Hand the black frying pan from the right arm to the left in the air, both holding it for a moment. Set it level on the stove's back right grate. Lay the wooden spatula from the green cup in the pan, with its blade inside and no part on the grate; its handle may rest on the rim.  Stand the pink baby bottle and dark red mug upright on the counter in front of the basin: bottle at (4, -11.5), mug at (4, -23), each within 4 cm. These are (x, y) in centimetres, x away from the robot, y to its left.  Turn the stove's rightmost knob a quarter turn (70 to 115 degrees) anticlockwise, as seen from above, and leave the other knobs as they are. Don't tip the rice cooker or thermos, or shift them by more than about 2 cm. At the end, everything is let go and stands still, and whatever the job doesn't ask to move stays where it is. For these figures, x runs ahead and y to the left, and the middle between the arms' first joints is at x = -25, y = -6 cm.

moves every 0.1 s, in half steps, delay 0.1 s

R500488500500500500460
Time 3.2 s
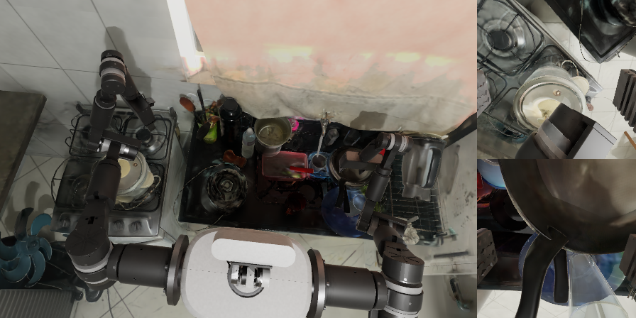C567 R627799361499600498599501490080e632786302 L421727380502600496565495424080e386729361

R500480498500500500460
R500474500500500500460
R500474500500500500476
R500474500500500500490
R500474500e524480514
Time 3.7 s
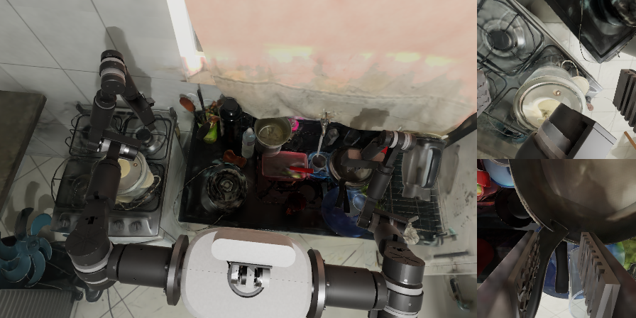C567 R627792360499600498600501490023e633783305 L421727380502600496565495424080e386729361

R500474502e525478511
R502480500
R500492500
hold
R500504498
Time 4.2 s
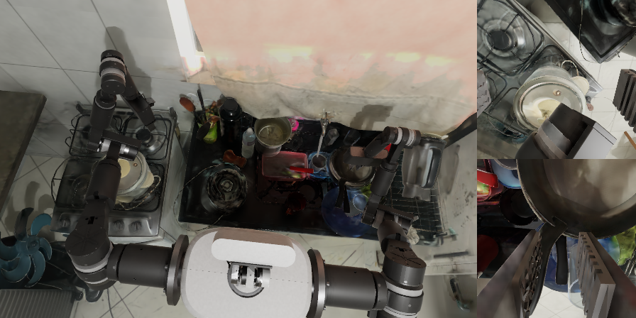C567 R627788361499600499600501490022e636780307 L421727380502600496565495424080e386729361

R500504498
R500504498
hold
R498500504e500498502
R490494517504500496500e501492508
R477484533509498493500e502482516
R467476548513498493500e504474524
R456468559519498490500e505466530
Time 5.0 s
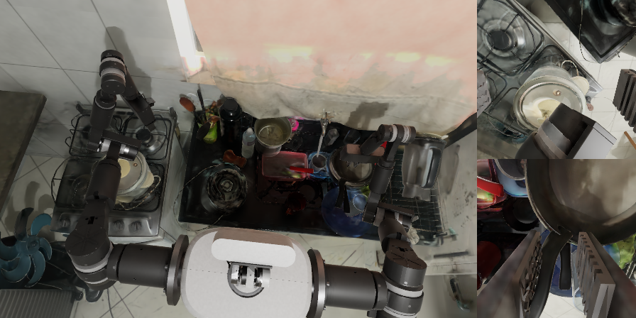C567 R623786365502600503600498490022e636777309 L421727380502600496565495424080e386729361

R445462566523496488500e508458533
R435458569525496487500e508448539
R427456568525496489500e510442541
R422458564525496489500e512436541
R420460559527496489500e514430541
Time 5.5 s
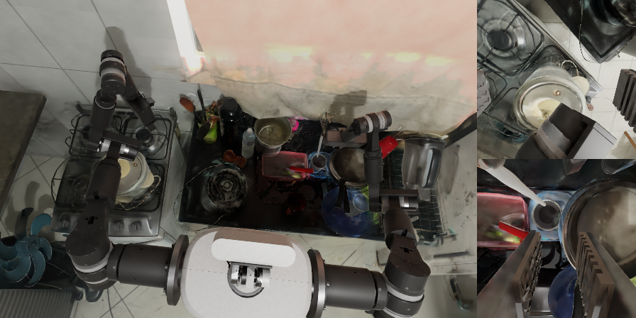C567 R606776383511596525599491490022e638765318 L421727380502600496565495424080e386729361

R421464551527496491500e516426537
R426472540525498493500e518424534
R433482533523500494500e519420530
R444492526521500494500e519420526
R460496520520500496500e520422520
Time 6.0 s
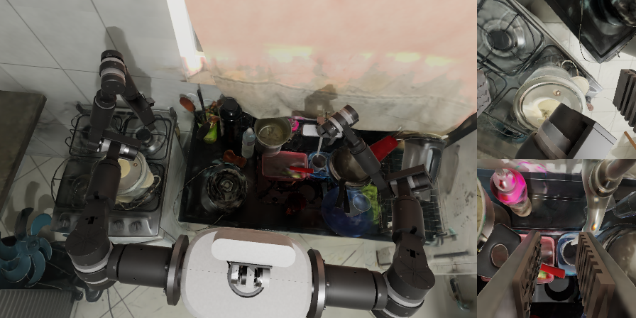C567 R585770395515587547599489488022e642746327 L421727380502600496565495424080e386729361

R472504517516502498500e520426516
R485510512512504499500e517430512
R493510509512504497500e515434510
R503508508510504497500e513444507
R507508507508504499500e510454503
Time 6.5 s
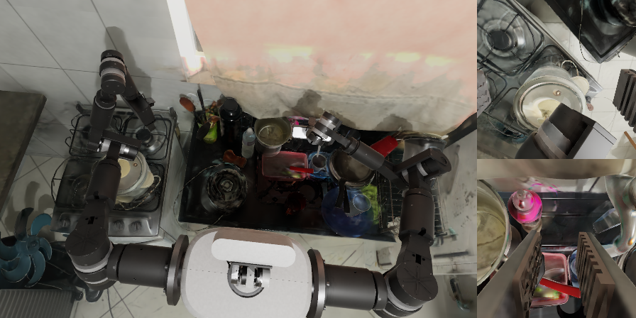C567 R579773398518580557598490483022e647729331 L421727380502600496565495424080e386729361

R507506505506504499500e508466501
R506504501e504480502
Re502492500
hold
hold
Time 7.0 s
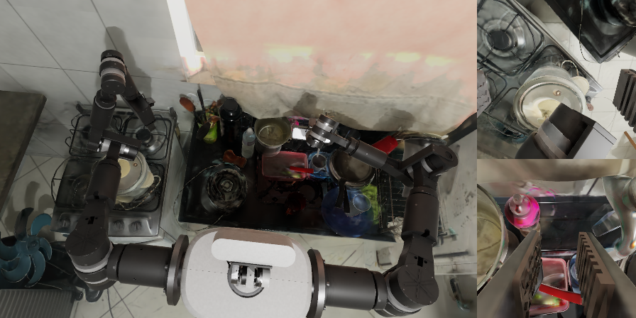C567 R580774399519578559598491481022e648722331 L421727380502600496565495424080e386729361

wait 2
R496504504502500500500e500496500
R484508516508496503500e496484504
R469514527517492504500e493468507
R461520534521490506500e487454509
R458526537523486506500e485440512
R464530536523482506500e483432510
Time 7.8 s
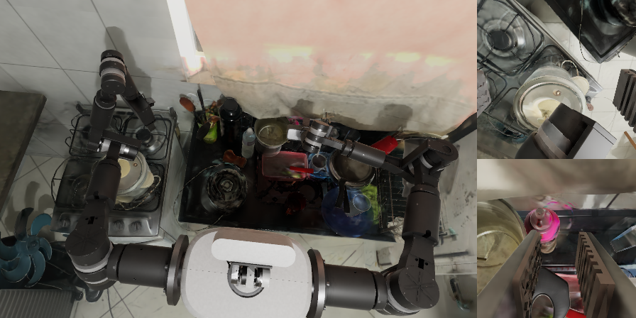C567 R571779406509569572599500487022e647713333 L421727380502600496565495424080e386729361

R475532531521480506500e483426508
R489530527517480504500e483424506
R502530522510478503500e482428502
R514526517506482501500e486436499
R517516512504488500500e488452499
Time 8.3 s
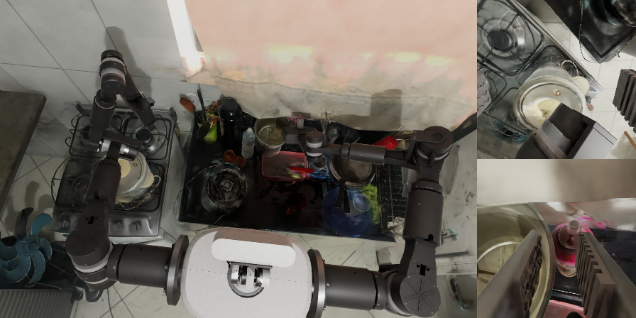C567 R568787412492560580600507504022e643697334 L421727380502600496565495424080e386729361

R513508507502492498500e492472499
R506502503e498488498
hold
hold
hold
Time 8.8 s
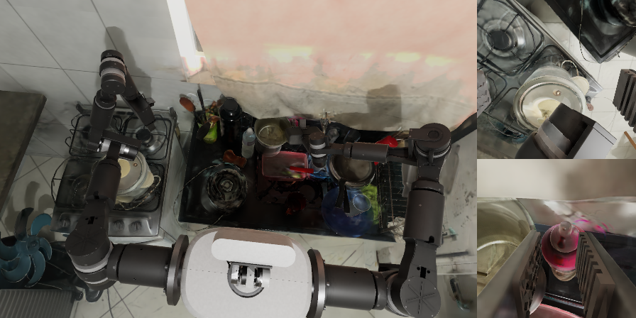C567 R570789414489559580599507509022e642691334 L421727380502600496565495424080e386729361

hold
R501506508
R504512518
R504516520
R503514514
R503512512
R503512514
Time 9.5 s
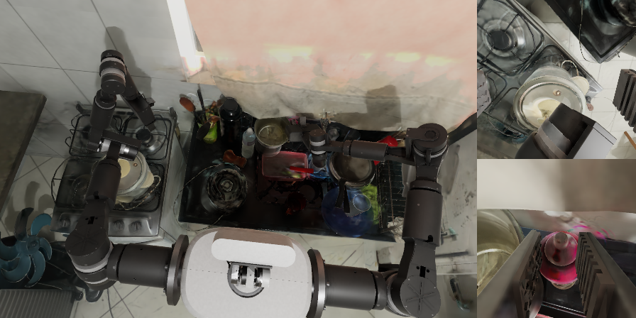C567 R571791418488558580599507509022e641693335 L421727380502600496565495424080e386729361

R503512514
R501510512
R501508508
R501508508
R499508508
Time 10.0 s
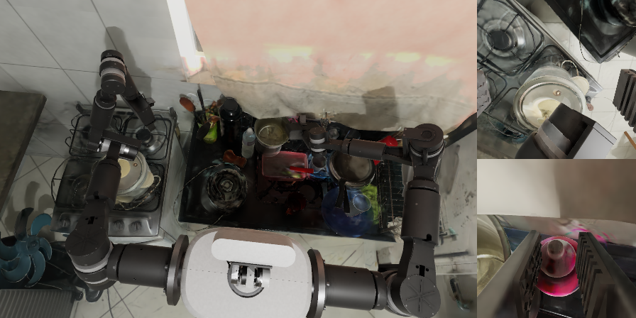C567 R571793422489558580599507509022e640695335 L421727380502600496565495424080e386729361

R499508508
R499508506
R499506506
R499506506
R498506504
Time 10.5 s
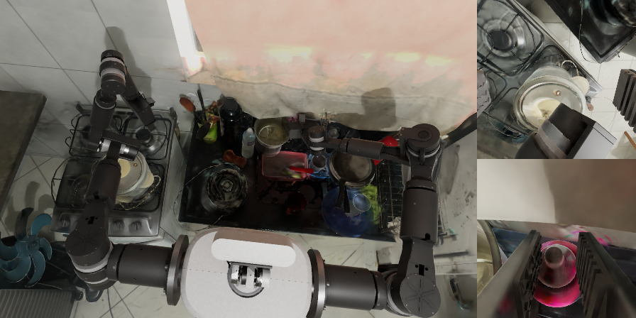C567 R571794423489558580599507509022e639697336 L421727380502600496565495424080e386729361

R498506504
R498504504
R500504502
R500504502
R500502502
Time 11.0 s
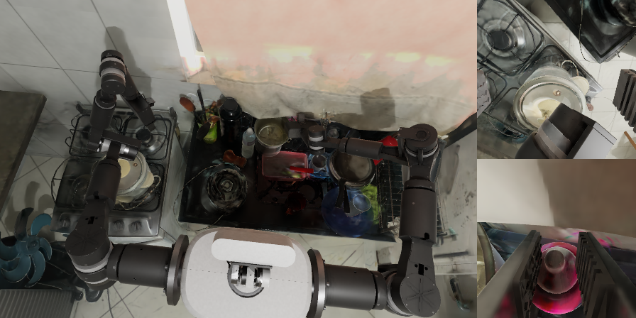C567 R571795425489558580599507509022e638698336 L421727380502600496565495424080e386729361

R498502502
R498504504
R498504504
R500504502
R498504502
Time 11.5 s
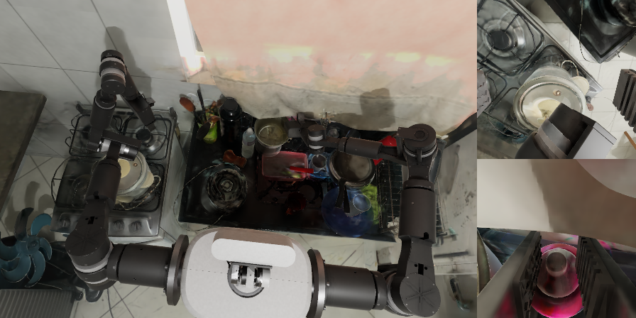C567 R571796426489558580599507509022e638698336 L421727380502600496565495424080e386729361

R498504504
R498504504
R500504502
hold
hold
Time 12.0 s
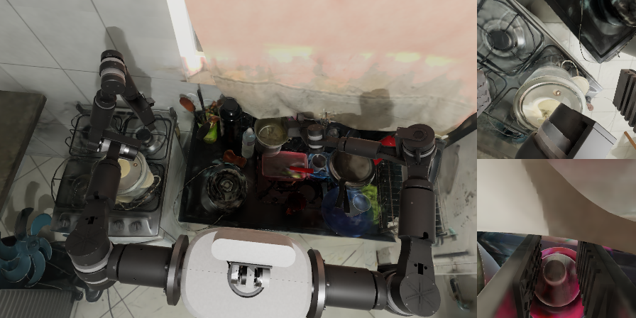C567 R570796426489558580599507509022e638699337 L421727380502600496565495424080e386729361

hold
hold
R500502498
R500502496
R500502496
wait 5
R502500500500500500495
R500500500500500500495
R500500500500500500490
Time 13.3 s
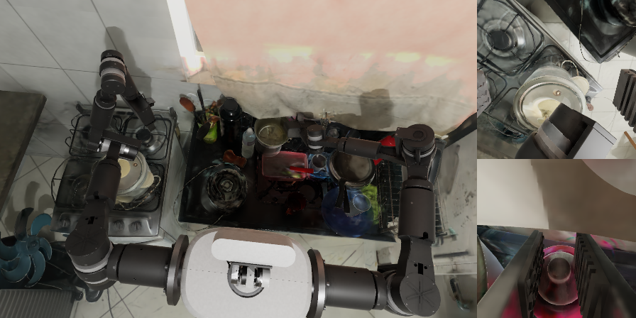C567 R570797426488558580599507509019e638699337 L421727380502600496565495424080e386729361

R500500498500500502495
R500500500500500500491
R500502500500500500495
R498500500500500500492
R502500500500500500495
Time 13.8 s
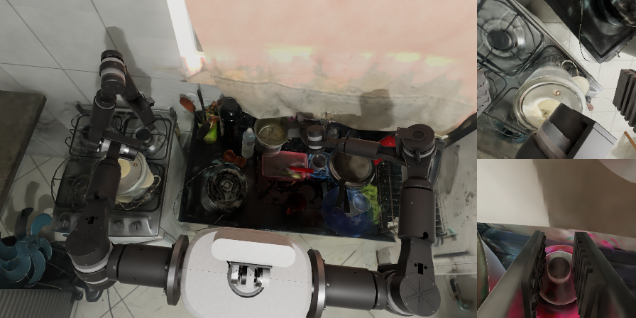C567 R570797426488558580599507510017e638699337 L421727380502600496565495424080e386729361

R500498500500500500495
R502500500500502500495
R500500500500500500505
hold
hold
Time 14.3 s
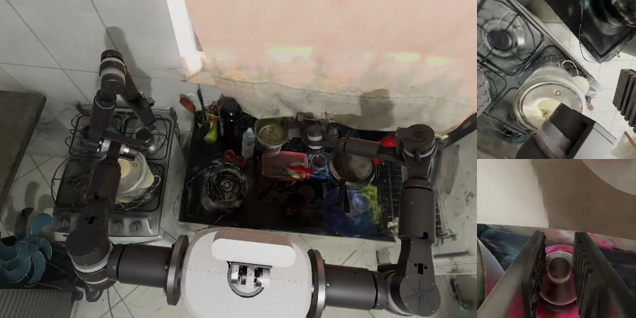C567 R570797426488558580599507509017e637699337 L421727380502600496565495424080e386729361

R502500500500504500500e496500500
R510498497500516502500e488502503
R517496492498528502500e481502506
R524496483498536502500e471502509
R525492473498542502500e465502510
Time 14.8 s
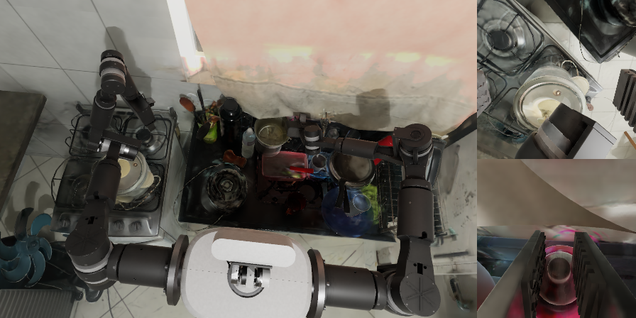C567 R575797425501559581599508493017e635699337 L421727380502600496565495424080e386729361

R526490463498544500500e461504510
R524488459500542498500e463504510
R522486458502538496500e465506508
R512488463502528498500e472502505
R507492475500516500500e484500504
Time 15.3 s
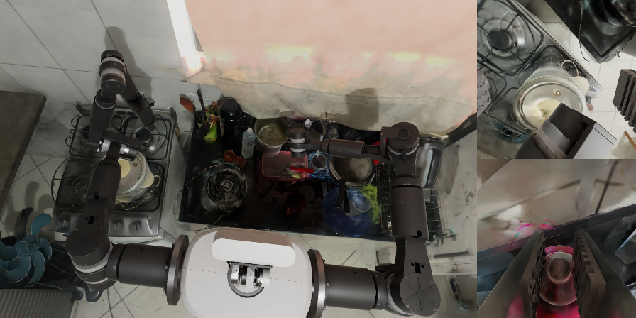C567 R583794415532559574589507456017e626700340 L421727380502600496565495424080e386729361

R501496492e494500501
hold
hold
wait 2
R502468502e510480497
R507386507498494500500e538426482
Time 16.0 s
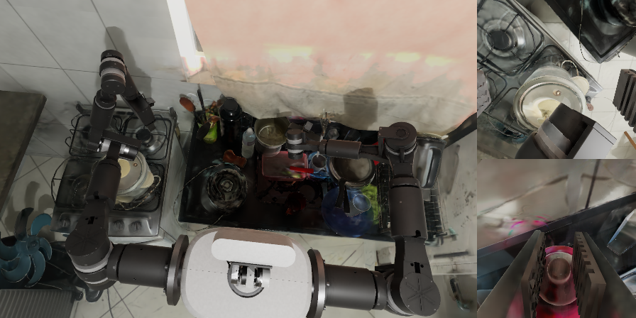C567 R583793412535560572587507452017e626697339 L421727380502600496565495424080e386729361

R507296505498486500500e572370458
R505240493502480502500e586346435
R500250478506478501500e578360423
R500324480510486501500e552408440
R503422494506494501500e521462472
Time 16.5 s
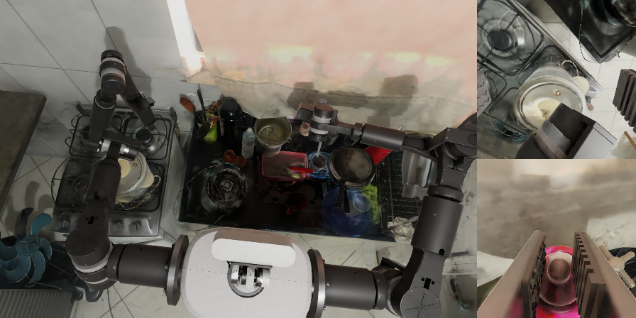C567 R582742409524560577594506466017e641671328 L421727380502600496565495424080e386729361

R504482500
hold
hold
hold
R493504495498496500500e500498500
R474512485492486499500e504494496
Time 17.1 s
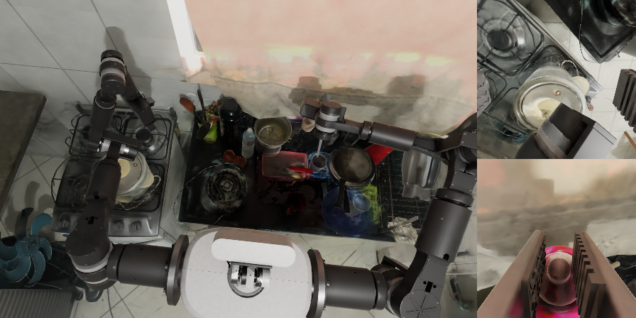C567 R582736408522559578595507468017e644666324 L421727380502600496565495424080e386729361

R450520467486472499500e507488491
R428524449482458502500e514482484
R414526429480448502500e520478478
R406520409480442504500e522476476
R398512390483438508500e523474471
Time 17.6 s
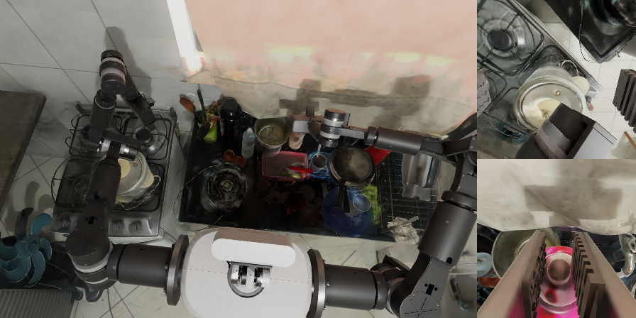C567 R563743394493571570600506505017e647663321 L421727380502600496565495424080e386729361

R399502378485436512500e523474469
R402490372490438515500e523474469
R412476374494444517500e523476469
R425466379496450519500e521480472
R439460398500460520500e519482472
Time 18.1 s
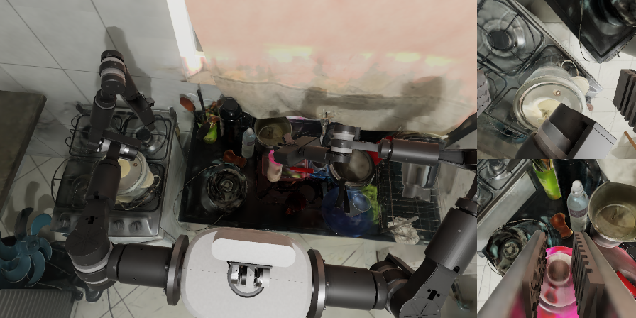C567 R534740357445573541576522561017e653656313 L421727380502600496565495424080e386729361

R455462416502470518500e516484476
R469470439501478514500e512488483
R484480463501488508500e507494489
R495492488e504498496
hold
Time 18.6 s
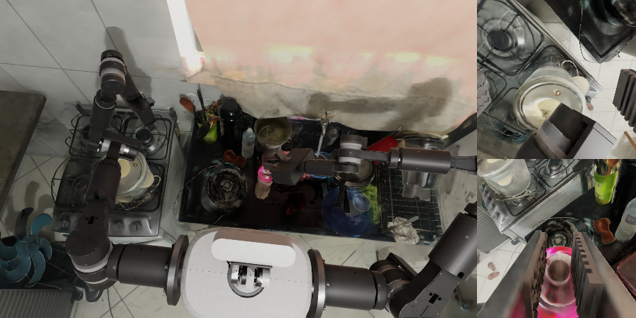C567 R527734343431566531561529574016e656653309 L421727380502600496565495424080e386729361

hold
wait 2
R500510502500498500500e503510506
R501538506504492500500e506536523
R501574506508484499500e511568543
R498606500508478499500e512600555
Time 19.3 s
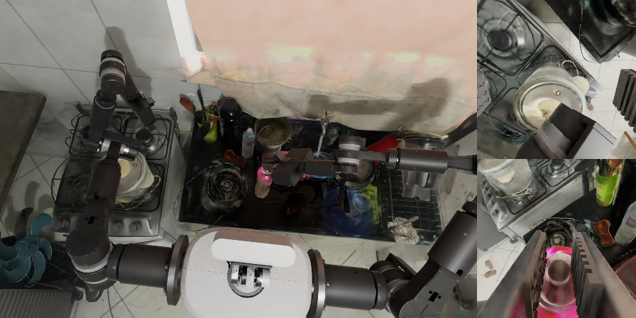C567 R527738344430565530557526578016e657659312 L421727380502600496565495424080e386729361

R497634490510474499500e512628559
R497652474510472499500e514648555
R495662454510470499500e513660543
R494656440510472503500e511660527
R492640428508474503500e509648511
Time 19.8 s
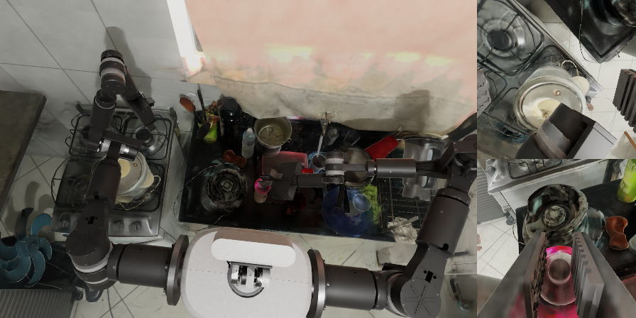C567 R525773339424561520534512593016e660692324 L421727380502600496565495424080e386729361

R494618424506476503500e508630499
R493588436504482504500e505600493
R498556458502492502500e501562494
R498522482e500524498
R499504494
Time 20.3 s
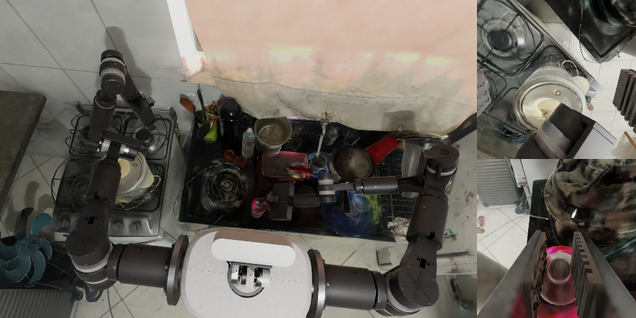C567 R524797325419558511518506598016e661718325 L421727380502600496565495424080e386729361

hold
hold
hold
R500500500498500500518e496490504
R500500500498500500518e496490504
R500500500502498498506
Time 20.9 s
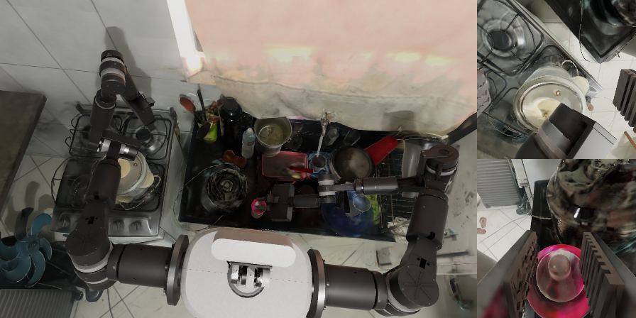C567 R524797324419558511518507598031e661718325 L421727380502600496565495424080e386729361

hold
hold
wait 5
R518510502495504494500e502484502
R569536509487512475500e500436504
R633556526483522454500e496380504
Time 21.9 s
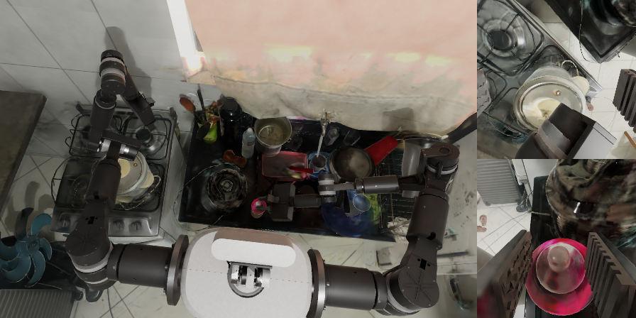C567 R528799324423563510520509597034e660712325 L421727380502600496565495424080e386729361

R690552546486536441500e493342495
R717528560492544441500e490332479
R703502559497542448500e489352469
R639492542500530466500e491406475
R552490521503510488500e497460488
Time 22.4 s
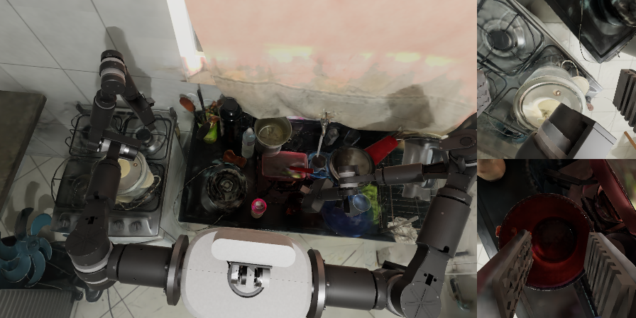C567 R576808336466592521556502583034e659680323 L421727380502600496565495424080e386729361

R509496505
hold
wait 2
R493532509e492532517
R476594521e473592547
R469608513e467606550
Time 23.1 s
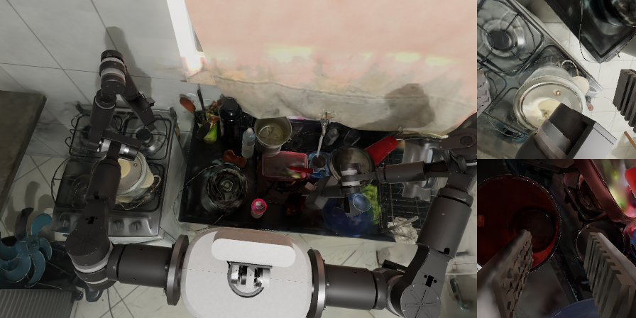C567 R578813340470592523558499581034e657678323 L421727380502600496565495424080e386729361

R480560498e480558524
R493518493
hold
hold
hold
R500500500500500500466
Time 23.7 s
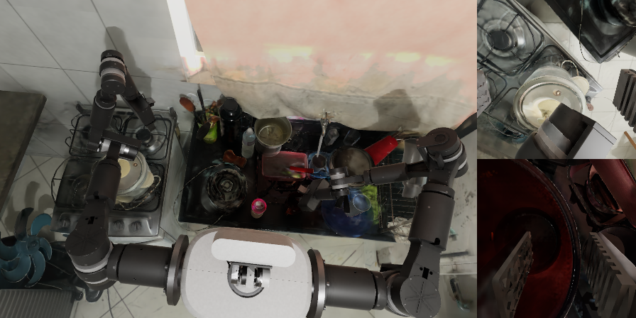C567 R575824340469593522558500582034e653691329 L421727380502600496565495424080e386729361

R500500500500500500466
R500500500500500500483
R500500500500500500494
R500500500500500500494
R500500500500500500495
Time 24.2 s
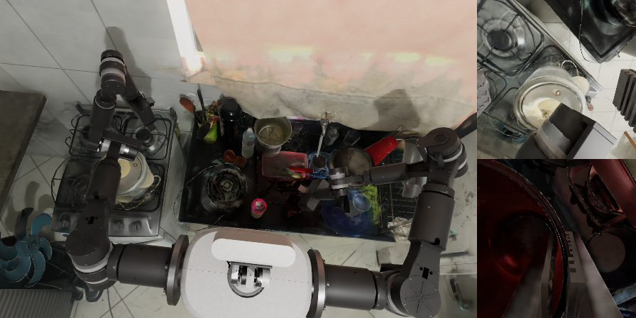C567 R575824340469593522558500581006e653690329 L421727380502600496565495424080e386729361

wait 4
R485486490e494494501
R461460472e484484504
R454454467e482482504
R476474484e490490503
R494492497
hold
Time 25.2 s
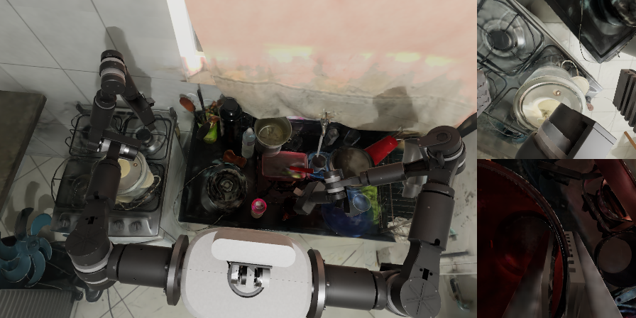C567 R568817335469593521558500582006e650689330 L421727380502600496565495424080e386729361

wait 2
R487516489e491522509
R461540472e476566523
R454544463e472574523
R473522473e485540512
R491506489
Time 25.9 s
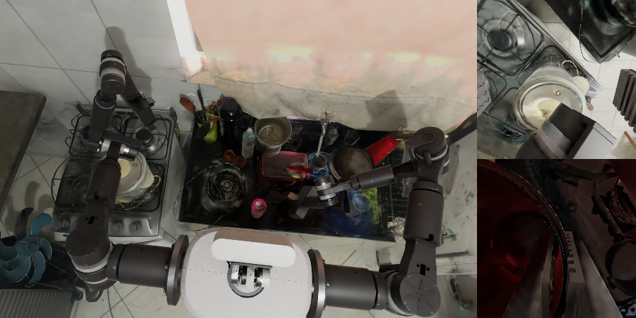C567 R563823331470593522558500581006e647698333 L421727380502600496565495424080e386729361

hold
hold
hold
R500500500500500500515
R500500500500500500515
R500500500500500500506
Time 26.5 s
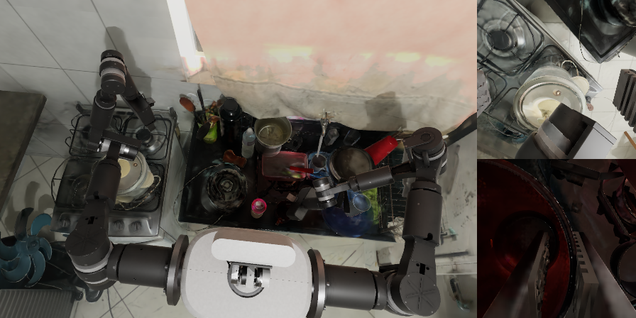C567 R562823330469593522558500581020e646699333 L421727380502600496565495424080e386729361

hold
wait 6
R502496498498504498500e496492500
R506484495493514495500e482472504
R509468493489524491500e465446508
R517454486487530487500e450424505
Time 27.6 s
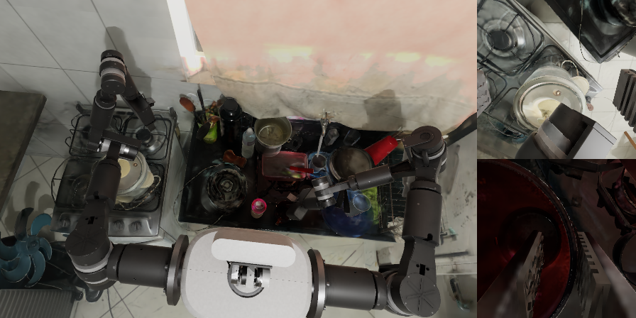C567 R563821329474594520565502576020e644695334 L421727380502600496565495424080e386729361

R522446484488534481500e440412502
R528446481490536479500e437412497
R528448481492534481500e441416490
R526458481494528483500e453434489
R517472492499516490500e471458491
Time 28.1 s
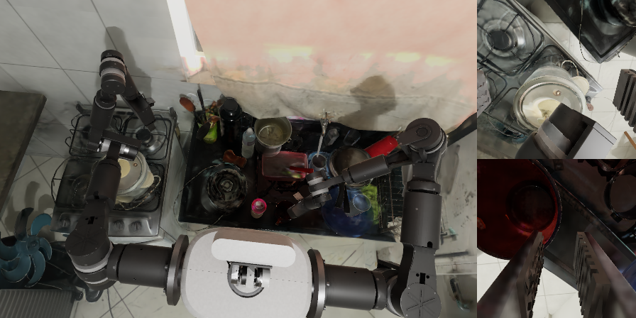C567 R571808322498599513588496548020e630675334 L421727380502600496565495424080e386729361

R506488497e489482495
hold
hold
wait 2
R507504513502502496500e496500500
R531512549503504486500e490502503
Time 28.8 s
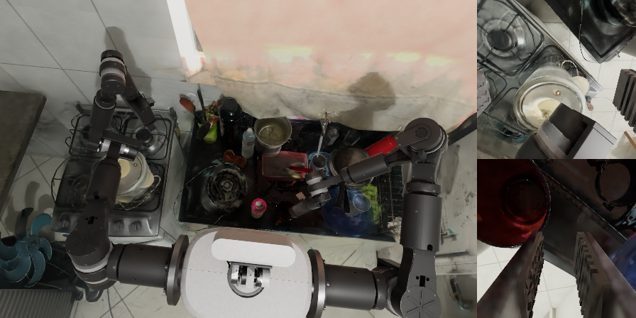C567 R572806322500599513589494546020e627671333 L421727380502600496565495424080e386729361

R563520586505508471500e485506506
R589518615506514463500e477510508
R604512626504516459500e475510509
R612500625502516458500e471512511
R604488612500516462500e471512509
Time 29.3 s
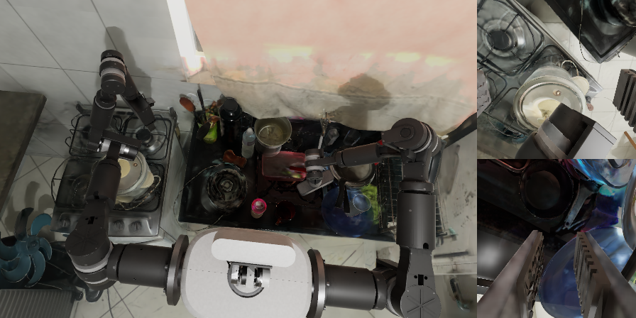C567 R593809349532594515586465536020e622672334 L421727380502600496565495424080e386729361

R588480593499516468500e475510509
R564478570498512478500e479508506
R535484543499506488500e488504503
R514494517e494502503
R502500504
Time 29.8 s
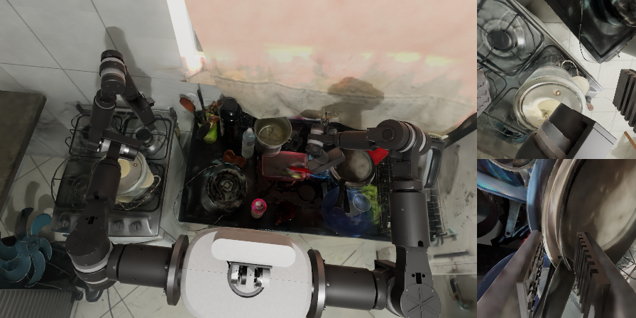C567 R611804367553584509580447528020e617674336 L421727380502600496565495424080e386729361

hold
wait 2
R514522503e507516505
R541562508502500502500e519542512
R545568505e521548512
R526536497e513526507
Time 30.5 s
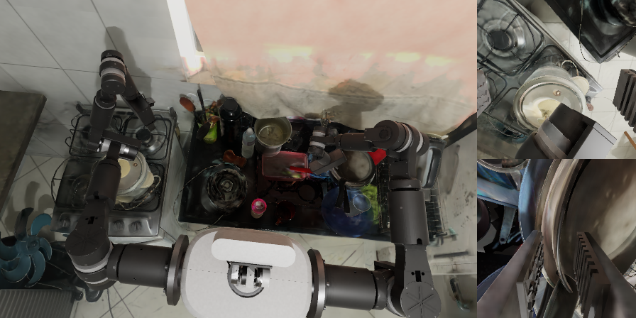C567 R616812369553584510580447528020e618678337 L421727380502600496565495424080e386729361

R506510497
R502502498
R502500498
hold
hold
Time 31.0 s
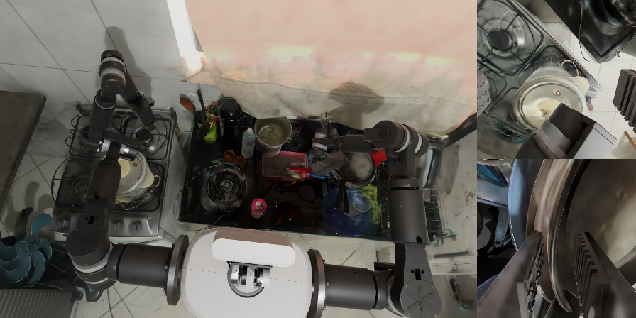C567 R618815369553585510580447528020e620681338 L421727380502600496565495424080e386729361

hold
R500500500502500500480
R500500500502500500480
R500500500500500500494
R500500500500500500494
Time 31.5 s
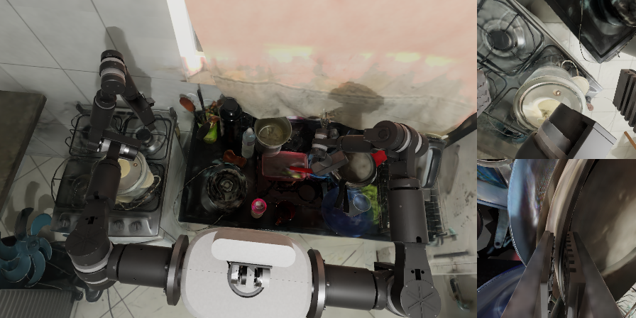C567 R618815369552585510580447527006e621680337 L421727380502600496565495424080e386729361

R500500500500500500494
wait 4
R498488500500498500494e506490495
R496454498496492504494e524460483
R489410495493482511494e552422462
R483366496495472515494e574390438
R473334489500462518494e587372410
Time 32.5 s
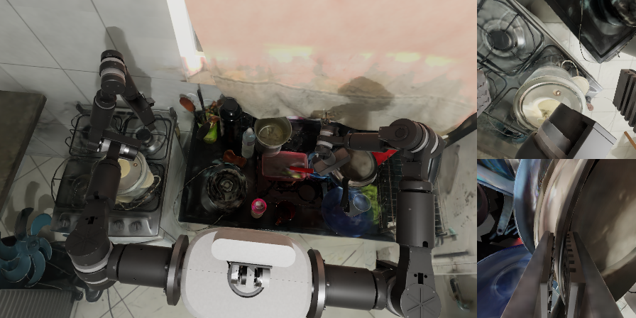C567 R616803367547588511579453539006e627671332 L421727380502600496565495424080e386729361

R460312480504452520494e597368385
R453302471510446517494e596378365
R452302461515444512494e591396354
R455320452521444508494e581420355
R463348452523450504494e568444366
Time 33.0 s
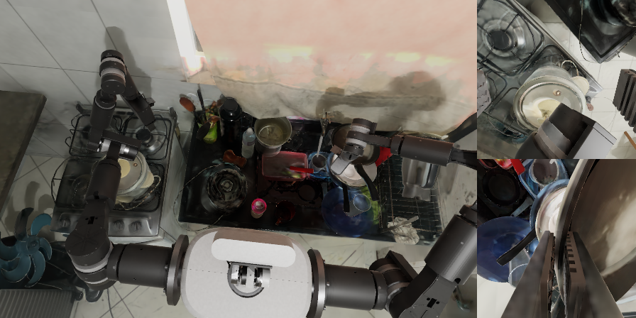C567 R604756358524591534556459572006e649642303 L421727380502600496565495424080e386729361

R474386459518460500494e551466396
R485432475514476499494e532484436
R495474490506492499494e511494475
R498494498
hold
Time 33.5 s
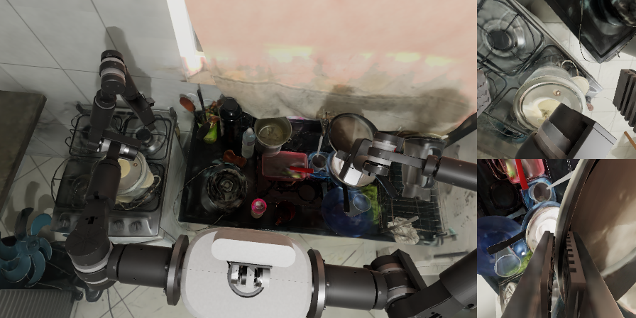C567 R600736350514587548537451579006e658634285 L421727380502600496565495424080e386729361

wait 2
R485508512502490498494e491500511
R442530538503464494494e464502544
R388558560503434488494e434510581
R351582558502414484494e414520604
R337594535503410486494e408532604
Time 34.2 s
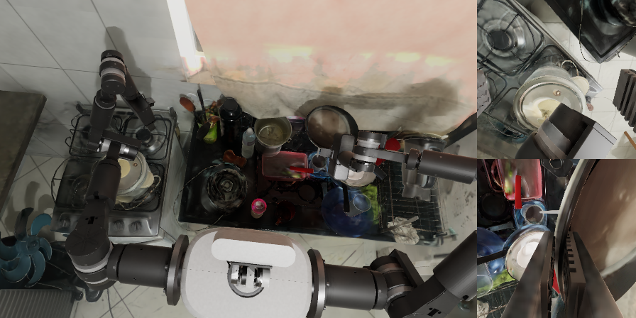C567 R583743360500584554504446584006e651635294 L421727380502600496565495424080e386729361

R352586509503422490494e417534589
R405560496501450494494e446526556
R463528494500482498494e476512523
R494506499
hold
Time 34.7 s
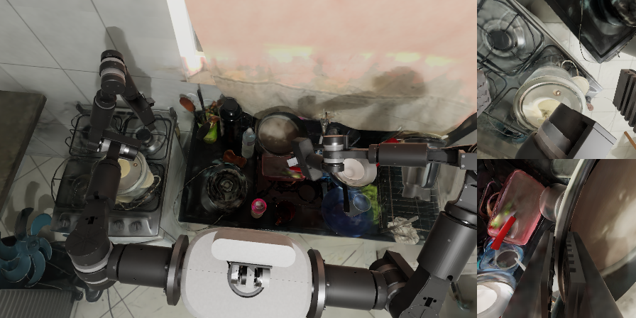C567 R557758363480584551460446574006e635641310 L421727380502600496565495424080e386729360

hold
hold
L492500499500498496500e483502496
L473502495498492482500e442506482
L449496489499482468500e390508463
L426482482500474460500e353504441
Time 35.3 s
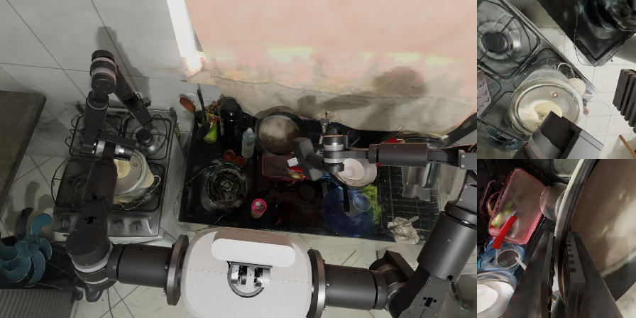C567 R557758363480584551461446574006e635641310 L419727379512599495567488427080e378729357

L416462471503472455500e337494419
L418444462506472457500e341484404
L427434457508474463500e363476402
L444438462509478473500e394474415
L463460476507486487500e438480444
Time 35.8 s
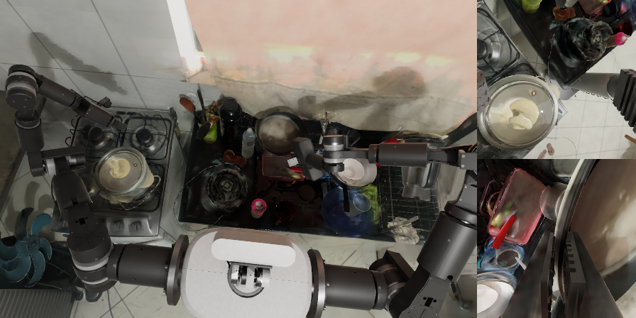C567 R557758363480584551461446574006e635641310 L401712369552585508571462441080e342727337

L481486490502494496500e475490476
L494498499
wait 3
L498500500e498500496
L490504501498494498500e488502485
L478510502493486495500e475506470
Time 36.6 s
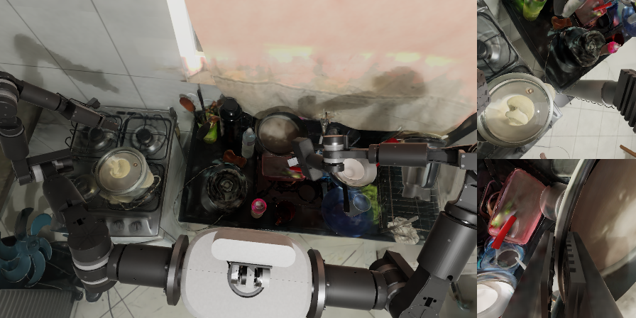C567 R557758363480584551461446574006e635641310 L399710368554584510572460443080e335725330

L464514504489480493500e463506454
L452518505487474493500e454502441
L442518506487468493500e448498427
L434516507485462494500e443488416
L426512508485458494500e442472406
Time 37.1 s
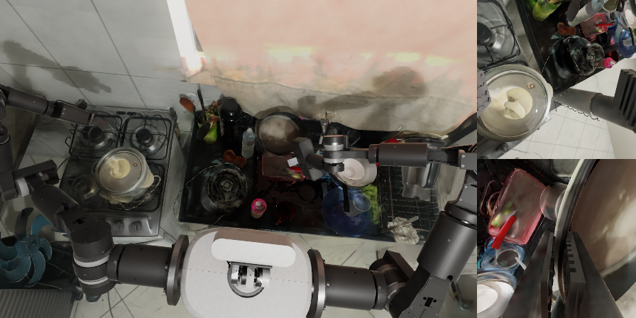C567 R557758363480584551461446574006e635641310 L388713369557581515579450465080e325724317

L422506508487456495500e443456399
L423496510488456499500e451436401
L425486516490456505500e460414410
L434474523493456509500e473394418
L451466531495460511500e487374433
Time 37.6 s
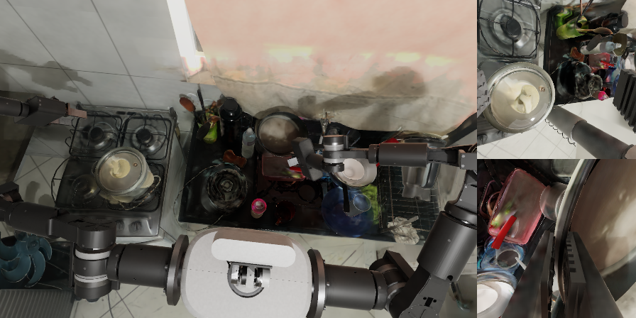C567 R557758363480584551461446574006e635641310 L369710374550581532584445507080e313706293

L472458543497466514500e503360453
L500456554498472518500e522352482
L531452565502478518500e541350506
L568462577502486520500e560354534
L606476585502494518500e579364562
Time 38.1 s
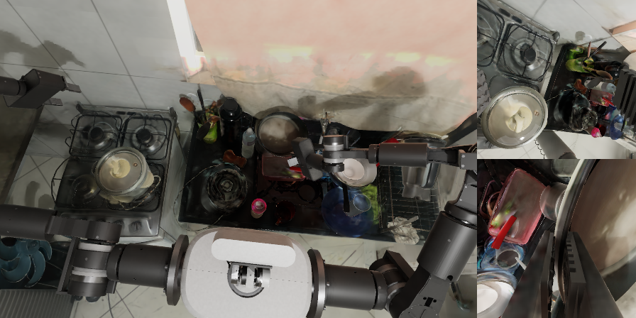C567 R557758363480584551461446574006e635641310 L371697388533584544585453526080e318675287

L644500589502504516500e595382584
L676524586499510514500e610402605
L705552575497516508500e623426620
L727578557494520505500e630452625
L741598531490524501500e636476628
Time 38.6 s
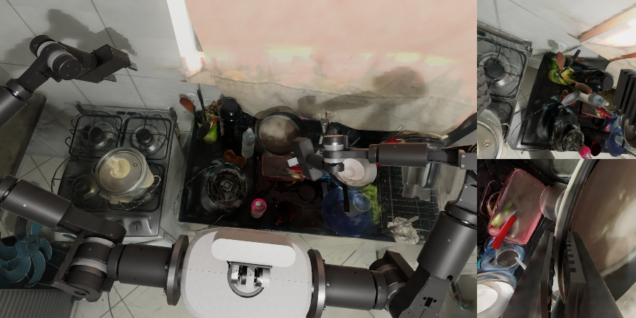C567 R557758363480584551461446574006e635641310 L415700410529585544589459519080e344650310

L748616504485526495500e636502624
L745624478483526494500e635522617
L734628451483526490500e629538603
L716622431481524488500e618550588
L692612417479522488500e610556575
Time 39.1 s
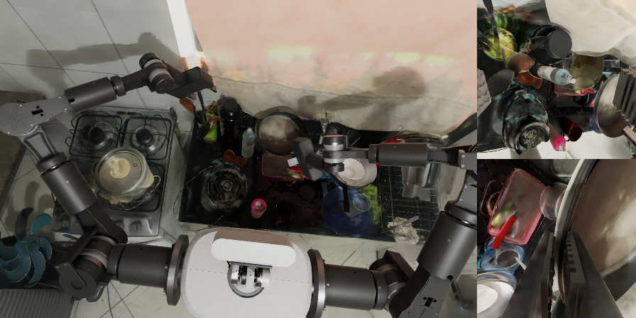C567 R557758363480584551461446574006e635641310 L484731405546586523588452504080e379654340

L668596412479518488500e597556560
L638580415481514490500e581552546
L607560424485512490500e564544534
L574542442489510493500e544532521
L541526466494506497500e528520513
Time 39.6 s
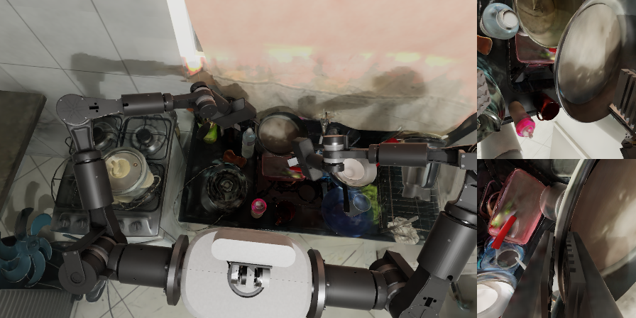C567 R557758363480584551461446574006e635641310 L515747387556583505583444502080e397664352

L517510486e511508505
L504502498
hold
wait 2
L516526502500500498500e513516509
L545574503497500492500e533552525
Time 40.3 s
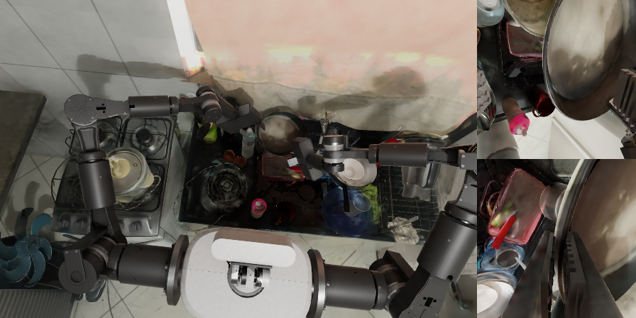C567 R557758363480584551461446574006e635641310 L520750384558582502582442502080e401668354

L548586499495500490500e535562526
L524550496e520534514
L504516496
hold
hold
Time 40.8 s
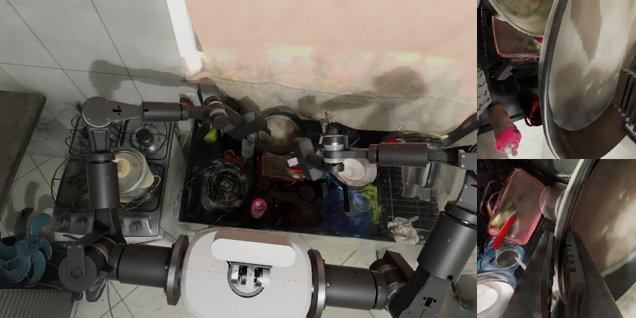C567 R557758363480584551461446574006e635641310 L527762384561579500579439505080e406676357

hold
L500500500500500500460
L500500500500500500460
L500500500500500500460
L500500500500500500460
L500500500500500500468
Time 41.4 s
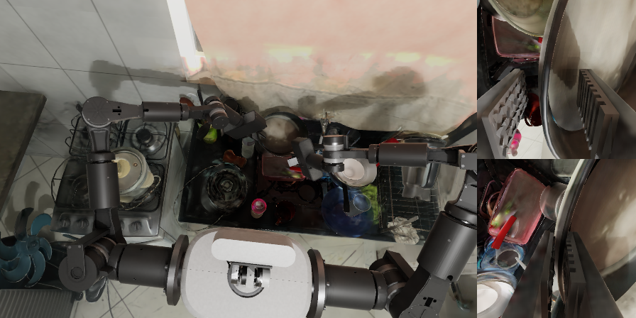C567 R557758363480584551461446574006e635641310 L527762384561579500579439505023e406676357

L500500500500500500487
L502498500500500500492
L500500500500500500492
L500500500500500500492
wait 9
R500500500500500500528
R500500500500500500528
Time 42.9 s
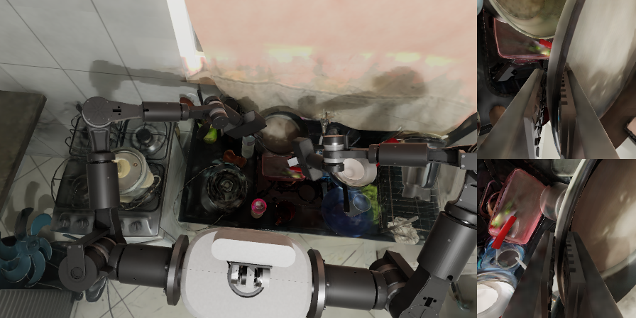C567 R557758363480584551460446574018e636641310 L526763384561579500579439503008e406676357

R500502500500500500516
hold
hold
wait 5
R505480489e515492486
R515444466e540480460
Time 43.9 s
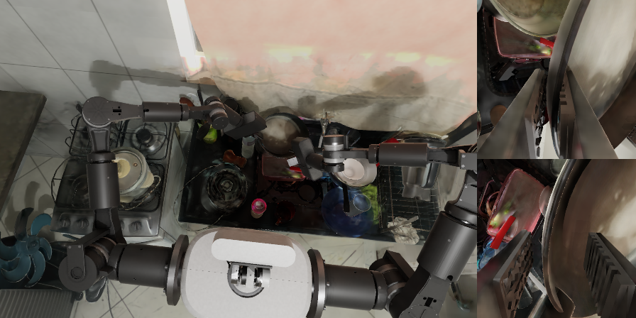C567 R557757363480584551460445574033e636641309 L526763384561579500579439504008e406676357

R514434462e545478453
R506464485e523488473
R502490500
hold
hold
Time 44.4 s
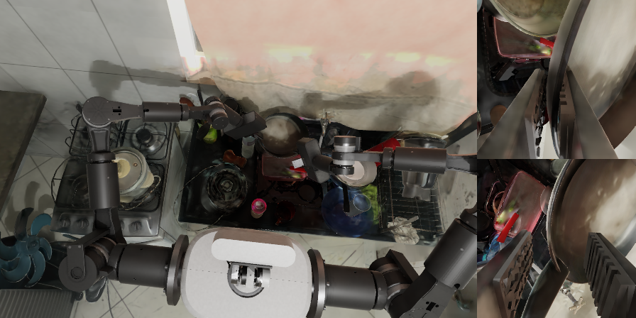C567 R559748358479583551461445574033e642638303 L526763384561579500579439504008e405676357

hold
L492496503e490504501
L469488511498500498493e464514502
L438478521492500497493e432526503
L405468534490498497493e401540500
L373462539489498495493e376552491
L345460540487500491493e357562477
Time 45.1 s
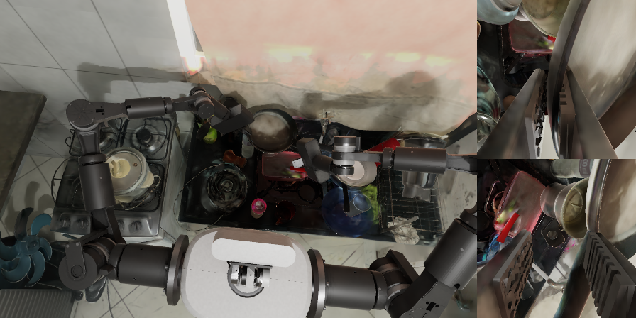C567 R559748358479583551461445574033e642638303 L511758387561579495579439506008e390683357

L317462537485498492493e345570462
L298468525487498491493e343574444
L282474513489498491493e345574426
L282480495491498491493e360568412
L289484482493498491493e373560405
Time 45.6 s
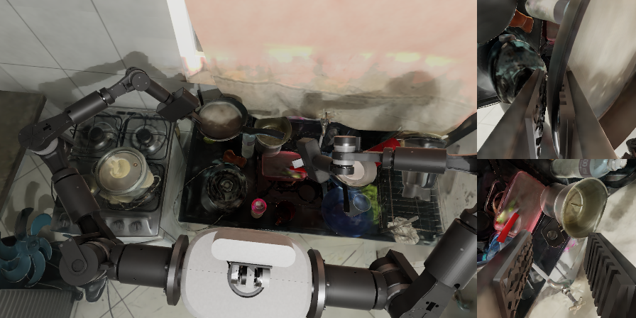C567 R559748358479583551461445574033e642638303 L461749392566574485575435511008e353699345

L310488470495498492493e396552406
L340492467497498494493e419540414
L380494468e443528432
L430496481e467516457
L473500493e486506483
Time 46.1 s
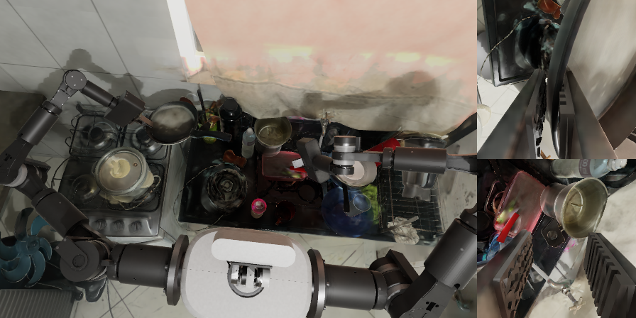C567 R559748358479583551461445574033e642638303 L420745385569570483572432514008e330710325

L494500499
hold
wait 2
L495508509e500504502
L479526530502498498493e505510506
L460550557506496499493e509518511
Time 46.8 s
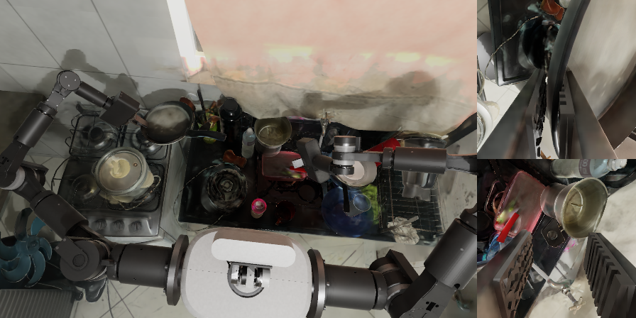C567 R559748358479583551461445574033e642638303 L416746386570570484572432513008e329712323

L437576575508496503493e516524518
L420600581508496503493e520530522
L402620579507494507493e522536522
L392634564505496512493e524540522
L390636544505498512493e524542520
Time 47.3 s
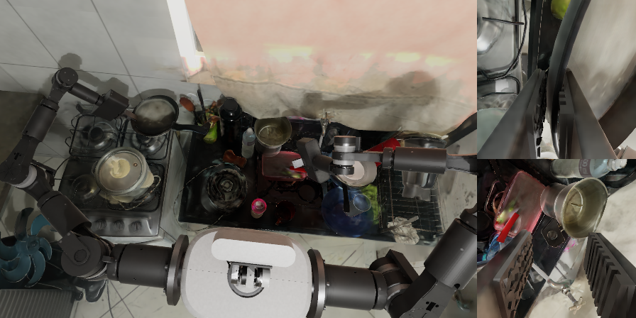C567 R559748358479583551461445574033e642638303 L395771406567574493574434509008e333718327

L394628523503498512493e522540516
L404610508501498512493e519534512
L428586500499500510493e515528510
L455552497499500506493e511518507
L486520497e504508502
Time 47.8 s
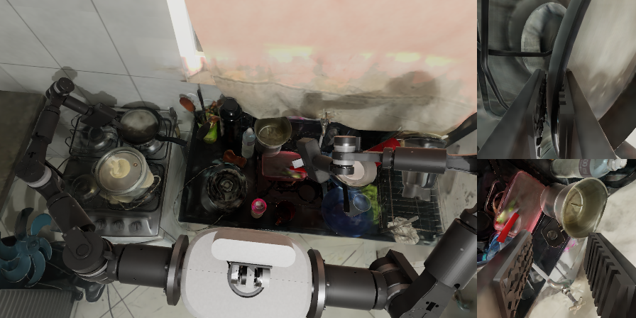C567 R559748358479583551461445574033e642638303 L369799411559581495581442507008e338727331

hold
hold
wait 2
L500518502e506508503
L496550504e519522512
L496556502e522524514
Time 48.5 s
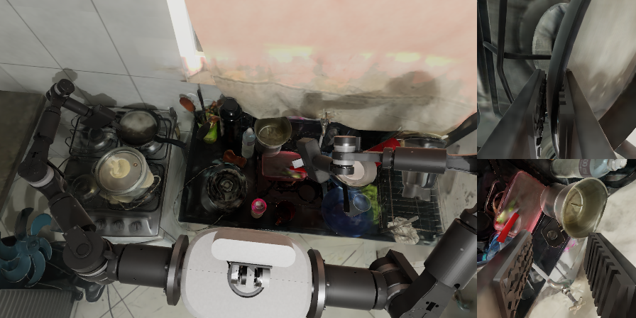C567 R559748358479583551461445574033e642638303 L369802411559581495581442506008e339729332

L500532498e511514505
L500506498
hold
hold
hold
L500500500500500500520
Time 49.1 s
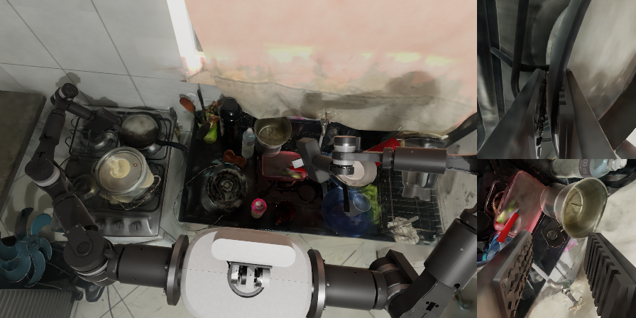C567 R559748358479583551461445574033e642638303 L369808411559581495581442507008e342732333

L500500500500500500520
L500500500500500500510
hold
hold
hold
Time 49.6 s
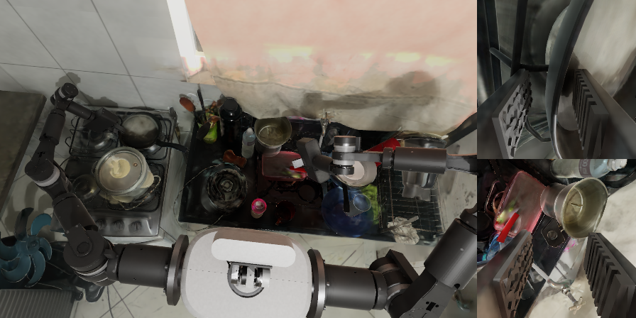C567 R559748358479583551461445574033e642638303 L369808411559581495581442507027e342731333

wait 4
L498498500504504502500e498498498
L494494501513518509500e491490495
L490486501524536516500e483480490
L486474503534552521500e476474482
L483466506543562524500e467470475
L485458508547570527500e465466470
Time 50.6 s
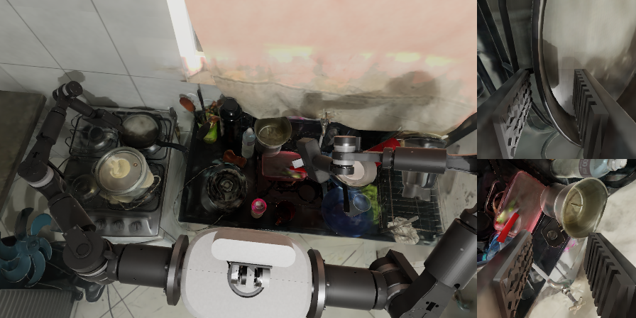C567 R559748358479583551461445574033e642638303 L368804412547588496583455468027e338727331

L489452507547576529500e464466468
L493448509543574528500e469468469
L499448508541568528500e471472469
L503452506535560525500e473478469
L504462502526546517500e482484478
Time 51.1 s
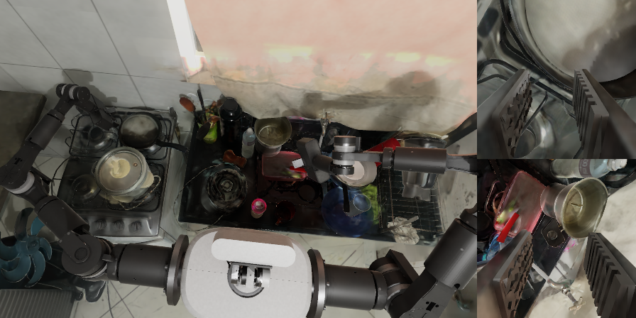C567 R559748358479583551461445574033e642638303 L365791415522597514539504408027e330719323

L504476504515526508500e488490485
L500492500504508504500e495496494
hold
hold
hold
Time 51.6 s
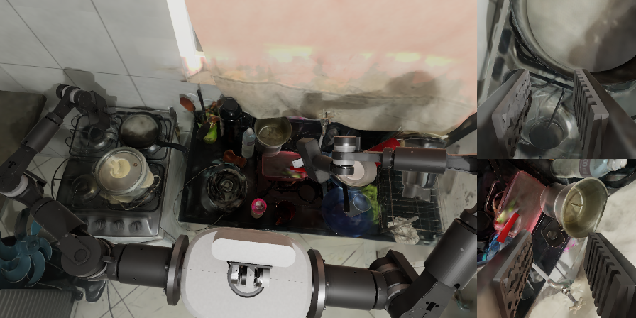C567 R559748358479583551461445574033e642638303 L366788415520596518528512405027e328718320

hold
L507500505504506502500e500500500
L524504522515518505500e502504502
L550506539527536505500e504508504
L580506550537552508500e507512507
L608502551545562511500e509516507
L638492546553572510500e509518509
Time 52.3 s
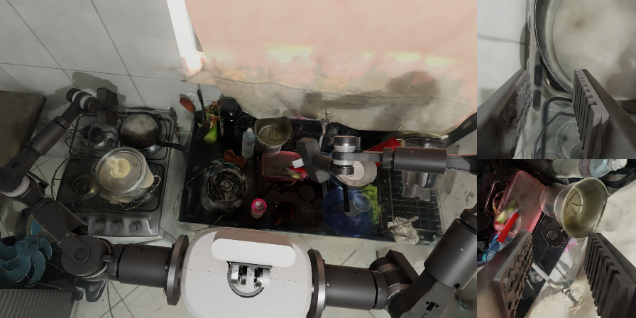C567 R559748358479583551461445574033e642638303 L378787426523591536497537407027e328719321

L656482532557576510500e509518507
L670470512559576510500e509520509
L672462490559574508500e509520507
L662458473555566504500e509518505
L637460462546554501500e507516505
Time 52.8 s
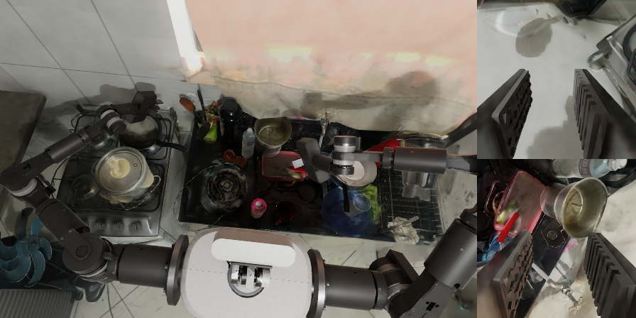C567 R559748358479583551461445574033e642638303 L421778431549566557442574465027e330724323

L606466461536540498500e504512504
L562480473520522498500e504508502
L521496488506508501500e502504502
L504500498
hold
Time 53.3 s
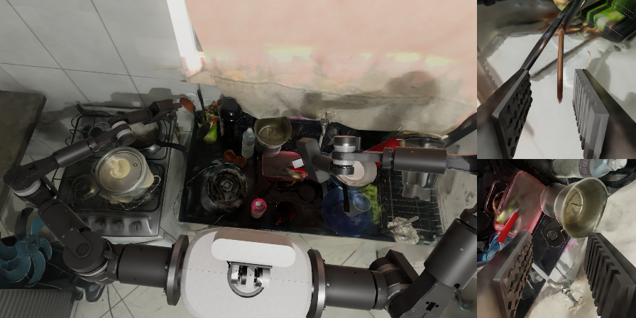C567 R559748358479583551461445574033e642638303 L439772425563553556437577499027e332727324

hold
hold
L516520518e518502522
L546558554500504502500e552506559
L552564559500506504500e561506566
L533532527e534504535
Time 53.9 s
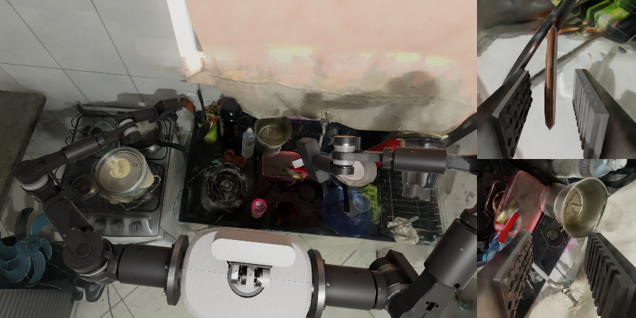C567 R559748358479583551461445574033e642638303 L445780431564553556436577500027e337727329

L511506507
hold
hold
hold
hold
L500500500500500500473
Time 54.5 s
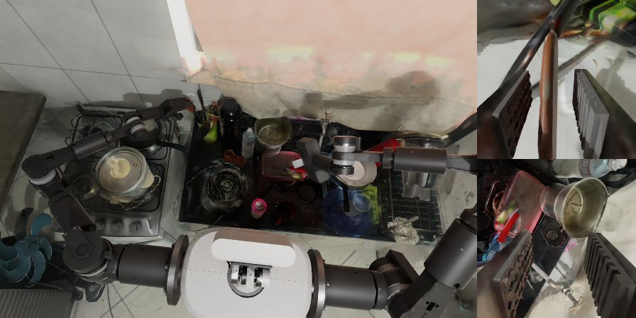C567 R559748358479583551461445574033e642638303 L448782433564554555435576501027e341728333

L500500500500502500473
L500500500500500500490
hold
hold
hold
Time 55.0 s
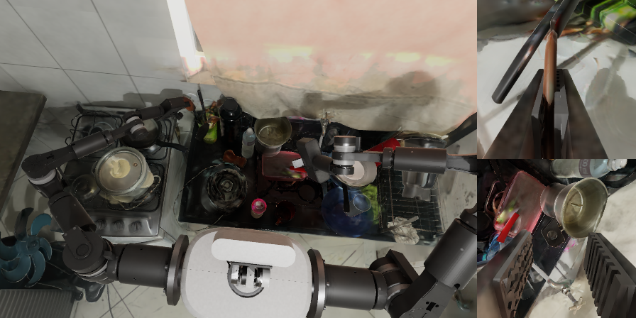C567 R559748358479583551461445574033e642638303 L448782434564553555436577501004e341727334

hold
hold
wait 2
L494486503e496490500
L483446508498494502497e490464499
L467394515498486502497e481436494
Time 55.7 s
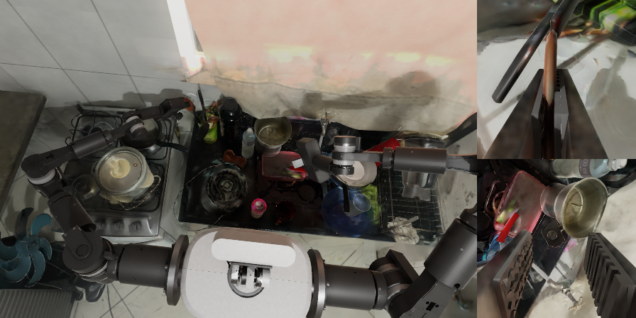C567 R559748358479583551461445574033e642638303 L447780433564554555435576499004e340725333

L452352519502480502497e474416487
L439330514502474502497e469408477
L434326507504470500497e469410469
L436338501506470497497e472422465
L447366495508476497497e477440468
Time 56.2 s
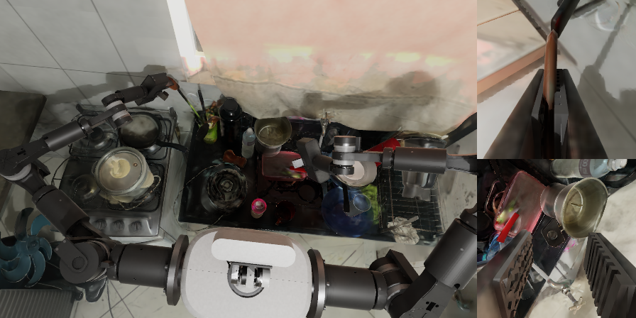C567 R559748358479583551461445574033e642638303 L433743436549556567437576483004e334706329

L467416493506486497497e486464477
L488462497504496498497e493486489
L498490500
hold
hold
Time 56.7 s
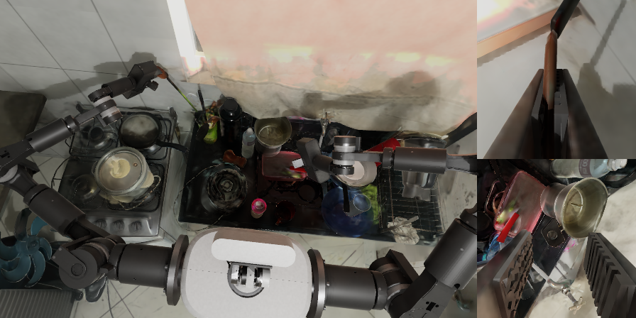C567 R559748358479583551461445574033e642638303 L427728435544553573440577480004e331698325

hold
L490506505496496498497e502500502
L471518515485484492497e502500504
L446530526472472485497e507502507
L430544527461464478497e507504511
L426550524453456471497e509506513
L427554514448452465497e512506515
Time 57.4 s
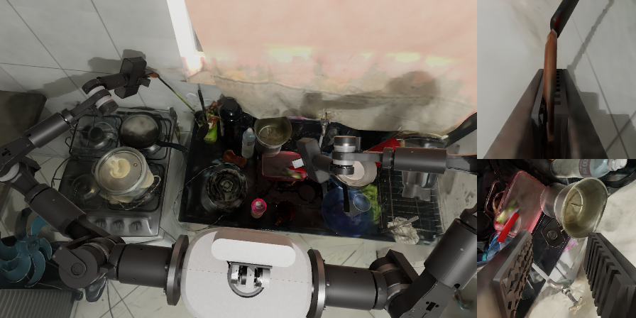C567 R559748358479583551461445574033e642638303 L414737440535565567460575448004e332699326

L438552501446454463497e511506513
L451544491446458463497e512506515
L468532485452462465497e511508513
L484522482461470470497e509508511
L492514485469478477497e507504509
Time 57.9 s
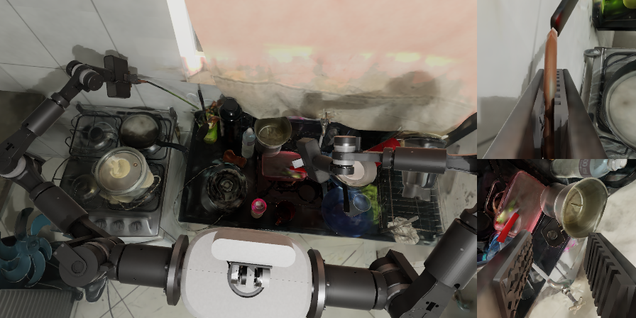C567 R559748358479583551461445574033e642638303 L401749437537581544510544411004e335700329

L497506492482488486497e507502507
L500500498493496495497e502502504
hold
hold
hold
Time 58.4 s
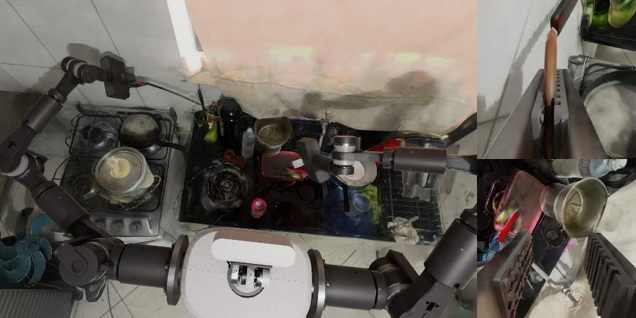C567 R559748358479583551461445574033e642638303 L400750436542583538521532408004e336703331

hold
L493518495492494497497e500506502
L477566474467480487497e503522506
L464618447439462474497e507542509
L460646426420450466497e509558511
L462648407410446463497e511568511
L466632405410446465497e513572507
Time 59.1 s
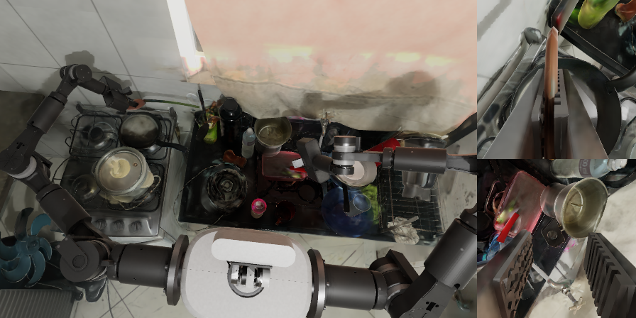C567 R559748358479583551461445574033e642638303 L392778420556583505554468422004e337712332

L473602416420452470497e510566503
L479570434437462474497e508554499
L486544461464478486497e504534498
L493520487488490497497e500514496
L498506496
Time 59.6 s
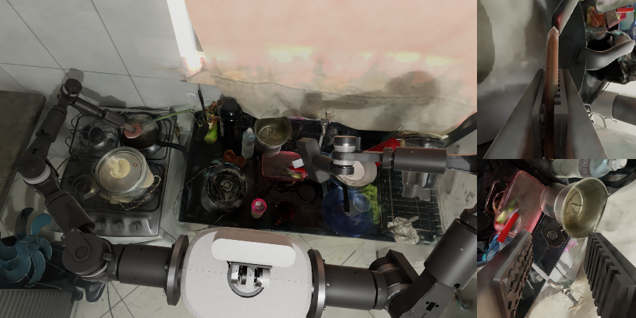C567 R559748358479583551461445574033e642638303 L388794405572568487561429464004e339724333

hold
hold
hold
L500514500e509508505
L500544500e515522510
L500552500e519524512
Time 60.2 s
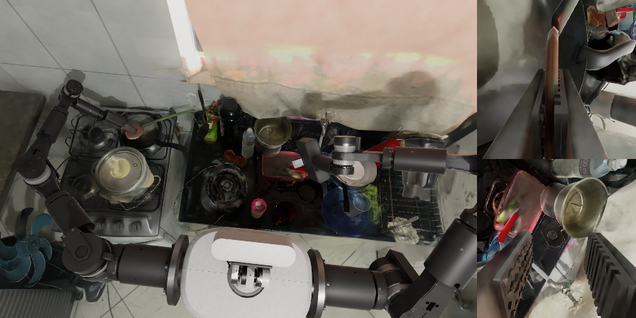C567 R559748358479583551461445574033e642638303 L388796405572568487561429465004e339724332

L502528498e513514509
L502508498
hold
hold
hold
L500500500500502500539
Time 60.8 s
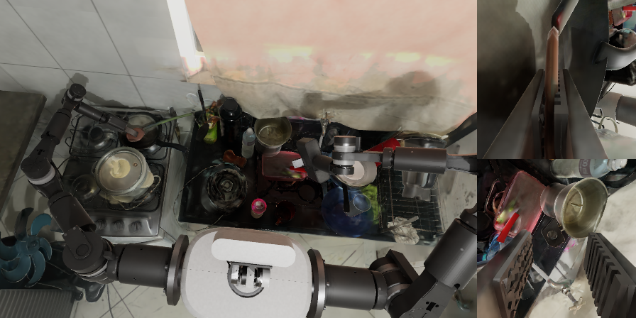C567 R559748358479583551461445574033e642638303 L388801405572568487561429465004e341727333

L500500500500502500539
L500500500500500500524
hold
hold
hold
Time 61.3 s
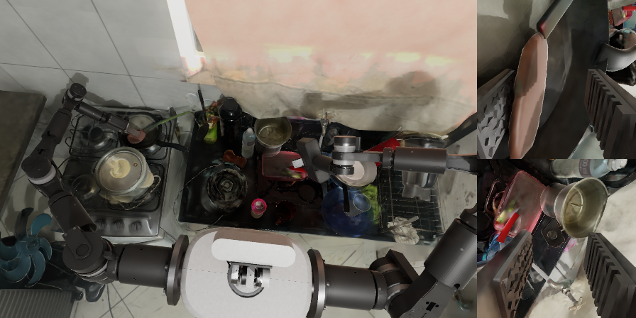C567 R559748358479583551461445574033e642638303 L388802405572568487561429465042e341727333

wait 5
L494494501502500498500e495502494
L478478498511500493500e478502478
L455456493523502490500e455502452
L428432487531502489500e438500428
L406412482541502488500e430498409
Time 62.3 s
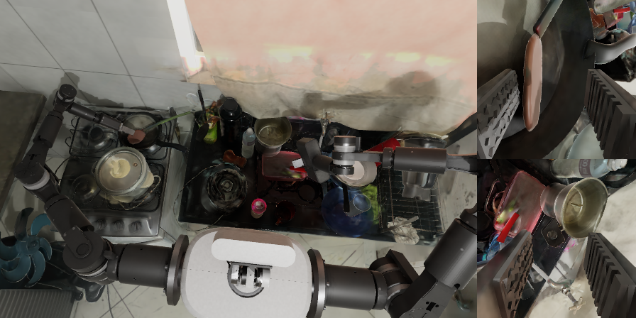C567 R559748358479583551461445574033e642638303 L382794404575565493556430455042e335727326

L385394474549500491500e424494391
L370380465554498496500e427490379
L365370456557498504500e435486376
L368366448555498510500e445480377
L377372441550498515500e458478386
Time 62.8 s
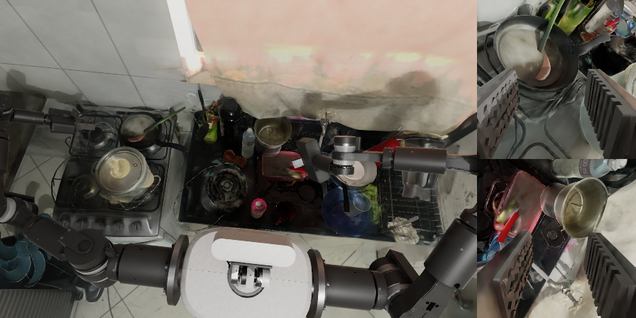C567 R559748358479583551461445574033e642638303 L352764397577559522553459425042e318725299

L397386442544496517500e469480401
L425412454534496515500e480482422
L456448468517498508500e489488455
L482478486506498503500e496494482
L498496498
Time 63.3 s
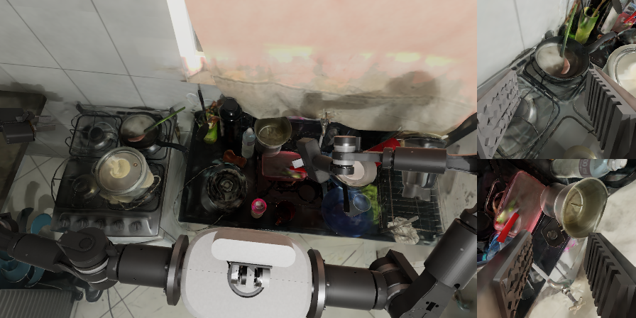C567 R559748358479583551461445574033e642638303 L331741385570558541557490418042e311721279

hold
hold
hold
L504502498500502500500e500502502
L511512489498508502500e500506502
L524526479497514506500e500510500
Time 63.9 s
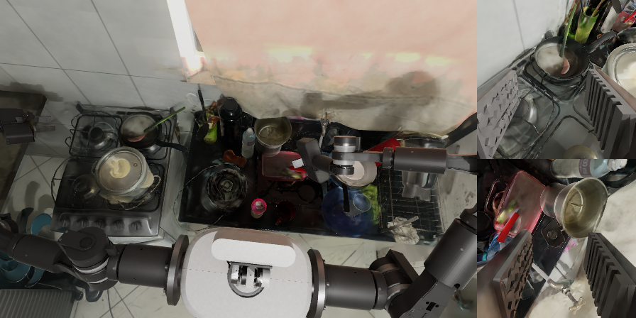C567 R559748358479583551461445574033e642638303 L332742384570559540555490417042e311722278

L535536470495518509500e500514496
L542546457495522509500e501518492
L545554447495526509500e501524488
L545562435491528511500e500526484
L544564425491530511500e502530478
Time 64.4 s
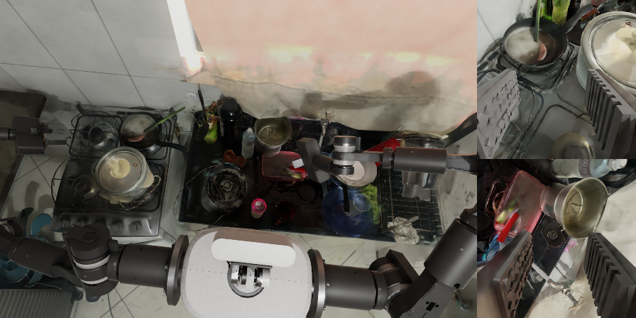C567 R559748358479583551461445574033e642638303 L341752373571566524540491409042e311726276

L538564418493530509500e501532472
L531564410493530509500e500532464
L520560403493528509500e502530458
L511556398491526509500e501528450
L503548399493522509500e502524445
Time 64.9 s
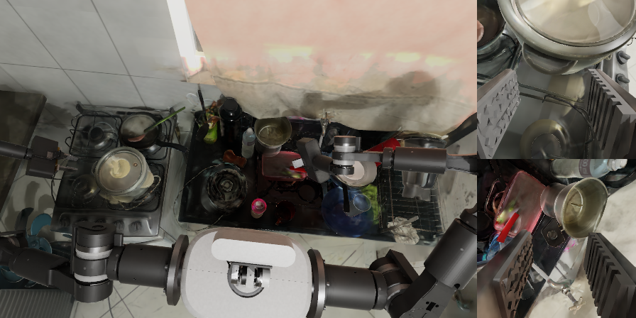C567 R559748358479583551461445574033e642638303 L348768348567575499512489401042e311734266

L496540400495520509500e504518441
L488534403493516509500e504512441
L484526409493514509500e504506443
L483518419495512507500e505502447
L481512432495508507500e503498453
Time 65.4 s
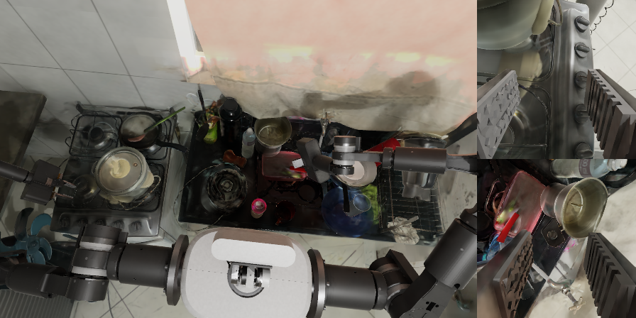C567 R559748358479583551461445574033e642638303 L345775326560579488498486401042e312737253

L482508442495506507500e504496459
L487506457497504506500e503496470
L493504475e502496482
L499502490e501498494
hold
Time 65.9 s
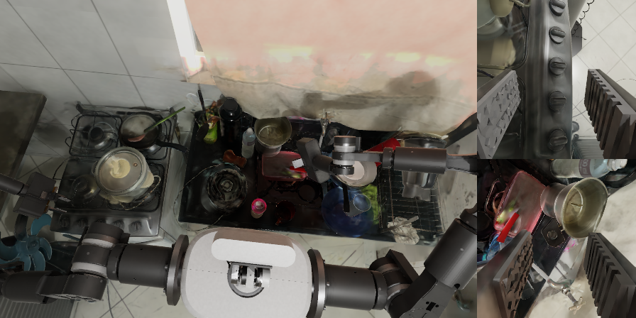C567 R559748358479583551461445574033e642638303 L342776314555582483495483402042e313737245

hold
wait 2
L510512499502502496500e504506496
L538542498508506485500e512526483
L576578492515510472500e526552463
L607604481520508462500e540568443
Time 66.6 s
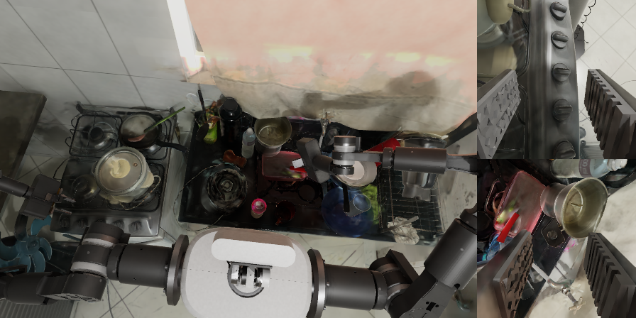C567 R559748358479583551461445574033e642638303 L347782315560579486490489401042e315740241

L626610471526504457500e554572424
L633602462528498459500e565566411
L626586459528494463500e571554406
L610566458525490469500e571542410
L583546465518488480500e559524425
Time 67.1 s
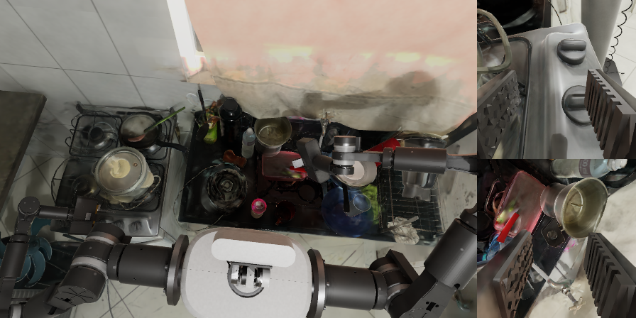C567 R559748358479583551461445574033e642638303 L379807308583556504490521403042e329755223

L550526477509492487500e537512454
L521510488503496494500e516506482
L504502498
hold
hold
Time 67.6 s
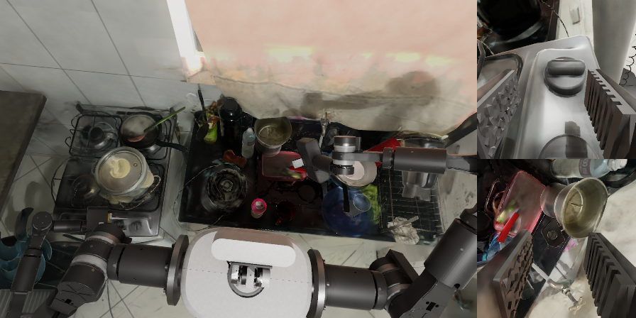C567 R559748358479583551461445574033e642638303 L388812305587548512497529404042e336759213

hold
L510506499
L520510500
L522510500
L520508500
L512504499
L510502499
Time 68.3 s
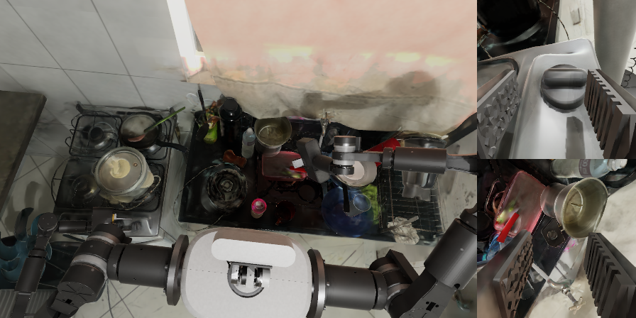C567 R559748358479583551461445574033e642638303 L392813304587548512497529404042e338760213

L514502501e494494503
L516502500e492492503
L514502497
L512500499
L510500501
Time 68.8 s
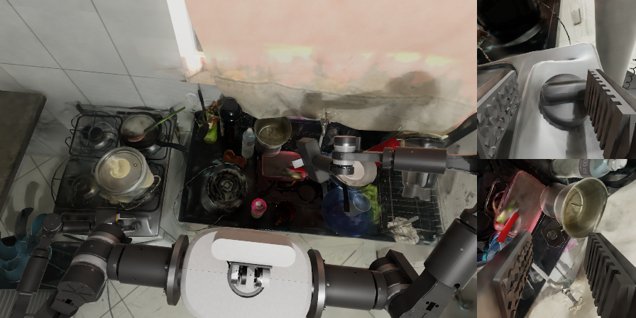C567 R559748358479583551461445574033e642638303 L396814305587548512497529404042e338759213

L510500501
L510500501
L508500499
L506500499
L506500501e492492505
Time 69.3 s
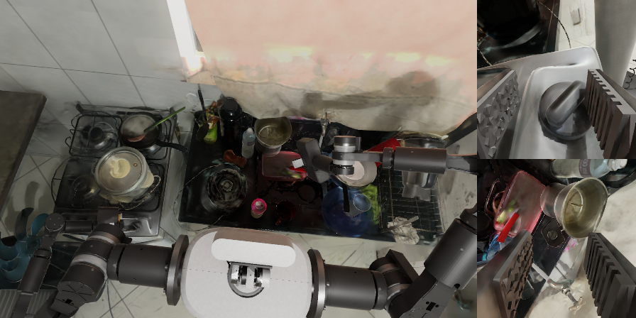C567 R559748358479583551461445574033e642638303 L398814305587548512497529404042e338759213

L506500501e490490505
L506500497
hold
L502500502
L502500504
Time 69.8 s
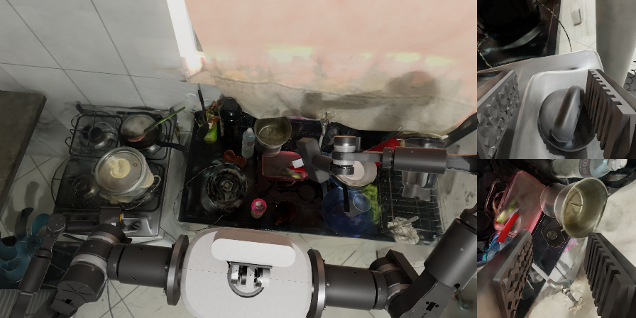C567 R559748358479583551461445574033e642638303 L399814305587548512498529404042e337759213

L502498504
L502498504
L502498504
L502498504e489492509
L502500504e487490509
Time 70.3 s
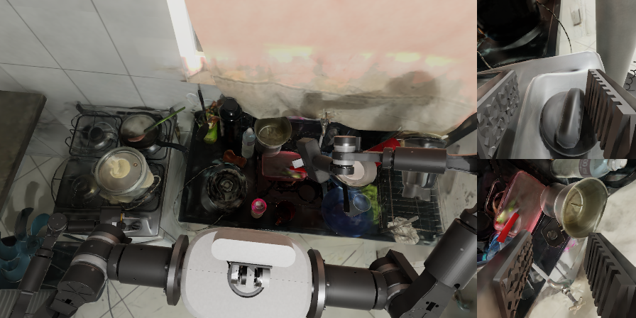C567 R559748358479583551461445574033e642638303 L400814305587548512498529404042e337759213

L500500504
L502498504
hold
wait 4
L483482488e495484488
L454446463e492452463
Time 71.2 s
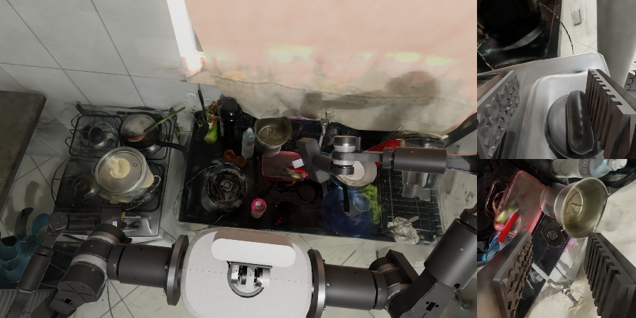C567 R559748358479583551461445574033e642638303 L400812306587547512498529404043e335756213

L449440457e494444458
L473472477e496468478
L493496493
hold
hold
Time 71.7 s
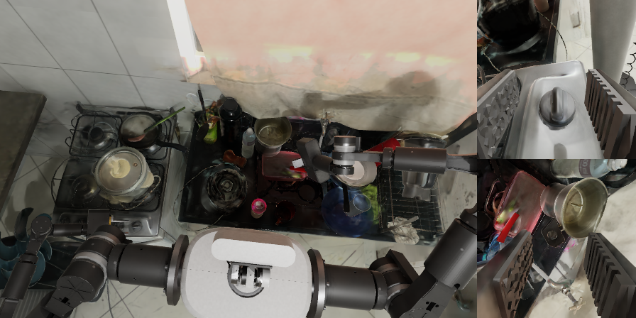C567 R559748358479583551461445574033e642638303 L393804300587548513498529404043e334749208

hold
hold
hold
hold
hold
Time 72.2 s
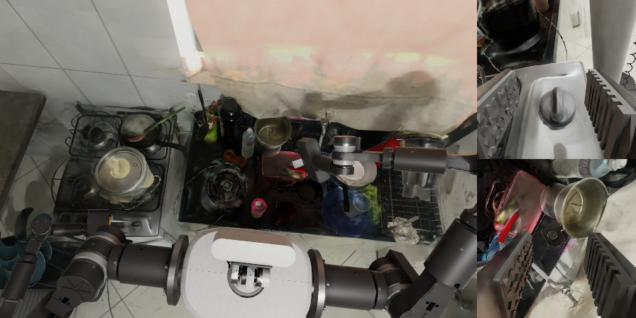C567 R559748358479583551461445574033e642638303 L393804300587548513498529404043e334749208

hold
hold
hold
hold
hold
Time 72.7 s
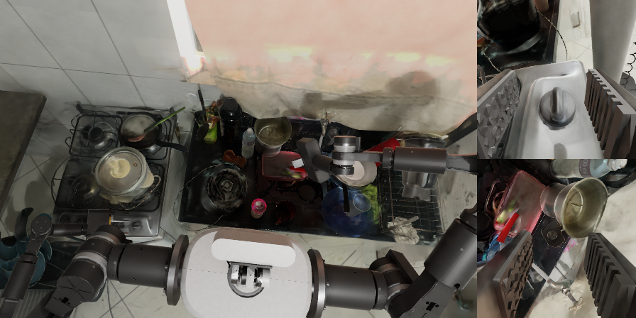C567 R559748358479583551461445574033e642638303 L393804300587548513498529404043e334749208

done
